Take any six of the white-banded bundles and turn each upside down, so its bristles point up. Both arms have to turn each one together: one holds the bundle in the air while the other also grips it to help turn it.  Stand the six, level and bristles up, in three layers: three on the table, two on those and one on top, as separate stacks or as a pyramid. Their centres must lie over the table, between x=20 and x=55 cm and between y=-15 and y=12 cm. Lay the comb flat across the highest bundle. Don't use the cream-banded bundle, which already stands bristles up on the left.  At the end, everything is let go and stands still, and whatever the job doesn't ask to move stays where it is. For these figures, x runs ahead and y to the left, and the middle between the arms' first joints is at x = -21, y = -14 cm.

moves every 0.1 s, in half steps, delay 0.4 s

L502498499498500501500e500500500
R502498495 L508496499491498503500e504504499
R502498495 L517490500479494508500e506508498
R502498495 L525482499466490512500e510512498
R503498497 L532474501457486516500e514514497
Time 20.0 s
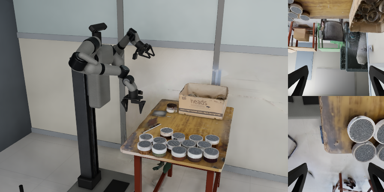C520 R479673646501600499593499464089e410586613 L510609750573562470535503594089e434624815

L541472507452484520500e518518496
L546470511447482524500e521520494
L554470514440480528500e523524492
L559474517435480532500e526526490
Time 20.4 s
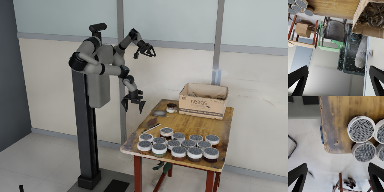C520 R479673646501600499593499464089e410586613 L513608749570561464530521593089e435625814

L564480519433482537500e529528487
L566488517434482541500e533528486
L567496514434484547500e536528483
L564506507436488551500e539528479
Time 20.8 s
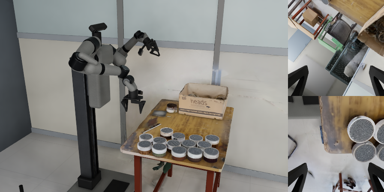C520 R479673646501600499593499464089e410586613 L525603752563556446508565576089e440630813

L565516498437492555500e542526476
L558524483441498555500e542524476
L553530470446502558500e544520474
L544534458453506558500e543518472
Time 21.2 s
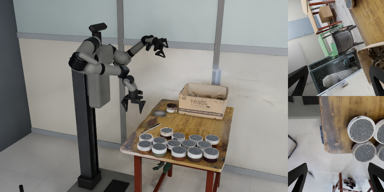C520 R479673646501600499593499464089e410586613 L538604754553546428473589537089e447636810

L534536447459508557500e543516472
L523532441464512553500e539512473
L515530435469514550500e537508474
L509526437476516545500e534506475
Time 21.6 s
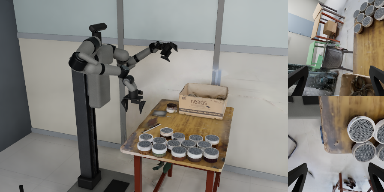C520 R479673646501600499593499464089e410586613 L549612748535533413437577504089e454640805

L502520440481516537500e530504478
L499514449485514529500e523502481
L496510461489510523500e516502486
L498506477495506515500e510500492
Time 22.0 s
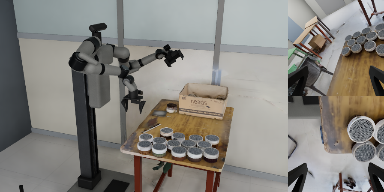C520 R479673646501600499593499464089e410586613 L553620736517523404413549496089e461643800

L498500488498504505500e505500496
L499498496
L499500496
L499500496
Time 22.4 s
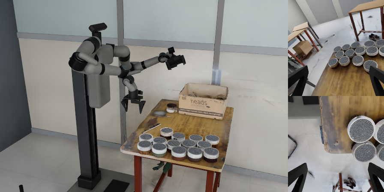C520 R479673646501600499593499464089e410586613 L552622728507517402406534499089e465643797

L499500496
L499500496
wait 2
R513506502
R527510505
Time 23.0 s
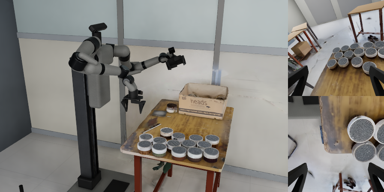C520 R479673646501600499593499464089e410586613 L552622728507516402406534499089e465643796

R564522511500484500500
R592532518500472500500
R611540526502458499500
R616542532504450499500
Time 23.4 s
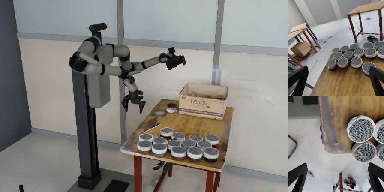C520 R481674645501600499593499464089e414588613 L552622728506516402406534500089e465643796

R617546530503448501500
R613550531503450501500e589548540
R608554533503450501500
R608552533503450501500
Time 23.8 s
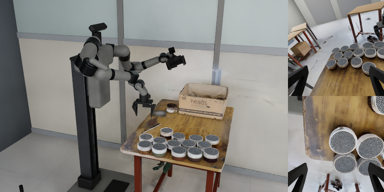C520 R501682647501600499599499488089e427596616 L552622728506516402406534500089e465643796

R591552529503462501500
R569554530503474501500
R537546527503486501500
R518532521503494501500
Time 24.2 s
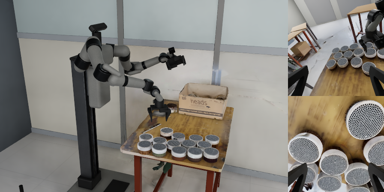C520 R524692650501600499597500523089e443606624 L552622728506516402406534500089e465643796

R509514512
R506504504
R504500505
R504500505
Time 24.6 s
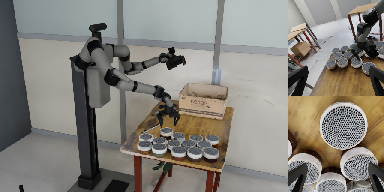C520 R532701653499600499594501533089e452613632 L552622728506516402406534500089e465643796

R504500505
R504500505
R503500503
hold
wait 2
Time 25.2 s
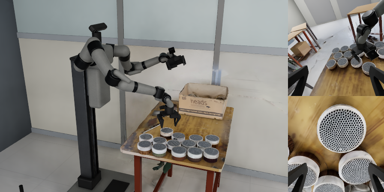C520 R533702653499600500594501534089e453614633 L552622728506516402406534500089e465643796

R501516504
R504530505
R502546510
R501552515
R496550523
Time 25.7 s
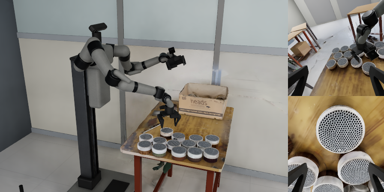C520 R534702653500600500594500534089e454615634 L552622728506516402406534500089e465643796

R494546530
R492534531
R488526530
R491514522
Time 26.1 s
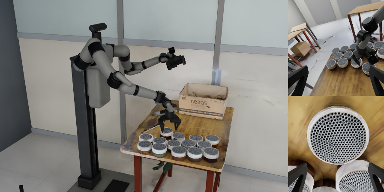C520 R534712655500600500594500534089e455619638 L552622728506516402406534500089e465643796

R492506520
R498500513502500499472
R499500509502500499472
R498500501500500500485
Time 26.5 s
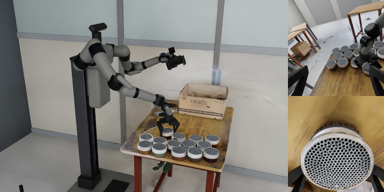C520 R532717660499600500594501533089e456622640 L552622728506516402406534500089e465643796

R496502501500500500487
R498500501500500500487
R499500503500500500487
hold
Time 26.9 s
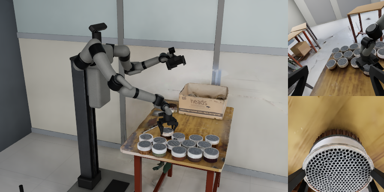C520 R532717662500600500594500534076e456623640 L552622728506516402406534500089e465643796

hold
R498484501 L493510492499500503500
R500468500 L488520483
R500424494 L477540466492502520500
R503388486 L471558455488502536500
R505376483516510492490 L470562453484506550500
R498382484536520487490 L471552455482508556500
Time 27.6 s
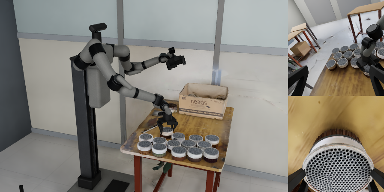C520 R531716664500600502594499535076e454621638 L551623727505516401406533500089e465644796

R489406474548530487490 L474544456483510557500
R485424476553532487490 L477546459483510559500
R481432483558530490490 L476546458486512560500
R476434492561524493490 L477540455487514558500
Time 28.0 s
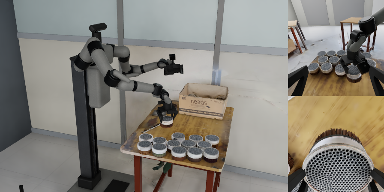C520 R531692667505598517595491530076e448613629 L545634717496506400400500504089e463648794

R476430494562522495490 L478536452490518555500
R478428493563522496490 L478536452491520557500
R476428498563520498490 L476532451493522556500
R477430500564518500490 L475528449492524554500
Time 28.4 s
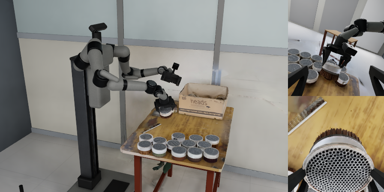C520 R528677666518583553597478501076e435611618 L539644708486491401410459517089e464650790

R478434504551512501490 L474522446493528551500
R479434506540508500490 L473518442495528551500
R488450513523504498490 L476506441497522537500
R498466513509502497490 L477498438497518527500
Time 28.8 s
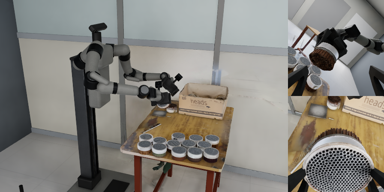C520 R524661667529550582596482477076e424612614 L534652698477478405439428532089e469651783

R503484508 L483492453497510514500
R503492501 L490490467
R503496497 L497498486
R503498497 L499502496
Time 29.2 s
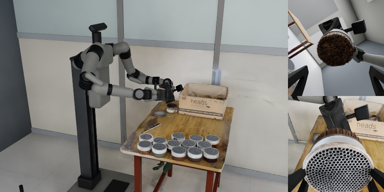C520 R521652669532534589595488471076e419612612 L528656686469467411469415542089e475650776

R503496497
R503498497
hold
hold
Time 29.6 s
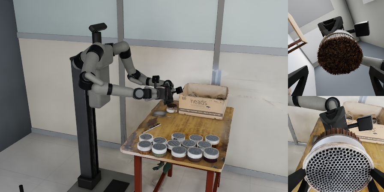C520 R521651670532533589595488471076e419612612 L527655682469465412472415544089e476651772

hold
hold
hold
hold
L489492483
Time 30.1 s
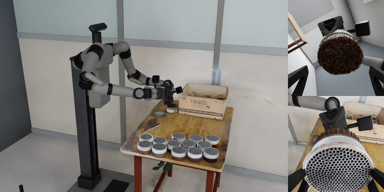C520 R521651670532534589595488471076e419612612 L527654682468466412471415543089e476651772

L480482467
L474472452
L476474447
L480478452
L485482459
L487490471
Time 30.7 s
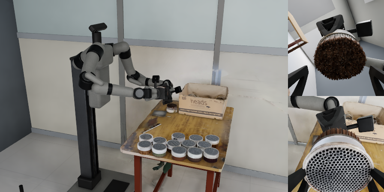C520 R521651670532534589595488471076e419612612 L523652676469466411471414543089e474653769

L490492478
L496496489500500500472
L496498495500500500472
L495496498498502501485
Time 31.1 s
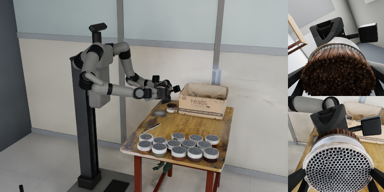C520 R521651670532534589595488471076e419612612 L521648669469466411471414543089e473655765

L496496499498502501487
L496496499498502501487
L496496499498502501487
R502504506509500497490 L497500503509502497490
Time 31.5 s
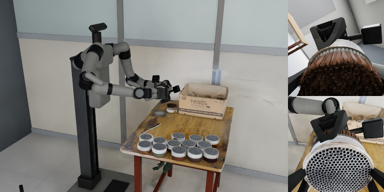C520 R521651670531533589595488471076e419612612 L521648667470467411470414542076e473655764

R504508511521500492490 L499506509519502493490
R508514523539502486490 L503516520538502486490
R512518534553502481490 L506522530551502482490
R516520539564502477490 L510524533560502478490
R517522541566500476490 L510524535564502477490
R514520539564500477490 L508524533560502478490e541452519
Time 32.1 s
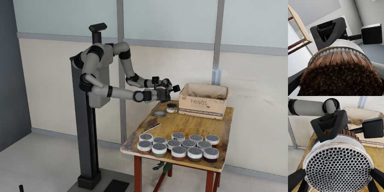C520 R521652671533520592594487469076e420620616 L521650668469480407467411530076e474654765

R516514537562502477490 L510520533556502480490e542446523
R513510529547502483490 L509514524543502484490
R513506523536502489490 L507510519530502489490
R506500511517502494515 L502502506513500495490e517470517
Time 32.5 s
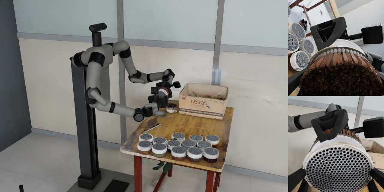C520 R523657678532475591593487464076e425641628 L523656674469527409453413490076e480649767

R504498505508502497515 Le511478517
R503496503502502499512 L497496499
R503494503 L504494499
R503496503 L504494499
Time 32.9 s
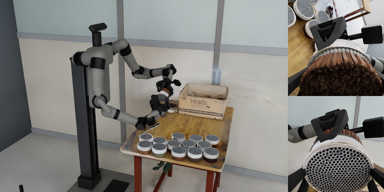C520 R525659682529451582591489461078e430653641 L524659678472551419445422470076e485642770

R501496502 L504496499
R501496502 L504496499
R497506491 L509490512
R492514477 L511484526
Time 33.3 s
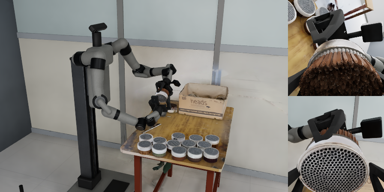C520 R525659682530450581591489460089e430654643 L523659678471551419446421470076e485640771

R496530448489498506500 L532496552506508487490e514458538
R505548426477500513500 L550512573512514474490e522426556
R515548424456500520500 L559536570523522458490
R517538443442496523500 L556546550525528446490
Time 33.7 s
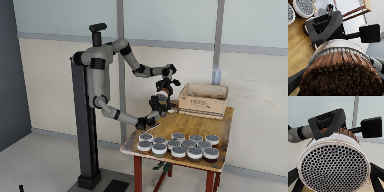C520 R525658681529449581591488460089e430653642 L524657679471549418446421472076e486637774

R522530449439498526500 L549550535525536446490
R521530452439498526500 L552548532525538446490
R520532455437498527500 L556552531527538450490
R522532454440500528500 L551554528528540454490
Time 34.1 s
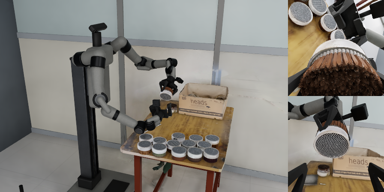C520 R528668668534476591592489462090e432646635 L533664690473565429424440475076e490625781

R522528454439500526500 L547558523529544457490
R522530454439500526500 L544556516528546460490
R522530454439502526500 L542556510529548464490
R523530453439502526500 L540558511531550468490
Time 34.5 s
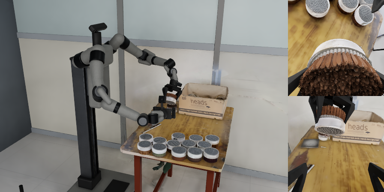C520 R533675660534522591594492467090e435632626 L540676696480584450404473493076e493614780

R525532457439502524500 L535560509532552471490
R528532464441502524500 L532560507533552473490
R524534468441504524500 L529572504529546481490
R522536467441504526500 L528584501525538487490
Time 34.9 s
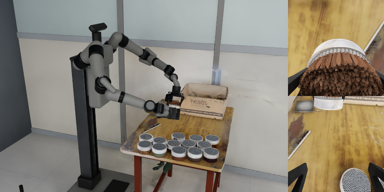C520 R537683650526564572595496469090e441619624 L547689700489596475403495524076e496611773

R523538468442504523500 L515590499514520493490
R521542475445502524500 L496594495504508499490
R516550486456502520500 L494582496
R511556494468502516500 L502560499
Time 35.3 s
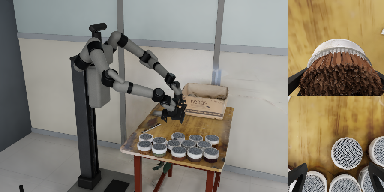C520 R542691642514592536594498467090e451611630 L554703702499600498416500554076e497614763

R504546501483502511500 L507534495
R495540510496500508500 L508522493
R491526512 L501518497
R489516504 L496516501
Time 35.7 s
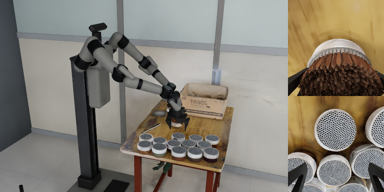C520 R547699635504600502594497465090e463610643 L552720703497600501418497557076e496621754

R490508502 L497514503
R490508502 L496512501
R490506502 L497512503
R490506502 L497512503
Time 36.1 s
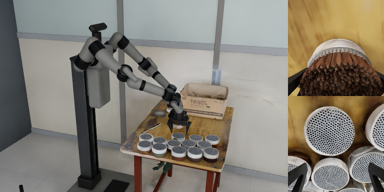C520 R548703635502600500594498465090e467612650 L554720702499600500418499557076e496623752

R493506498 L497510503
R496504499 L497512503
R496504499 L497510503
L497512503
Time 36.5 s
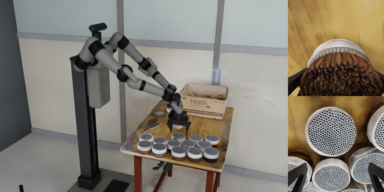C520 R547704636501600500594499466090e467612650 L554720702499600500418499557076e496623752

L497510503
L497510503
R501510502 L496510501
R498522505 L496508501
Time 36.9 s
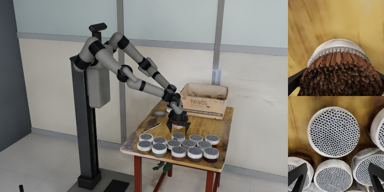C520 R547704636500600501594500466090e467613650 L554720702499600500418499557076e496623752

R496538512 L496508501
R499548520 L496506501
R499548528 L496504501
R503544537 L496504501
R510530545 L498504501
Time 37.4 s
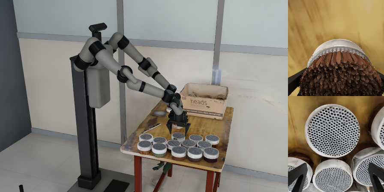C520 R547707635501600500594499465090e467615651 L554720702499600500418499557076e496623752

R510526545 L497506503
R510514539 L497506503
R510504533 L499506503
R508500521499498498472 L499506503501500502516
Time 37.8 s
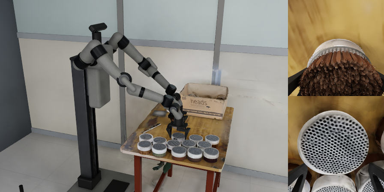C520 R547715638500600499593500464090e467625655 L554720701499600499418499557076e496623752

R507496508499500498472 L499504503501500502516
R504498501499500498484 L497504503501500502512
R503498497499502498488
R503498497499500498488 L506494500
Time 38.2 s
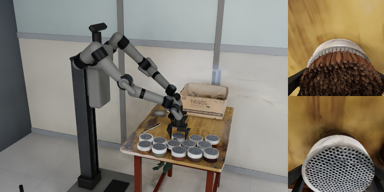C520 R548717644500600500594500466078e467628660 L554720701499600499418499557078e496623752

R504498499499500498488 L504496499
R503498497
R503498497
R503498497
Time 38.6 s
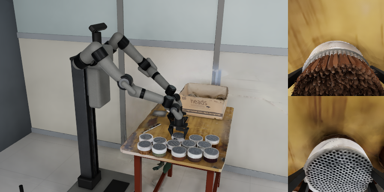C520 R548717645500600500594500466074e467628660 L553721701498600500418499557089e496623752

hold
hold
hold
hold
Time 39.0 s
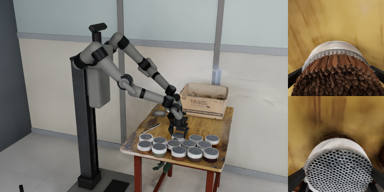C520 R548717645500600500594500466074e467628660 L553722702498600500418498557089e496623752

R500492500 L500492500
R501484502 L501486502
R499462492 L502468499
R500442483 L503454503
R499420479 L504434505
R497410480 L505422507
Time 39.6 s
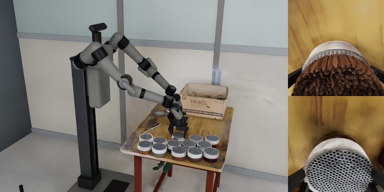C520 R548717647500600501594500467074e466628657 L553721701498600499419498558089e496622753

R488408491510500498490 L501410502485484505500
R481410501521500494490 L494406500469470513500
R469426496531500491490 L489424506459462521500
R463444498538498488490e440496428 L493442509456458525500
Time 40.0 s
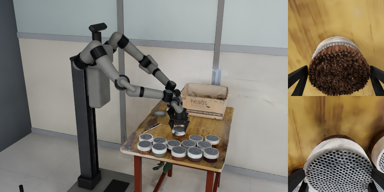C520 R549703646501600501594499467074e461627648 L552709700497600499419498558089e497617759

R459456504541496489490e436498436 L484456504456456531500
R463452503538496486490 L472468499456460537500e476530558
R464446513541496483490 L469468496457462541500e475536549
R462452518541496483490 L469468496459464545500
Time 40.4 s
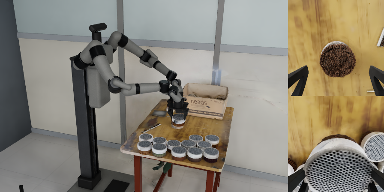C520 R546684650510597524595498469074e451627635 L552690697488594470408501538089e496613771

R457460518541496485490e437514468 L466468493460468549500
R456462520541496485490e441512472 L469466490460470549500
R460456519539496484490 L467466491462474552500
R461452521538498482490 L466466489462478554500
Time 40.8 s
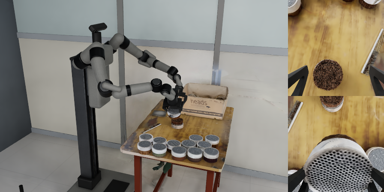C520 R540674653518586547596496471074e441628627 L547682696477577441403485518089e493617780

R459458528541496483490 L464468488463482556500
R456464531541496483490 L461466486462486559500
R460468530535498485490 L461466486462492560500
R461466533529498487490 L463468486464496560500
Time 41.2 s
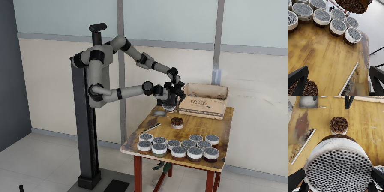C520 R532662658527563573595491471074e428634622 L541672692469542415413452508089e488623784

R467474533521498492490 L463464479462500560500
R476478532511498496490e475504496 L460462476460504561500
R487490524e488498496 L459462475467504550500
R495498517 L457462471475506541500
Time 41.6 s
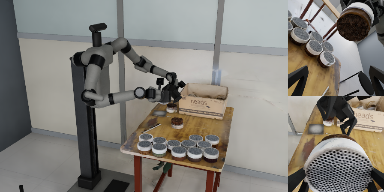C520 R525654663531542585595489471074e419640623 L536665690466509406433428517089e486629785

R498504511 L467470474485506524500
R498502505 L476480475493504511500e488522491
L486492484e492516496
L491502493
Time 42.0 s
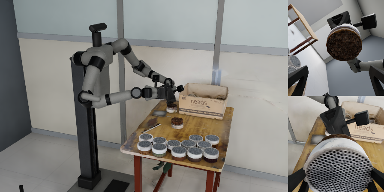C520 R521650669532534588595487470074e415642623 L528656686469470410467415540089e483636782

L495504498
L496504499
L496504499
L496504499
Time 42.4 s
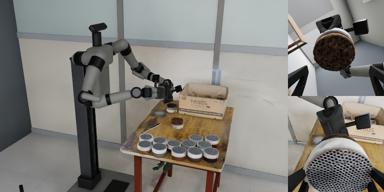C520 R521650669532534588595487471074e415642623 L526653683468465412470415544089e482638780

hold
hold
hold
hold
hold
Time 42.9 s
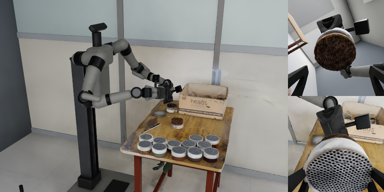C520 R521650669532534588595487471074e415642623 L526653682469466412471415544089e482638780

L494498479
L487496458
L478486440
L477476436
L482476445
L485478454
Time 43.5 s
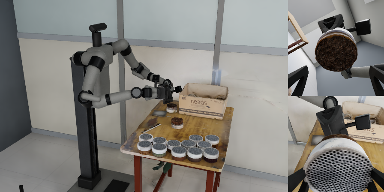C520 R521650669532534588595487471074e415642623 L525654679469467411471414542089e482639779

L490484467
L494486477
L500490487499498498472
L502492493499498498472
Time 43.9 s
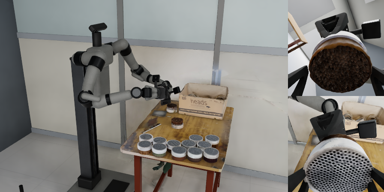C520 R521650669532534588595487471074e415642623 L520650669469467411472414542089e482642775

L502496495499498496484
L503496497499498496487
L503496497499498496487
L503496497499498498487
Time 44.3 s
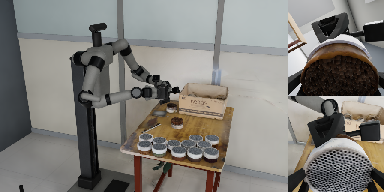C520 R521650669532534588595487470074e415642623 L519649666469466411472414542075e482642773

R503502508511500496490 L503502503509500495490
R505506513523500492490 L505508509520500491490
R508512529541500485490 L509518520541500483490
R509516537555500480490 L510522528555502480490
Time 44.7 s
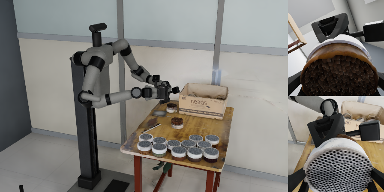C520 R521650669532535588595487470074e415643624 L520649666469466411472414543075e482642774

R509520543565498479490 L513528536562502477490
R510520545566498478490 L512530540564502477490
R510516545564498477490 L514526538561502476490
R511514541562498477490 L514522538558502477490e522450503
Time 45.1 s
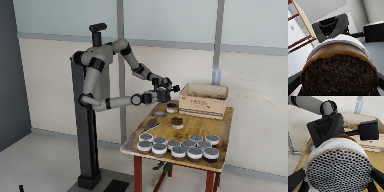C520 R523653672536510593593486466074e416650632 L521652669468491406463409521075e485636778

R508508533546498481490e544516563 L512514528543502482490e516466496
R506502528533498486490e537504538 L509510520531500487490
R503500514514496493517 L503502508515500495490
R502494510505496496517 L503496503
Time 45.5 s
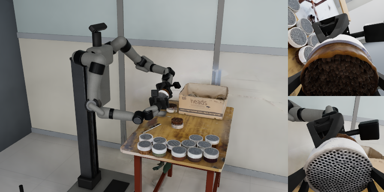C520 R525657678534464587591488460074e421661648 L523659676469537412450415482075e489626781

R500494506499498498513 L501496502
hold
hold
hold
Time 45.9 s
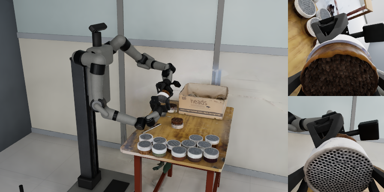C520 R526658681531450581591489459088e425663655 L524660678471550418446421471075e491622781

hold
R496506489 L504492511
R491514476 L507488519
R477532453485502499500 L517486547503502497490
R464546436469506503500e471480438 L528486573507502491490
R461548440448508502500e455466412 L538510586522508477490
R465542451435508502500 L536536587531512469490
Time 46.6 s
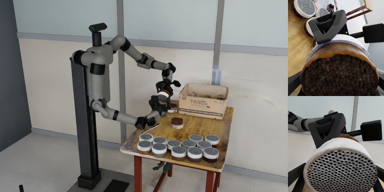C520 R525658681529450581591488460089e424662653 L524660679470550419446421471075e491620782

R467530463430504500500 L528548577535518466490
R468528465432502499500 L523552568535520468490
R469536460432500501500 L521560565538522469490
R469536460432498501500 L522562560538522469490
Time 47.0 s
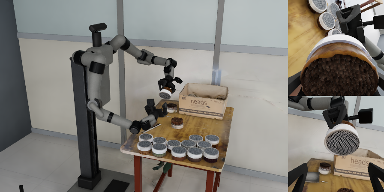C520 R518668670534478591589478461089e418658642 L530662694474564428434434465075e490615787

R469536460431496504500e467436438 L522564554538524471490
R469534462433494503500e473434442 L522564549537524474490
R469536460431490504500 L522568543538526476490
R469538467434488505500 L522570537538528476490
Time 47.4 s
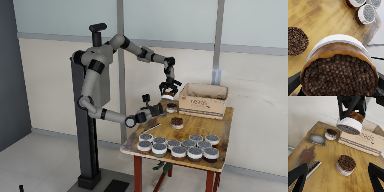C520 R511675665533523592590462477089e410649629 L535675708482586452416461462075e491610787

R469538469434486507500 L519574529536526481490
R471536468435484509500 L518578525534524483490
R471536468436482511500 L512582515522516490490
R471536468436482512500 L505584502511510494490
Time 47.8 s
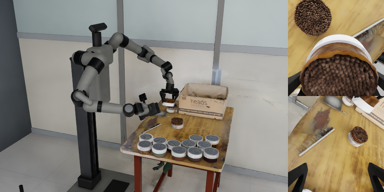C520 R505683658526564572591459503089e405638620 L538691719492598482405487471075e492609783

R473538472439480514500 L504576499
R475540473442480515500 L498574501
R483544476452484513500e526492501 L496560499
R488546485464486511500e527496505 L497550499
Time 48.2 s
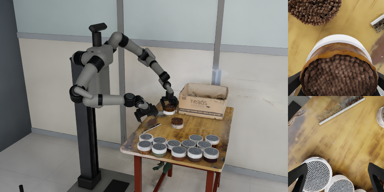C520 R499691652514591538591473531089e405632616 L541706723500600499402499481075e494613776

R496536482479494506500 L499532498
R501528485490500502500 L503518497
R501516496 L506510498
R500510500e506496500 L501510502
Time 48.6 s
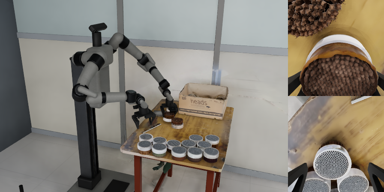C520 R494701648501600505587496550089e409631616 L539719724498600501402499482075e493619772

R500504500e506492498 L501508502
L501508502
R503498497 L501508502
R503500497 L501506502
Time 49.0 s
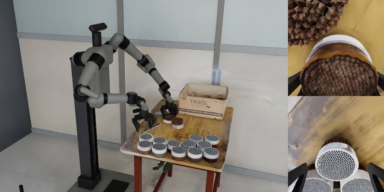C520 R494704646500600501587499550089e410631617 L540720723499600501402500482075e493621771

L499506503
L499506503
L499506503
L499506503
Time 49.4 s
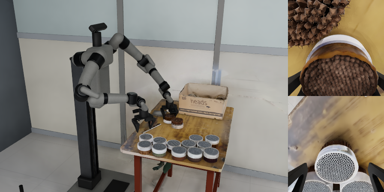C520 R494704646501600501587499550089e411631617 L540720723500600500402500482075e493621771

R499512496 L496504501
R498524494 L496504501
R499536492 L496504501
R500540494 L496502501
R503540490e515508507 L496502501
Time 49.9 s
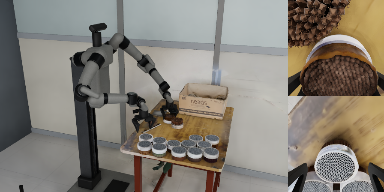C520 R494705646501600501587499549089e411631617 L540720723500600500402500482075e493621771

R508538487e519506506 L496502501
R514526480 L497502503
R517516477 L497502503
R515508482 L496502501
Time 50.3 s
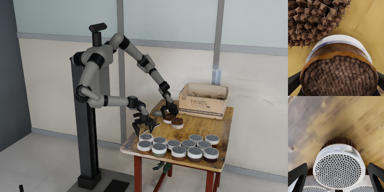C520 R494712643501600501588499548089e412633618 L541720723500600500402500482075e493621771

R514500484 L496502501
R509498495500496500472 L496502501501500502516
R506498498500498500472 L496502501501500502516
R502498499500498500484 L498502501500500500513
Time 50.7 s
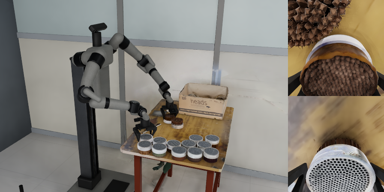C520 R496717639500600501587500549089e415633619 L541720723500600500402500482075e493621771

R502498499500498500487
R502498499500498500487
R502498499500498500487
hold
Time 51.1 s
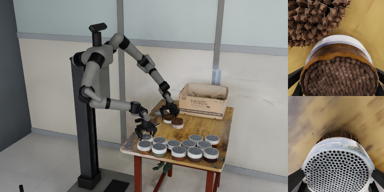C520 R497717638500600501587500549076e415634619 L540720723500600500402500482089e493621771

hold
R503488501 L502492499
R502478499 L502486499
R499452498 L499470498
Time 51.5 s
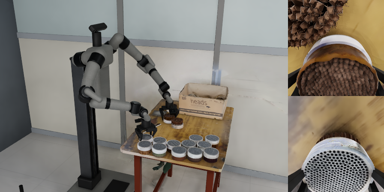C520 R497717638500600501587500550076e416633619 L540721723500600500402500482089e493621771

R499428496 L501454504
R504404494501504497490 L504434505
R504392494503508497490 L502424506
R508400504519516495490e487430471 L498408494484494508500
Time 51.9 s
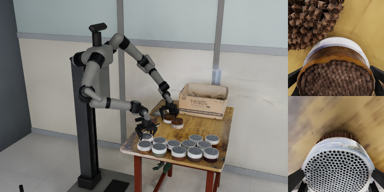C520 R497713639499600502586499551076e415631618 L540719722500600500402500483090e493619772

R511416513533524492490e483436476 L495398487468488516500
R517430513539528490490 L497410486454482521500
R516440520543528491490 L496426482447480524500
R518442527546526492490 L483444476443480531500e472510557
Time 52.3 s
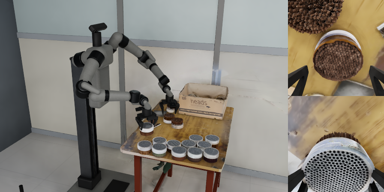C520 R499693641502599510588493546076e413622614 L539705721498600496402497482090e493612777

R517448528545526496490 L472458476443482536500e473522548
R519450529547526500490 L468464469443484538500
R522450530548526502490 L473458465444484539500
R524452530548524504490 L477454461444486539500
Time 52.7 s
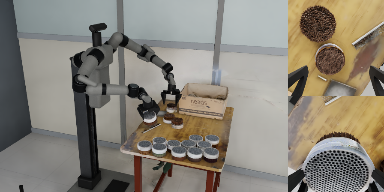C520 R504678645514591539594476523076e410615611 L540686715487590459407475474090e490607787

R525454534550522503490 L482454462446488539500
R530454536551520505490 L479460461447490541500
R530456542551518507490 L477458455445492541500
R531458544547516506490 L475456448443496542500
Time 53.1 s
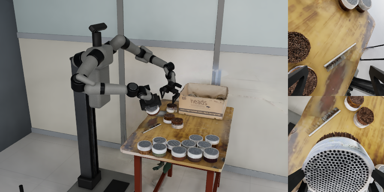C520 R509666652522574564596472498076e410615611 L535675707473561425420442482090e486612793

R532460546545514507490 L476456447442496545500
R529468545534508505490 L481458447444498544500
R528476543523506504490 L478458446445502541500
R519488536512502504490 L477458442455502533500e493564456
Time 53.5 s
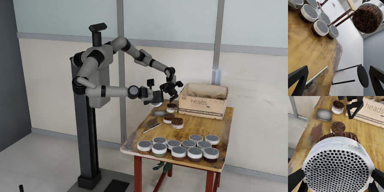C520 R515656660529549582595480478076e411620612 L532666699466520408441419504090e485620792

R511496526 L476458441463502526500e491556458
R507502512 L482470456478502515500
R501504504 L484478468490504508500
R501506502 L493490486
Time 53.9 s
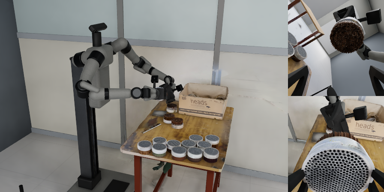C520 R520650668532534588595487471076e414624614 L528659689468478408464413533090e484631785

R500506500 L498494494
R500506500 L499496496
R499504503 L499496496
L499496498
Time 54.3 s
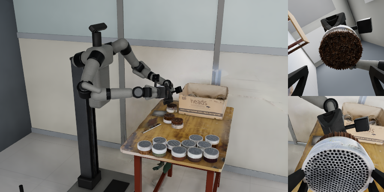C520 R521649669532534589595487471076e416625615 L526655683469467411470414542090e483636781

hold
hold
hold
hold
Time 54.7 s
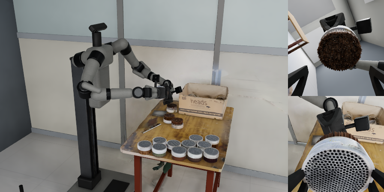C520 R521650669532534588595488471076e416625615 L526655683469467411471414543090e483636781

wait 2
L492492479
L486484461
L478474446
L479472442
L483476449
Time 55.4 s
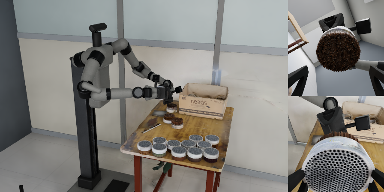C520 R521650669532534588595488470076e416625615 L526654682469467411471414542090e483637780

L484480457
L490486472
L492490479
L498494490497498499472
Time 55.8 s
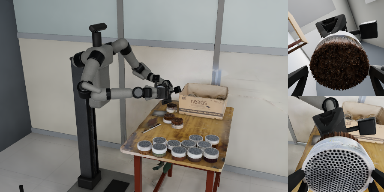C520 R521650669532534588595488470076e416625615 L522650671469467411472414542090e484638777

L501496496497498499472
L502498499497498499484
L502496499497498499487
L502496499499498498487
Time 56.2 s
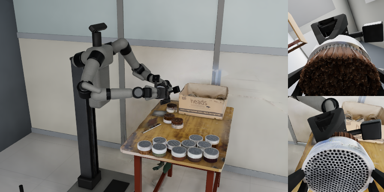C520 R521650669532534588595488470076e416625615 L520648666468466411472414542078e484639775

L502496499499498498487
R502506506511500496490 L504502505509498495490
R504508511521500492490 L506508511520500491490
R507514525541500485490 L508516521539502484490
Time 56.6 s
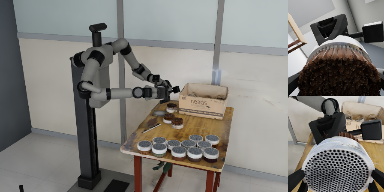C520 R521650669532534588595488470076e416626615 L520648666469466411472414543075e484639775

R509518535555500482490 L510522528553502481490
R509524543565498479490 L510526535562502477490
R509522543566498476490 L511528536564500477490
R509518542564498477490 L512524538561502476490
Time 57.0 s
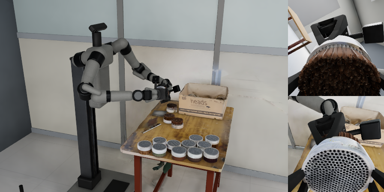C520 R523651671534521592594486468076e417633619 L521650668468480407467411531075e485635777

R511514541562498477490 L513522536559502476490
R508508533547498483490 L511514526544502482490e515466495
R505502526533500486490 L507508519531502487490e510480492
R502500512516500492515 L502502506515502495490
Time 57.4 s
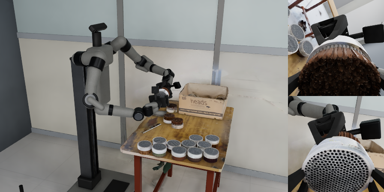C520 R524656677534480592592487463076e420649632 L523656673468521408455411496075e489625782

R500496506507498495515
R499498503502498499512 L497496499
hold
L499502504
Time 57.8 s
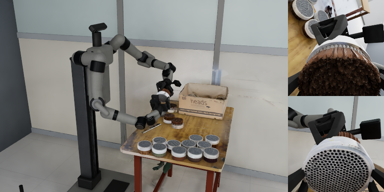C520 R526658681531451581590489459078e426659648 L525659678471550418446421471075e492618781

hold
hold
R493506488 L503496509
R489516474 L508492516
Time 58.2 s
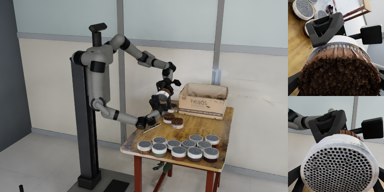C520 R526657682531450581591489459089e427659649 L524658677471549418445421472075e492618781

R477532442491498510500 L518494532503500497490
R462542420483496517500e469470432 L525498544504502494490
R457542411467494533500e449442395 L534526535516506479490
R461530421454490544500 L532554518526510471490
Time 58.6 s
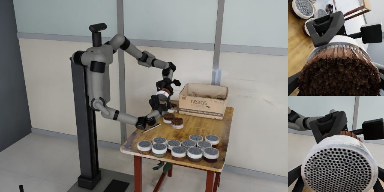C520 R525658680529449581591489460089e426658646 L524659679470550419446421471075e492617781

R465522432452492549500 L521562499530516470490
R465524434450494550500 L509558488530520470490
R464530436451498552500 L512554487531522469490
R464528436451502552500 L517552488532522471490
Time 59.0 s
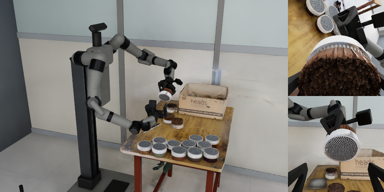C520 R518666666534471590594503466089e419649633 L531664686475563426436433464075e493615781

R466524436450508550500 L514554484533522473490
R466524436451510547500 L511554483533524473490
R465526434451512547500 L508554482534526475490
R465526434451516547500 L511552483534526477490
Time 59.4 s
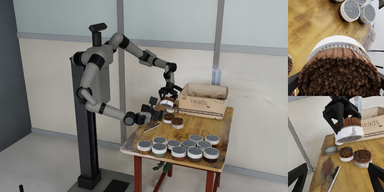C520 R511671654534514593589526464089e412630617 L533678686481583448419457461075e496614772

R469522437450518544500 L510550481536526481490
R469524437449520542500 L508552482536526481490
R471526438450524537500 L505558479531522485490
R472528440449526536500 L503564480526518489490
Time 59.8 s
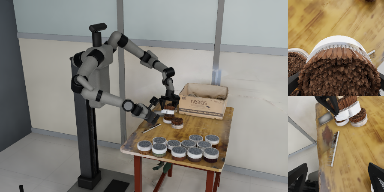C520 R505677644530549582576541449089e409615611 L534689685489595470408479466075e498613761

R471530443448526534500 L500566483513512495490
R475532449448526532500 L496566482502506499490
R477540455448528527500 L490564491
R480548456449528523500 L490560497
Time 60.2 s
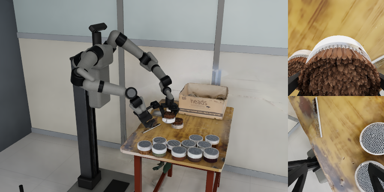C520 R497684630518584551548537421089e412606610 L537704684499600499402499479075e497613743

R479562465462522518500 L495542491
R479572471472518512500 L494532489
R486558484486510507500e515526512 L495520487
R492542496495504504500e515500505 L497516491
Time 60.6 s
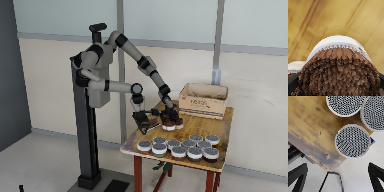C520 R492691621507598517528515405089e416609611 L537715684500600501402500481075e495617735

R508512493 L495510491
R517494489496500495500 L494508494
R509496495 L494506494
R504500494 L494506494
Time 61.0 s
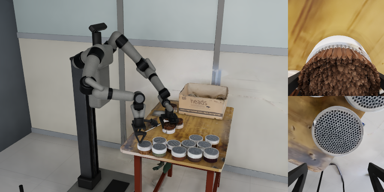C520 R487704617498600502517502402089e420619614 L537720683500600501402501481075e493620732

R504500494 L494506494
R504498494 L494506494
R502500495 L494506494
R503500497 L494504494
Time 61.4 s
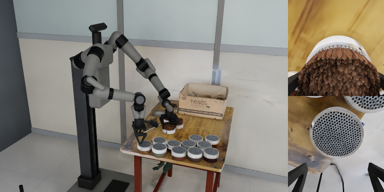C520 R488704616498600501517501401089e421618614 L537720683500600501402501481075e493620731

L494504494
L494504496
L494504496
R501512502 L494504496
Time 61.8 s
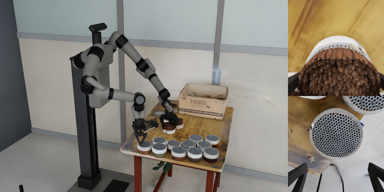C520 R489704616499600500517500401089e421618614 L537720683501600501402501481075e493620731

R499524504501500497500 L496504499
R501538508 L496502499500500500490
R499548509
R507546512
R517540517e531512516 L499502503
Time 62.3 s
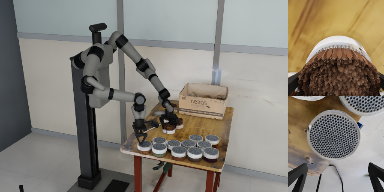C520 R490705615501600500517500401089e422619615 L537720683501600501402501482075e493620731

R526530518e538506516 L499502503
R532516512 L497502503
R533504509
R522502509
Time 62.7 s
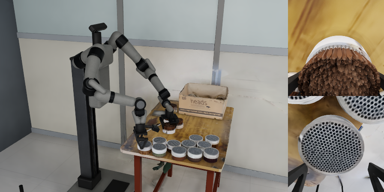C520 R491714616500600499517499401089e424622617 L537720683501600501402501482075e493620731

R512502509503500501472 L498502501501498502516
R506502506501500502472 L498500501501500502516
R501500504500500500484 L499500498500500500512
R499498503500500500488 L504496501
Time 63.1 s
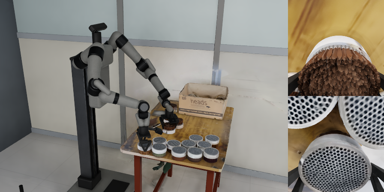C520 R496717617500600500517500401089e430623619 L537720683501600501402501482075e493620732

R496500501501500502488 L505496502
R497500503501500502488 L504496501
R497500503 L504496499
hold
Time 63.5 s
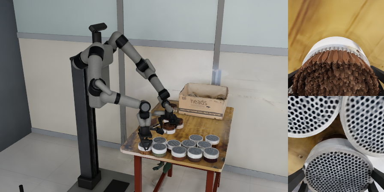C520 R497717617500600500517500401074e431623620 L536721683500600501402500482089e493620731

R496502501
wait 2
R499486503 L501494502
R501472502 L501488502
R502436499 L502470499
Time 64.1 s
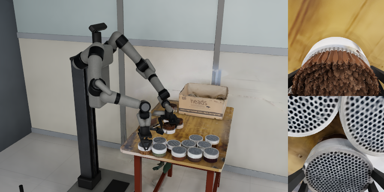C520 R497717617500600499517500401074e431623620 L536721682500600501402500482089e493620732

R504406488 L505458502
R514380491504494492490 L508440504
R516374503511486490490e483398472 L508428504
R515390518523474487490e477388477 L508416504484494504500
R526406525531464480490 L506412504465488510500
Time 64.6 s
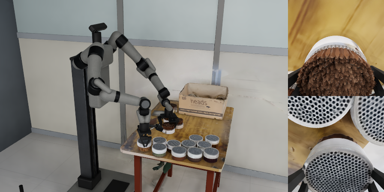C520 R496707620498600502517502402074e429618617 L535716682499600500402499481089e494618734

R528418530535460473490 L509428518454480519500
R526426535534460471490 L513448525448478521500
R521438539531460469490 L502460518446478526500
R523442545533460469490 L486466516446482532500
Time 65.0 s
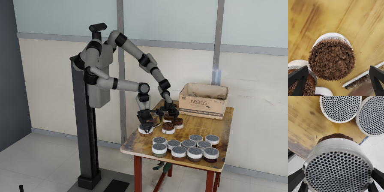C520 R499686625505598519535516408074e424602613 L533700679493599487403491480089e497613745

R525444551532464465490 L483462512445484535500e475534584
R527446552531466461490 L488456509445484535500e473538573
R525450557532466461490 L484462510447486536500
R524454559532468459490 L479464508446488539500
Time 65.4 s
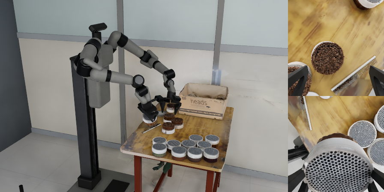C520 R504674633516589543560526424074e418594611 L535689681484587454409469474089e497613764

R526456561531472457490 L481460507447490541500
R527458563530474455490 L486456507447492541500
R530460566530478453490 L487454505447494541500
R532464571528480454490 L488460509447494541500
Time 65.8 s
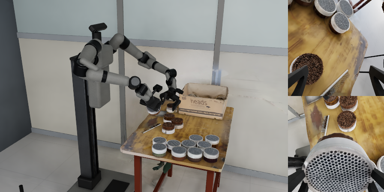C520 R511661646526568569585518451074e414596610 L533678682471552419425435485089e492619778

R532472571521486465490 L486460507447498541500
R533478567515492476490 L484458504449500540500
R526486548508496487490 L482452496457502533500
R518490532503500490490 L480448492463502528500e483536493
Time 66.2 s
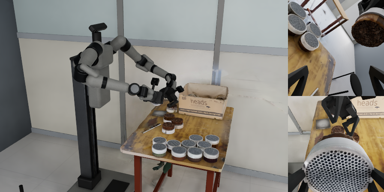C520 R516653659531543585594497467074e415603611 L530667683466508406447416512089e488626782

R510494511 L486460490476502517500e487526498
R503498503 L484472486488502509500
R501496504 L488484491
R501496504 L494496496
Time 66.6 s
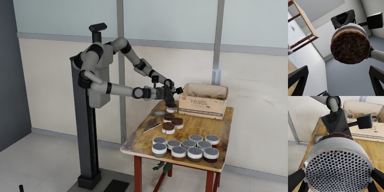C520 R520651669532534588595489470074e419610612 L528658684468472409467413538089e486632781

R502496506 L497504499
R501498504 L497504499
L497504499
L497504499
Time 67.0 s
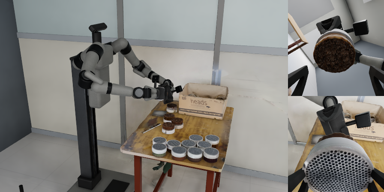C520 R521651669533534588594488469074e419610612 L526653682468466412470415544089e484634781

hold
hold
hold
hold
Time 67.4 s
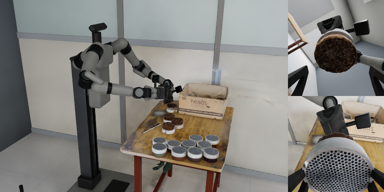C520 R521650669533534588594488469074e419610612 L526653682469466411470415543089e484634781

hold
L491496480
L483492459
L476484445
L476478439
L483478447
L488478455
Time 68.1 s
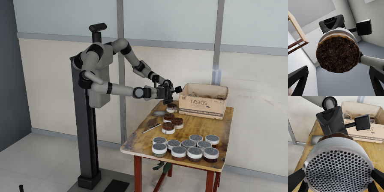C520 R521650669533534588594488469074e419610612 L524654679469467411471414542089e484635780

L494484470
L496486478
L502492489497498497472
L504492494497498497472
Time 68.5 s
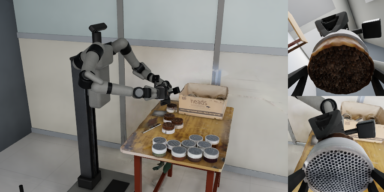C520 R521650669533534588594488469074e419610612 L520651668468467411472414542089e484638776

L503494497499498498484
L503494497499498498487
L503496497499498498487
L503496497499498498487
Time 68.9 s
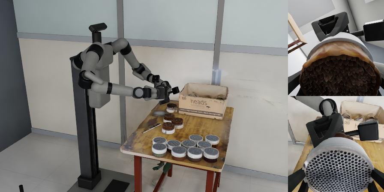C520 R521651669534534588594487469074e419610612 L519650666469466411472414543076e484638775

R501502508512498498490 L506500504509498495490
R503506514521498494490 L508506510520500491490
R506516530540498488490 L511520524539500484490
R509518537555498482490 L513524531554500478490
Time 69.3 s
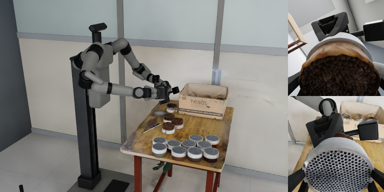C520 R521650669534534588594487469074e419612612 L519649666469466411472414542076e485637776

R510524545565498481490 L514530539562502477490
R511524547567498480490 L516534543566502476490
R511522547565498479490 L516530543564500477490e517444513
R510518545562498477490 L517526541559500476490e517452505
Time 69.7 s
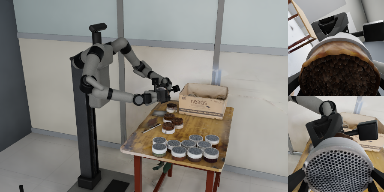C520 R523652671535510593593486466074e421623617 L521652669468490406463410522076e487631779

R507514538547498483490 L513520531545500484490
R505506530534498488490 L511512524532500488490
R504500516515498495517 L507504512515500495490
R500498511506498498517 L502502506
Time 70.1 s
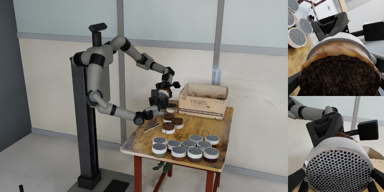C520 R525657678533464587591488460074e426645631 L523659676469536412450415483076e490620782

R498500507500496500512
R499506503
R501506502
R500504500
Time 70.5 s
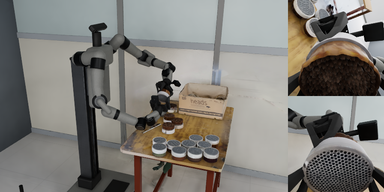C520 R526657681531450580590489458088e430653642 L524660678471550418445421472076e492616782

R495514487 L505498509
R490522474 L507494514
R486534437491500505500 L515492529503502497490
R481540407483502511500 L523492539505504492490
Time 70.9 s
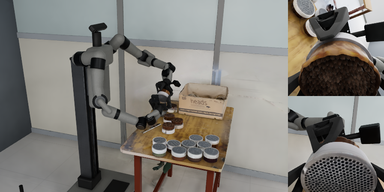C520 R526656682530449581590488459089e430653642 L524660678471550418445421472076e492616782

R481544396461502521500 L532508531513508478490
R485534399443500525500 L530524517519514470490
R491524405435500526500 L520530503523518468490
R492518414437500525500 L513528495525520470490
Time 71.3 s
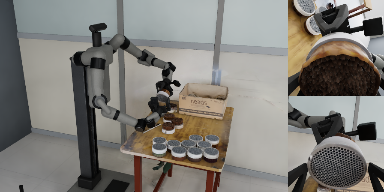C520 R523662673530454584591489461089e429650638 L525660682470552420444423471076e492615782

R489524417437502527500 L511528494525524470490
R490528414437502527500 L513526495525524470490
R491526412436502528500 L513526495528524471490
R494522413437504527500 L512528493528526473490
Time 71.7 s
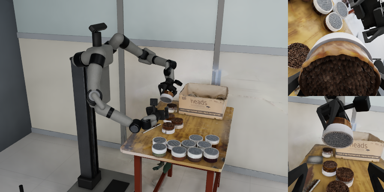C520 R521669655534497594593490466089e424637624 L530667685477570433425443466076e494612780

R495520415437504525500 L512528491527528475490
R494524413437504525500 L514526493527528475490
R495526415436504523500 L515526495530528476490
R495526417438504523500 L512524493530528478490
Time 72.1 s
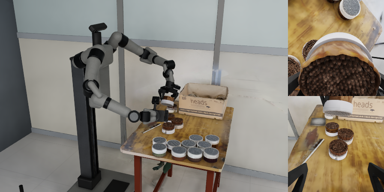C520 R519675641531539587595494468089e423623616 L532673684482584449411464471076e496609773

R495530421438504523500 L512524491529530481490
R497534422438504523500 L512524491530530483490
R503542431439504520500 L512526491527526486490
R505548437441504519500 L510526486523524487490
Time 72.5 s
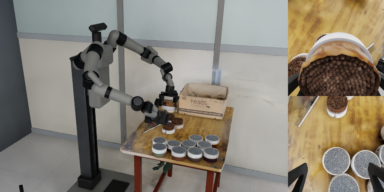C520 R516683622519581555595499469089e425610613 L534682684491596474402487487076e499604761

R502560446456504514500 L507528489514516493490
R502568459469502509500 L504532492509510497490
R501558478485502505500 L503526497
R497546497 L501520502
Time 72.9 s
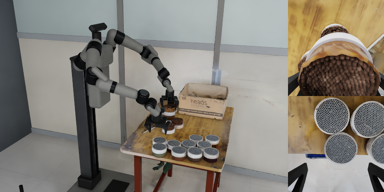C520 R515692607505599514594500467089e430607615 L536689684498600496400498504076e499602750

R500522500 L496512499
R503506497 L499506503
R506500498
R506500498
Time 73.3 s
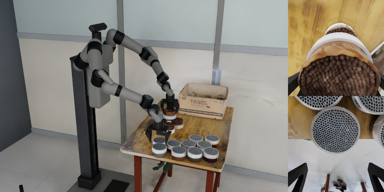C520 R514703601499600501594501465089e436610618 L537693682500600500400500508076e498602744

R504500499
R502500495
R503498497
hold
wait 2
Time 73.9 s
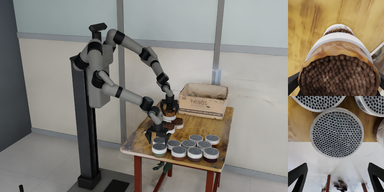C520 R514704601500600501594501465089e436612619 L537694682500600500400500508076e498603744

hold
R501512502 L501518502
R499524504 L501534502
R498538511 L498550501
R497546516 L498552494
R504544522 L500544494
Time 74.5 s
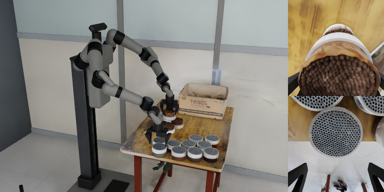C520 R515704601500600500594500465089e437613619 L537695682500600500400500508076e498604743

R506540528 L497536492
R510528535 L502524493
R510520533 L502516493
R506512523 L501510496
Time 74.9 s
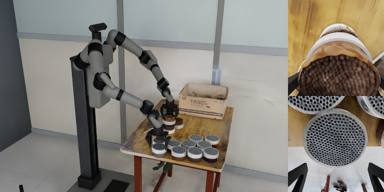C520 R515712602500600500594500465089e438616621 L536705684498600501400498508076e497609742

R504508516 L499508498
R500506511498500501472 L497508499497500499515
R499506509498500501472 L497508499497500499515
R498504505499500503484 L497506497497500499512
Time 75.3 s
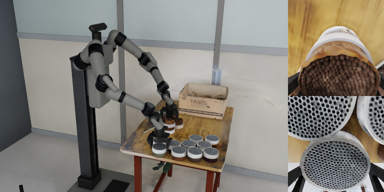C520 R518715608501600501594499466089e440619623 L537708683499600501400499508076e497611740

R497504503499500503487
R498504505501500502487 L503496497
R496504506501500502487 L503498497
R496504506
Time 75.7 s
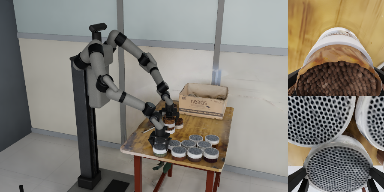C520 R518716609501600500594499465075e441619624 L536709683499600500400499508089e497612740

R495504504
R494504502
R494504502
R496504501
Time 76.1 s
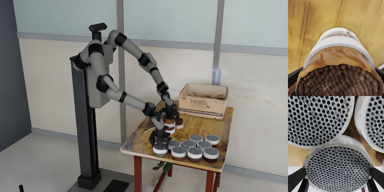C520 R518716609501600500594499466075e441619624 L537709683500600500400500508089e497612740

R496504501
R496504501
R496504501
R496502501
R496492501 L500492500
R496482501 L500486500
R500450500 L498472501
R504420494 L499458504
R516384490500500494490 L503436508
R520368491502502493490 L503426509
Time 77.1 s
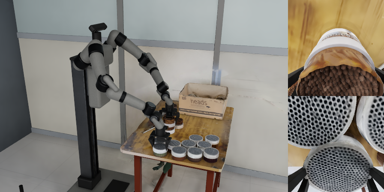C520 R517716610500600500594500466075e440617623 L536709682500600499400500509089e497611741

R515372507516500490490 L499424509484490510500
R509386524529498485490 L493428509464480519500
R507400538540494481490 L501446519453472523500
R506408540541494479490 L499470526451470529500
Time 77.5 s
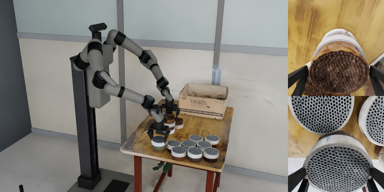C520 R516703612499600503594502466075e436611619 L537699681500600498400501509089e498607744

R509414548543496478490 L487482522451472535500e483546600
R506422557543496478490 L483480517450474537500e477548589
R508430563543496478490 L481478513449476540500
R511430564542496476490 L478478515450480544500
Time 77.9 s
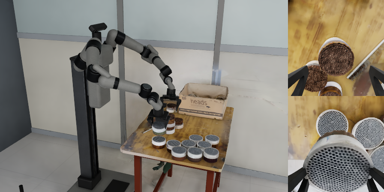C520 R517681622509595530595501469075e428602614 L536682680489593465401486495089e498604761

R514430567542496474490 L477476513451482546500
R512434568542496474490 L478472510451484547500
R511438572542498474490 L477470508451488547500
R512440574544498474490 L477470506451490547500
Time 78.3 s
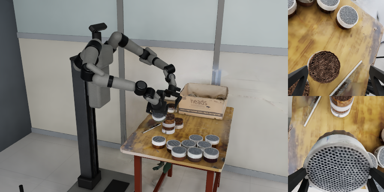C520 R517668636519579559596499471075e422601612 L535676681477569431410458489089e495612776

R513444576538498476490 L480472509452494549500
R515450576535500479490 L480472509453496551500
R516458569524500483490 L481470507453498551500
R516466562512500487490 L478464499450502550500e482558485
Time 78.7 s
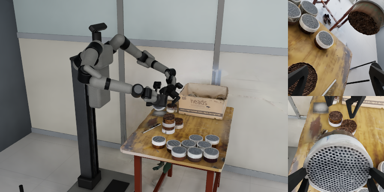C520 R518658652527553580596493472075e419604611 L532667682469531410428431501089e490619783

R515474541505500492490 L478464499456506542500e485550482
R514482527502498493490 L474468499464506536500
R513488508 L476472494479506525500
R511488500 L480476490488504513500
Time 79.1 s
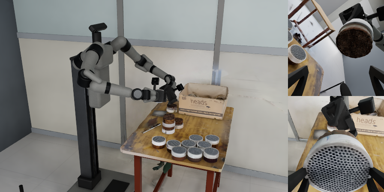C520 R519652666532536588595490470075e418609612 L530660684467489406454415526089e487626783

R509488497 L487484494494504506500
R509488497 L490492497
R508490497 L494500500
R506492498 L496500499
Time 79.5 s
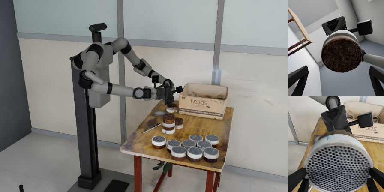C520 R520651670531534589595489471075e420610612 L527655684469468410468415541089e485632782

R504494499 L496500499
R504494499 L496500499
R502496499
hold
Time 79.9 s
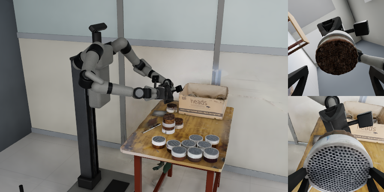C520 R520651670531534589595488471075e420610612 L527653683469467411469415543089e485632782

hold
hold
hold
hold
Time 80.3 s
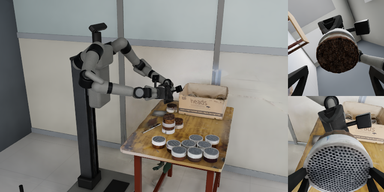C520 R521650670532534588595488471075e420610612 L526654683468467411470415543089e485632781

L491496480
L482490462
L476484445
L474478439
L481482447
L486484456
L491488469
L494488477
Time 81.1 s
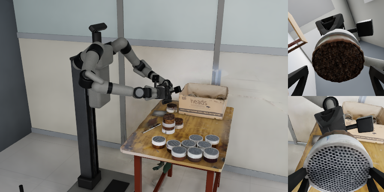C520 R521650670532534588595488471075e420610612 L522651675468466411472414543089e485634779

L498494488499498498472
L500498494499498498472
L501498497499498498485
L501496497499498498488
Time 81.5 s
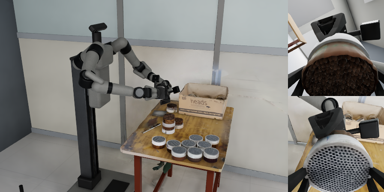C520 R521650670532534588595488471075e420610612 L520649668468466412472414543089e485635777

L501498497499498498488
L501496497499498498488
R502504506512500498490 L503502503511498494490
R504508511521500494490 L505506509522500490490
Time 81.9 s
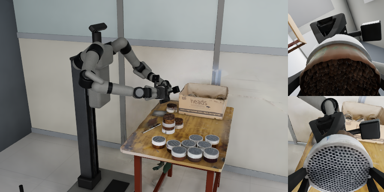C520 R521650670532534588595488471075e420610612 L520649668468466412472414543075e485636776

R508514527542500487490 L508518521541500483490
R509518537555500482490 L509524531554500478490
R510524545565500481490 L512530538564502477490
R511524547567498480490 L513530542566502476490
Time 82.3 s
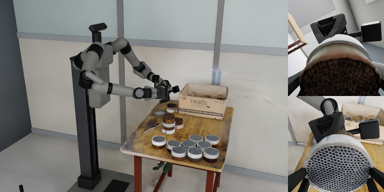C520 R521650670533529590594486470075e420615614 L520649668469471409469413538075e486633778

R512520545566498478490 L512526540564502477490e515444512
R512518545563498479490 L514524538560502478490e513452502
R509510535549500482490 L510520528545502484490
R508504527536500487490 L508510521531500487490
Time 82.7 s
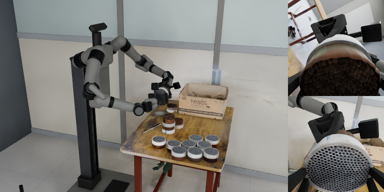C520 R523654675535493593592486464075e423631621 L522653673468508406458409507075e489623783

R505500513519498493516 L507504512516500492490
R500496511508498497516 L502502506506500498490
R498498505502498499512
R497500503
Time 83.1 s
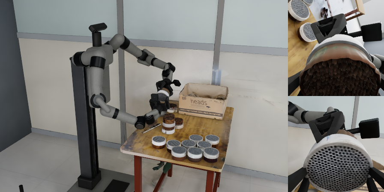C520 R525658681531453583591489459075e429651638 L524658679471547417447420473075e492614783

R497502503
R497502503
R497502503
R494508489 L503496508
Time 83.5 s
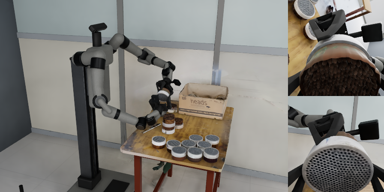C520 R526657682531450581590489459089e430653642 L524658679472549418446421472075e492613783

R490514478 L505494513
R490530448487504500500 L510486526501500497490
R489544428474506499500 L514480538
R492546420452510496500 L524484553509504490490
R497534433438510493500 L531494563515506482490
R503522444435508490500 L529506562521510475490
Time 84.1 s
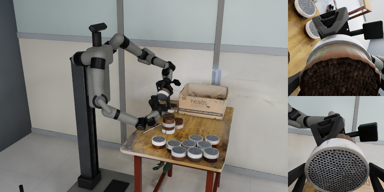C520 R524659678529451582591487460089e430652640 L524659681471550418446421471075e492612784

R504520441435506490500 L527512556526512471490
R503524444435504490500 L522518549528516471490
R503524444433500490500 L521520546528516473490
R504522445435496490500 L519528546529516475490
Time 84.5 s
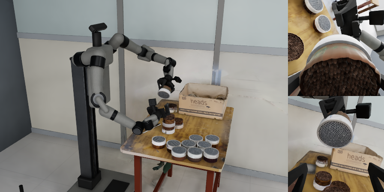C520 R523668666533484593588469464089e429646633 L528659693473560425438430466075e491607788

R504518447435492490500 L518530544528518477490
R502522448435488492500 L520530544530518476490
R504520447437486491500 L519530542530518476490
R507520449438484493500 L517532536529520479490
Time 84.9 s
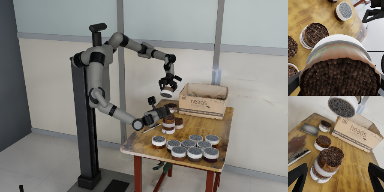C520 R523675655532526591586452483089e430636625 L533664702479579442422451462075e491602788

R506520451438480495500 L516534532529522479490
R506522451439478497500 L517536530531522480490
R505524456440476498500 L520536531532520482490
R505528462441472502500 L520538527530520483490
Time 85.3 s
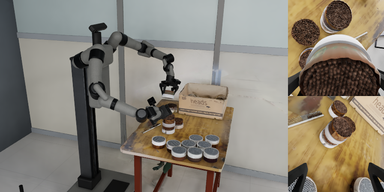C520 R523682645525563573584448516089e432628621 L536672712486592463411472464075e491600787

R507528468443470506500 L519540523529520485490
R506536470446468509500 L515544518522516490490
R502542465447470513500 L513544512516512492490
R502550471458476513500 L511538507509506495490
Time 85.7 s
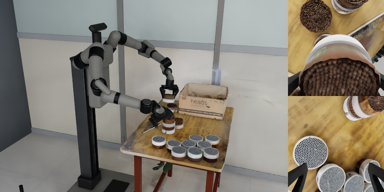C520 R523688633516590542579463549089e436623621 L538682719495599486404491474075e493599782

R504552482469480509500 L504536501
R504544494485488505500 L504526499
R506530504496494501500 L506518500
R504514505 L508508499
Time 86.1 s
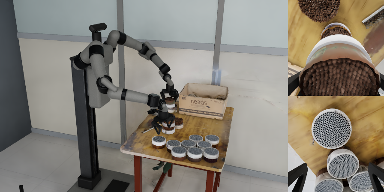C520 R523697624502600507568493573089e443621625 L540691723499600499402499481075e494601778

R503504508 L508502497
R499502504 L508500499
R499502504 L508500499
R499502504 L508500499
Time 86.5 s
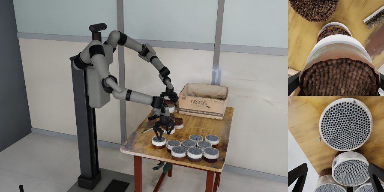C520 R524703623500600499565501576089e448622629 L539695723497600499402497481075e495603777

R499502504 L508500499
L506500498
L504498499
hold
hold
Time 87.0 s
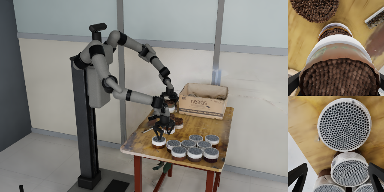C520 R524704623500600500565500576089e448623629 L540695723498600499402498481075e495603777

hold
R499506504 L500518500
R498512511 L501536502
R497524516 L498550501
R498530518 L495554498
R493536517 L497546497
R493538517 L498538494
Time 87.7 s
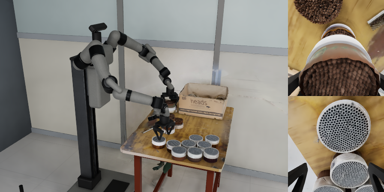C520 R523705624500600501564500577089e448624629 L541697723500600500402500482075e495605776

R489536517 L501524496
R485532516 L503516497
R478526516 L501508497
R476520509 L497506499
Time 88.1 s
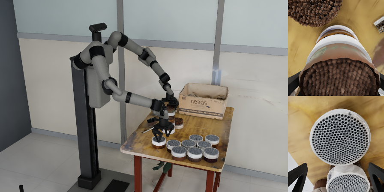C520 R522711627500600501564500577089e447627630 L540707723499600500402499482075e495610774

R479512506 L496506499
R482506504 L496506499
R489502500498502501472 L496506499500500500516
R492502496498502501472 L496504499500500500516
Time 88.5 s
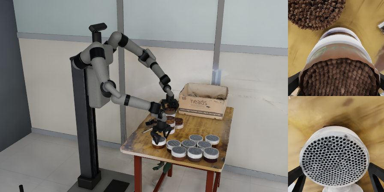C520 R519716632501600501564498577089e444630630 L541708723500600500402500482075e495611773

R496502495498502501484 L496504499500500500513
R496502495498502501487
R496502495498502501487
R496502495498502501487
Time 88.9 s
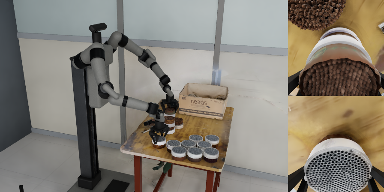C520 R518717633501600502564498577075e441631629 L540709723500600500402500482088e495612773

R496502495
R496502495
R496502495
R497502497
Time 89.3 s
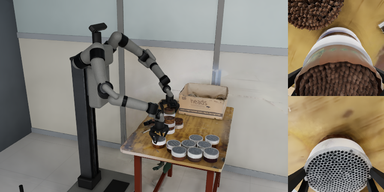C520 R518717633501600502564498577075e441631628 L540709723500600500402500482089e495612773

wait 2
R497488499 L500492500
R497478499 L500486500
R504442499 L500472500
R511414500 L500458506
R520384501506506494490 L502438506
R518374502512514491490 L500428506
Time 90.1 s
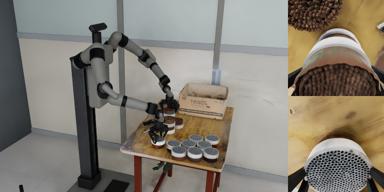C520 R515716633499600501565500576075e439629627 L540709722500600499401500483089e495611774

R512392510524524489490 L495416498484494510500
R509414518536532489490 L490410489468488516500
R506432521543538491490 L493424486454482521500
R509434524543540491490 L489440483446480526500
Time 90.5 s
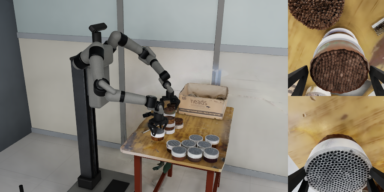C520 R516697635500600506568495573075e435623621 L541697721501600498402501482089e494605777

R511434530545536494490 L479460478444482533500
R512434534547534496490 L472472476445482537500e478526544
R514434533548536497490 L471472468446484539500e482536532
R513434536549534499490 L472470463444486539500
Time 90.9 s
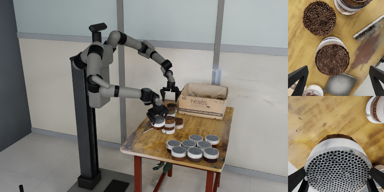C520 R516683640509594532584475549075e427616615 L541679716492594467405483475089e491600786

R512436538548530504490 L474472463444486539500
R512438538549530506490 L477476466447486541500
R515436541551528507490 L478476463447490543500
R515438541552526509490 L478474457445492543500
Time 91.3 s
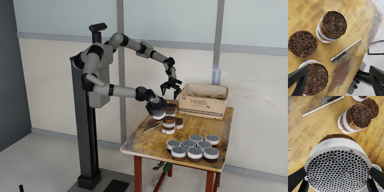C520 R517672648519579559593466516075e421614613 L536671708476569432416450479089e488604792

R516442543548522510490 L478472451444496544500
R515442548546520511490 L475474449444498544500
R514448550536514506490 L478474451445500543500
R514456550525508504490 L477474449445502541500
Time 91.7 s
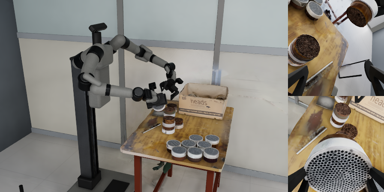C520 R518662655525559577596472490075e418613612 L533665702469537412432427493089e486610793

R515472541513504502490 L476474447454502536500e493570458
R515482531506504498490 L476474445462502529500
R513484519502502495490 L480478456476502517500
R512484510 L487486469488502509500
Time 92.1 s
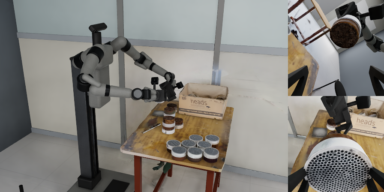C520 R519652665531537588595488472075e417615612 L529659692466487407459413527089e486624787

R512484504 L493494488
R511484502 L499500496
R511486500
R510486503
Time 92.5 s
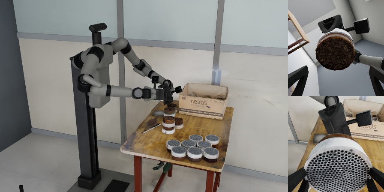C520 R520652669531535588595490471075e417615612 L526655683468466411469415543089e485632782

R508490504
R506494500
R503496501
hold
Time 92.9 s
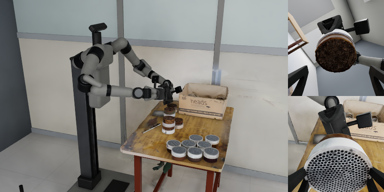C520 R520651669531535588595489471075e417615612 L526655683468466411470415543089e485633781

hold
hold
hold
L491494480
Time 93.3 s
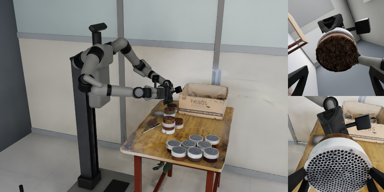C520 R521651669532534588595488470075e418615612 L526654683468466412470415544089e485633781

L482490462
L474482446
L472478440
L478480446
L484482455
L488486468
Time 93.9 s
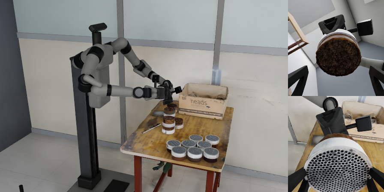C520 R521650669532534588595488470075e418615612 L524653677469466411471415543089e485634779

L492490477
L495494487502500499472
L497496492502500499472
L497498497501500497484
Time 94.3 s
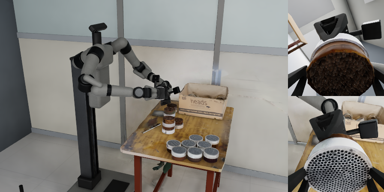C520 R521650669532534588595488470075e418615612 L520650668469466411471415543089e485636776

L499500498501500497488
L497500499501500497488
L497500497501500497488
R502504506511500496490 L499504504511500494490
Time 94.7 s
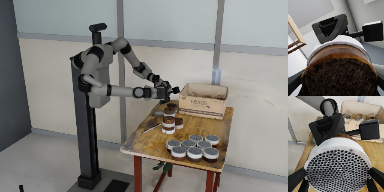C520 R521651669533535588595488470075e418615612 L520650667469465411472414543075e486636776

R503506514523500492490 L502508510520500491490
R510514526542500487490 L506518521538500486490
R511520536556500484490 L510526533551500483490
R512522545565498481490 L511530541563502479490
R512520545566498478490 L511530543564502477490
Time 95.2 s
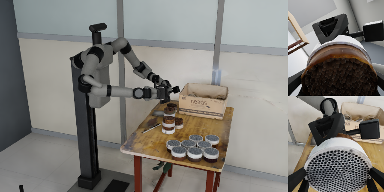C520 R522651669534528590594486469075e418620614 L520650667468473409468413537075e487633777

R513518542564500477490 L515526541562502477490e515446512
R512516540563500479490 L514524539558500479490e513454502
R510512533550500484490 L511518530543500484490
R508506527536500487490 L508512521530500489490
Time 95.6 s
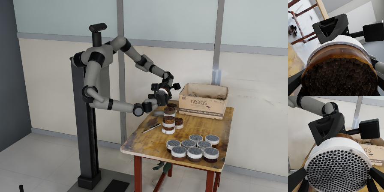C520 R524655676534486593592487464075e421639625 L522655673467515407456410501075e489622782

R505498515519498493516 L506504511513500495490
R503496508508500497516 L503502503
R501498504502498499513
hold
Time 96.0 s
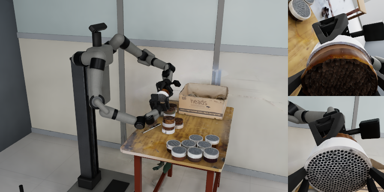C520 R525658681531453583591489460075e427653641 L524659679471548417446421473075e492614783

hold
R499506498
R499506498
R495512487 L503494509
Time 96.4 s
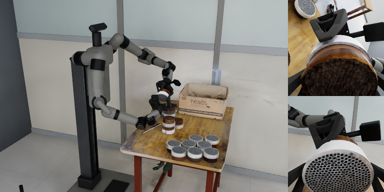C520 R526657682530450581591488460089e429655644 L524659679471550419445422471075e492613782

R491518476 L505490515
R480540480487500511500 L514486538502502495490
R469558492473498518500 L522480556507504489490
R467564502458496530500 L528486564514512474490
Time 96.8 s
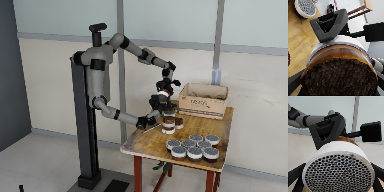C520 R525657682529449581591488460089e428655643 L524659679471549418445421472075e492612783

R472554512450496537500 L528490560518518462490
R478540516443496538500 L524498553522522460490
R484536510443498536500 L521502552524524461490
R483540511443500536500 L520506550524528461490
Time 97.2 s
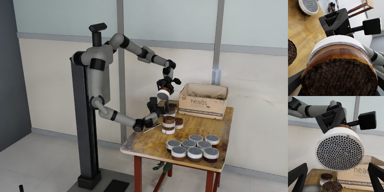C520 R521667679534466588592493462089e424651637 L527658688471556422438427471075e491608786

R481540511443502536500 L517508547525530463490
R483538511443504536460 L519512546526530465490
R486534509442506534460 L522508543524532466490
R485532512443508531474 L522510543524534468490
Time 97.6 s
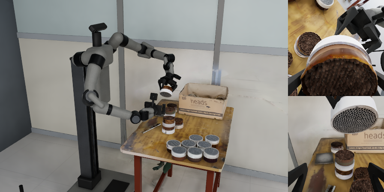C520 R517675684534511593594505465089e420637623 L531660698477574437416452474075e490602789

R486532514443508531495 L522512543527534469490
R488532515443510529500 L521514539528536473490
R493526522444508527500 L520514537527538475490
R494524525446508526500 L523518534527538475490
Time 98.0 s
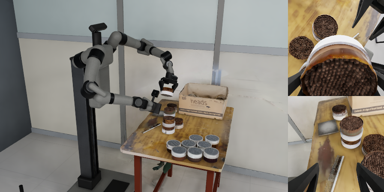C520 R513684687528555579590514458046e423625618 L534665708484589457404476488075e489596789

R496528523445512524500 L522522532528538477490
R495534521444512522500 L517528530526534484490
R490536525447512524500 L518530525525532487490
R491538527456510518500 L516536520517522489490e507518491
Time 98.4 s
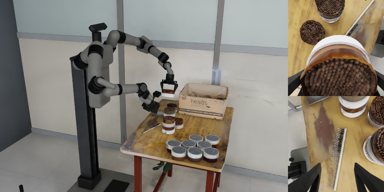C520 R510692690516586548582515445048e436622623 L537670717492598480401494511075e489591788

R491540527465508515500 L510540509509512495490e506526494
R493538517479504508500e529518551 L503534503
R496530508488500502500e516502526 L502524499
R499514503 L504510499
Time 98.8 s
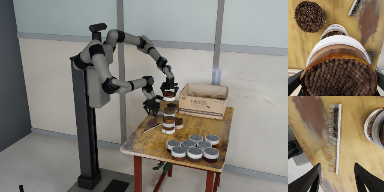C520 R509699691505599514576505435048e449626635 L540677723498600497405499530075e490590786

R506504498 L506502500
R504500501 L506498500
R503502497 L506498500
R503502497 L506498500
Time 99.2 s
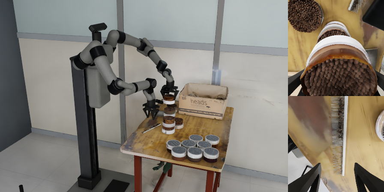C520 R507706693499600501573501432048e455631645 L540683723498600500406498533075e491594785

R503502497 L506498500
L504498501
hold
hold
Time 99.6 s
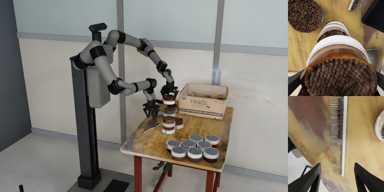C520 R507706694499600501573501432048e455631646 L540683723498600500406499533075e491594785

hold
R500518500502502499500 L502516499
R502538499 L502534499
R497554499 L500550500
R491558503 L492558496
R492548507e510496516 L494550496
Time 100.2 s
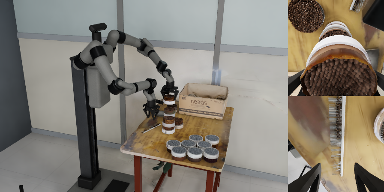C520 R508707693501600500573500432048e455631646 L541683723500600499406500534075e491595784

R494542506e512492515 L495542498
R501524502 L497530497
R505514502 L497520499
R502510506 L495512498
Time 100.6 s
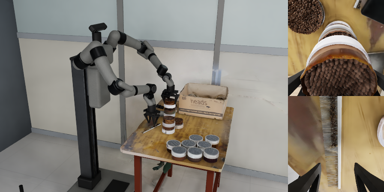C520 R507718693500600500573500432048e455632648 L541693724500600500406500533075e492599783

R496512506 L495510498
R496510506 L496508499
R494510506e509492507 L496508499
R494506506e508492505 L496508499
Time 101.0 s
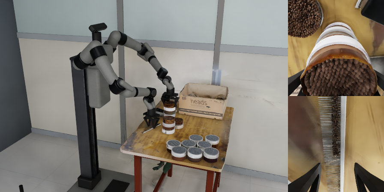C520 R508721693501600500573499432048e456631649 L541696724500600500406500534075e492602782

L494508500
L494506500
L496504499
L497504499
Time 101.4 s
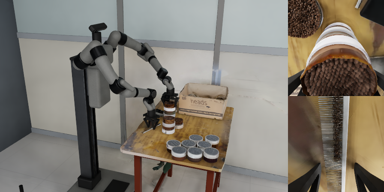C520 R508723693501600500573500432048e457631650 L541696723500600500406500534075e492602782

L497504499
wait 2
R498504501
R498508501
R500506500500502500465 L498502501500500500517
R498506501501502502465 L497502499500500500517
R497506499501500502478 L497502499500500500513
R497506497500500500485
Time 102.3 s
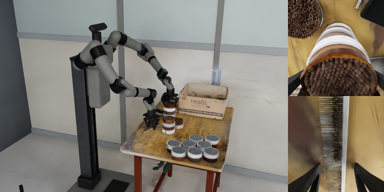C520 R508723693501600500573500432049e457630651 L541697723500600499406500533075e492603782

R497506497500500500485 L503496501
R497506499500500500485 L503496501
R497504499
R497502499 L500492500
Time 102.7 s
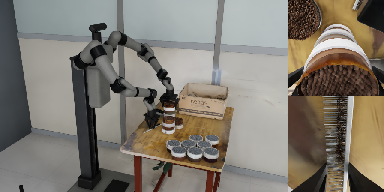C520 R508723694500600501573500431029e458630651 L540697723499600499406500533089e492603782

R497498499 L501486502
R497488499 L501468502
R497478497 L500452500
R497466497 L499432504
R502456495e506474487 L499420504
R505444492e508468482 L497406533501484502500
R507438489 L492398560501470502500
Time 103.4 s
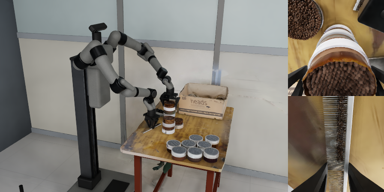C520 R507722694500600501573501432029e458629650 L541693722501600499406501535089e492600783

R504430494498496501490 L489404591502454499500
R511422496498494501490 L491410603501446497500
R521418505497484499490 L488422607502446499500
R523422515497476499490 L486428609502446499500
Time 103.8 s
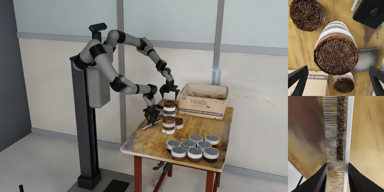C520 R507713695500600501573501432029e458625647 L539677727499600499403499526089e488590788

R528426518497472499490e535390519 L488438596499456498500
R534426530501468497490e532386531 L490448584499468498500
R543426529499468496490 L491466558499482498500
R544430527496470495490 L495476538499492498500
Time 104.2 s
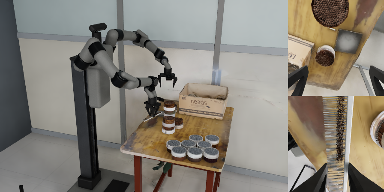C520 R509699695499600500579501438029e461615647 L536661747499600500401499489089e478579798

R539438532497470499490 L498486513
R541440536499468498490 L497492499
R543442536499468498490 L496494495
R542446538499468498490 L499494496
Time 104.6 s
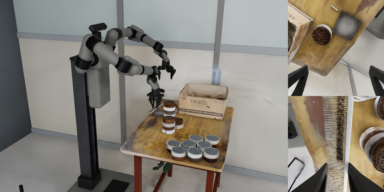C520 R515687701499600501589501455029e466598651 L535655760500600501403500474089e471573803

R544450539497470499490 L499496496
R545452541497470499490 L497496497
R545456543497468499490 L497496497
R544462546497468499490 L499496498
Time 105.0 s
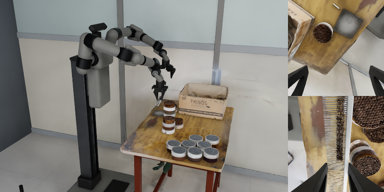C520 R524675709499600502598501478029e468584661 L535654761501600501403501474089e469572803

R547478549497476499490
R550490554500482500490
R531526544503488501490
R508558527501494502490
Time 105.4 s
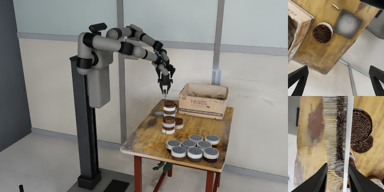C520 R533667716500600501600500499029e469580671 L534653761500600500403500474089e469572803

R495568510
R499558504
R501542504
R501534504
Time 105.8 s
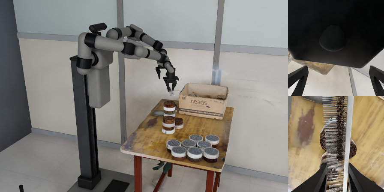C520 R540670723500600500600500508029e471584680 L534653761500600500403500474089e469572803

R499524504
R501516502e502516495
R501506502e502510493
hold
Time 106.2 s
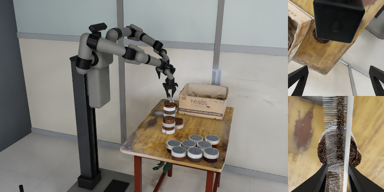C520 R540680724499600500600500507029e472590682 L534653761500600500403500474089e469572803

R497500497
R499498496
R499498496
hold
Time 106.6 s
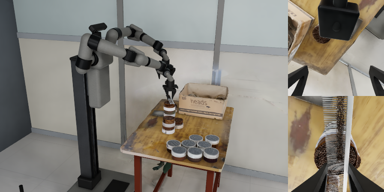C520 R541682724501600500600499509029e472593682 L534653761500600500403500474089e469572803

hold
hold
hold
R499504498
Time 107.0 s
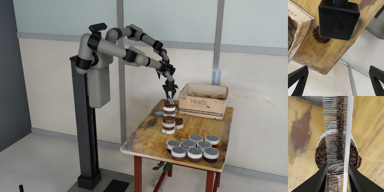C520 R540682724500600500600500508029e472593682 L534653761500600500403500474089e469572803

R501508496
R500512494
R502514493
R504514492
R505514496
R504514499
R503512501
R502510506
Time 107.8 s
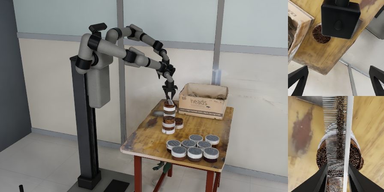C520 R540684724499600500600501508029e472594682 L534653761500600500403500474089e469572803

R504512505
R505514502
R503512503
R503512503
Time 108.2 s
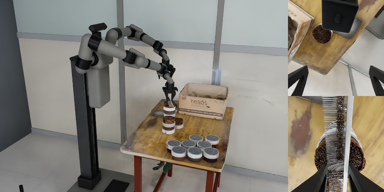C520 R540686723499600500600501507029e472595682 L534653761500600500403500474089e469572803

R504512505
R502516506e501518497
R500500500500500500490
R500500500500500500490
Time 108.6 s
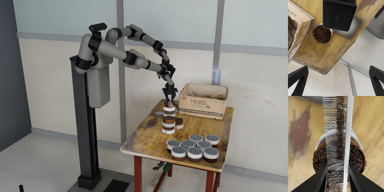C520 R540688722499600500600501507029e473597682 L534653761500600500403500474089e469572803

hold
hold
hold
R502502499499498498521
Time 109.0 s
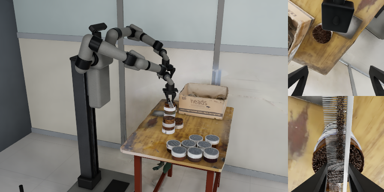C520 R540688723500600500600500507029e473598682 L534653761500600500403500474089e469572803

R502502499500500500521
R500502500500500500517
hold
hold
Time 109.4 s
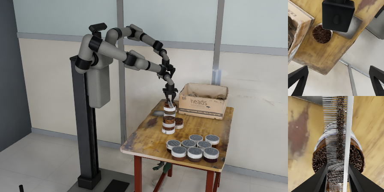C520 R540688723500600500600500507032e473598682 L534653761500600500403500474090e469572803

hold
hold
R500494500
R500486500
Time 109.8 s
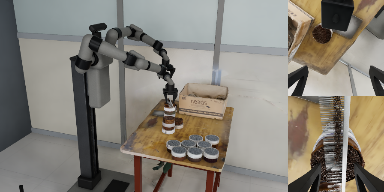C520 R541688723500600500600500507048e473597682 L534653761500600500403500474090e469572803

R501462502
R502444499
R493430464
R483426436
R480440397
R478456380497506497500
R480470392497506497500
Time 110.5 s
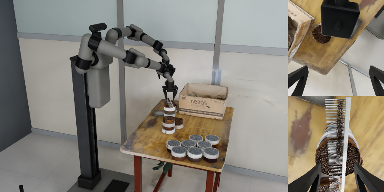C520 R539680724500600501600500510048e472592677 L534653761500600500403500474090e469572803

R481480413
R489486447e481488454
R494490470e487496469
R499492485
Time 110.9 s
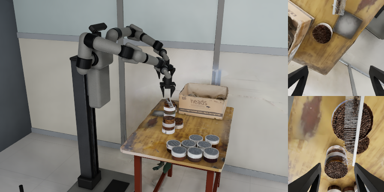C520 R533672704499600500600501508048e468583662 L534653761500600500403500474090e469572803

R500492494
R500492500
R501492502
R503492501
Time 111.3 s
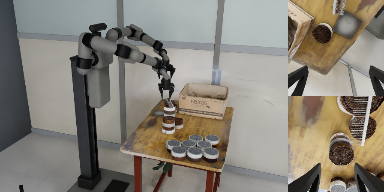C520 R531671697500600499600500507048e465581655 L534653761500600500403500474090e469572803

R502496499
hold
hold
hold
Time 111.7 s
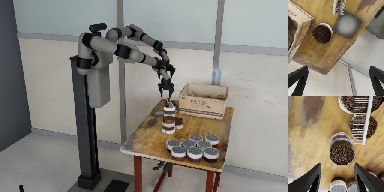C520 R531670697500600500600500508048e465581654 L534653761500600500403500474090e469572803

hold
hold
hold
hold
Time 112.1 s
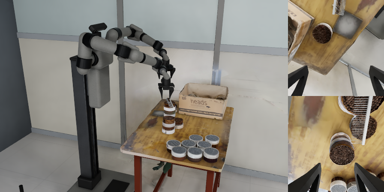C520 R531670697500600500600500508048e465581654 L534653761500600500403500474090e469572803

hold
hold
hold
hold
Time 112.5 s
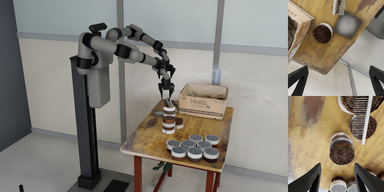C520 R531670697500600500600500507048e465581654 L534653761500600500403500474090e469572803

hold
hold
hold
hold
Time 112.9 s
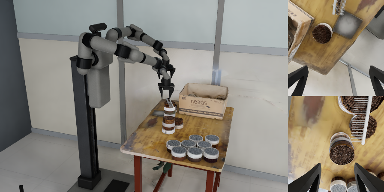C520 R531670697500600500600500507048e465581654 L534653761500600500403500474090e469572803

done
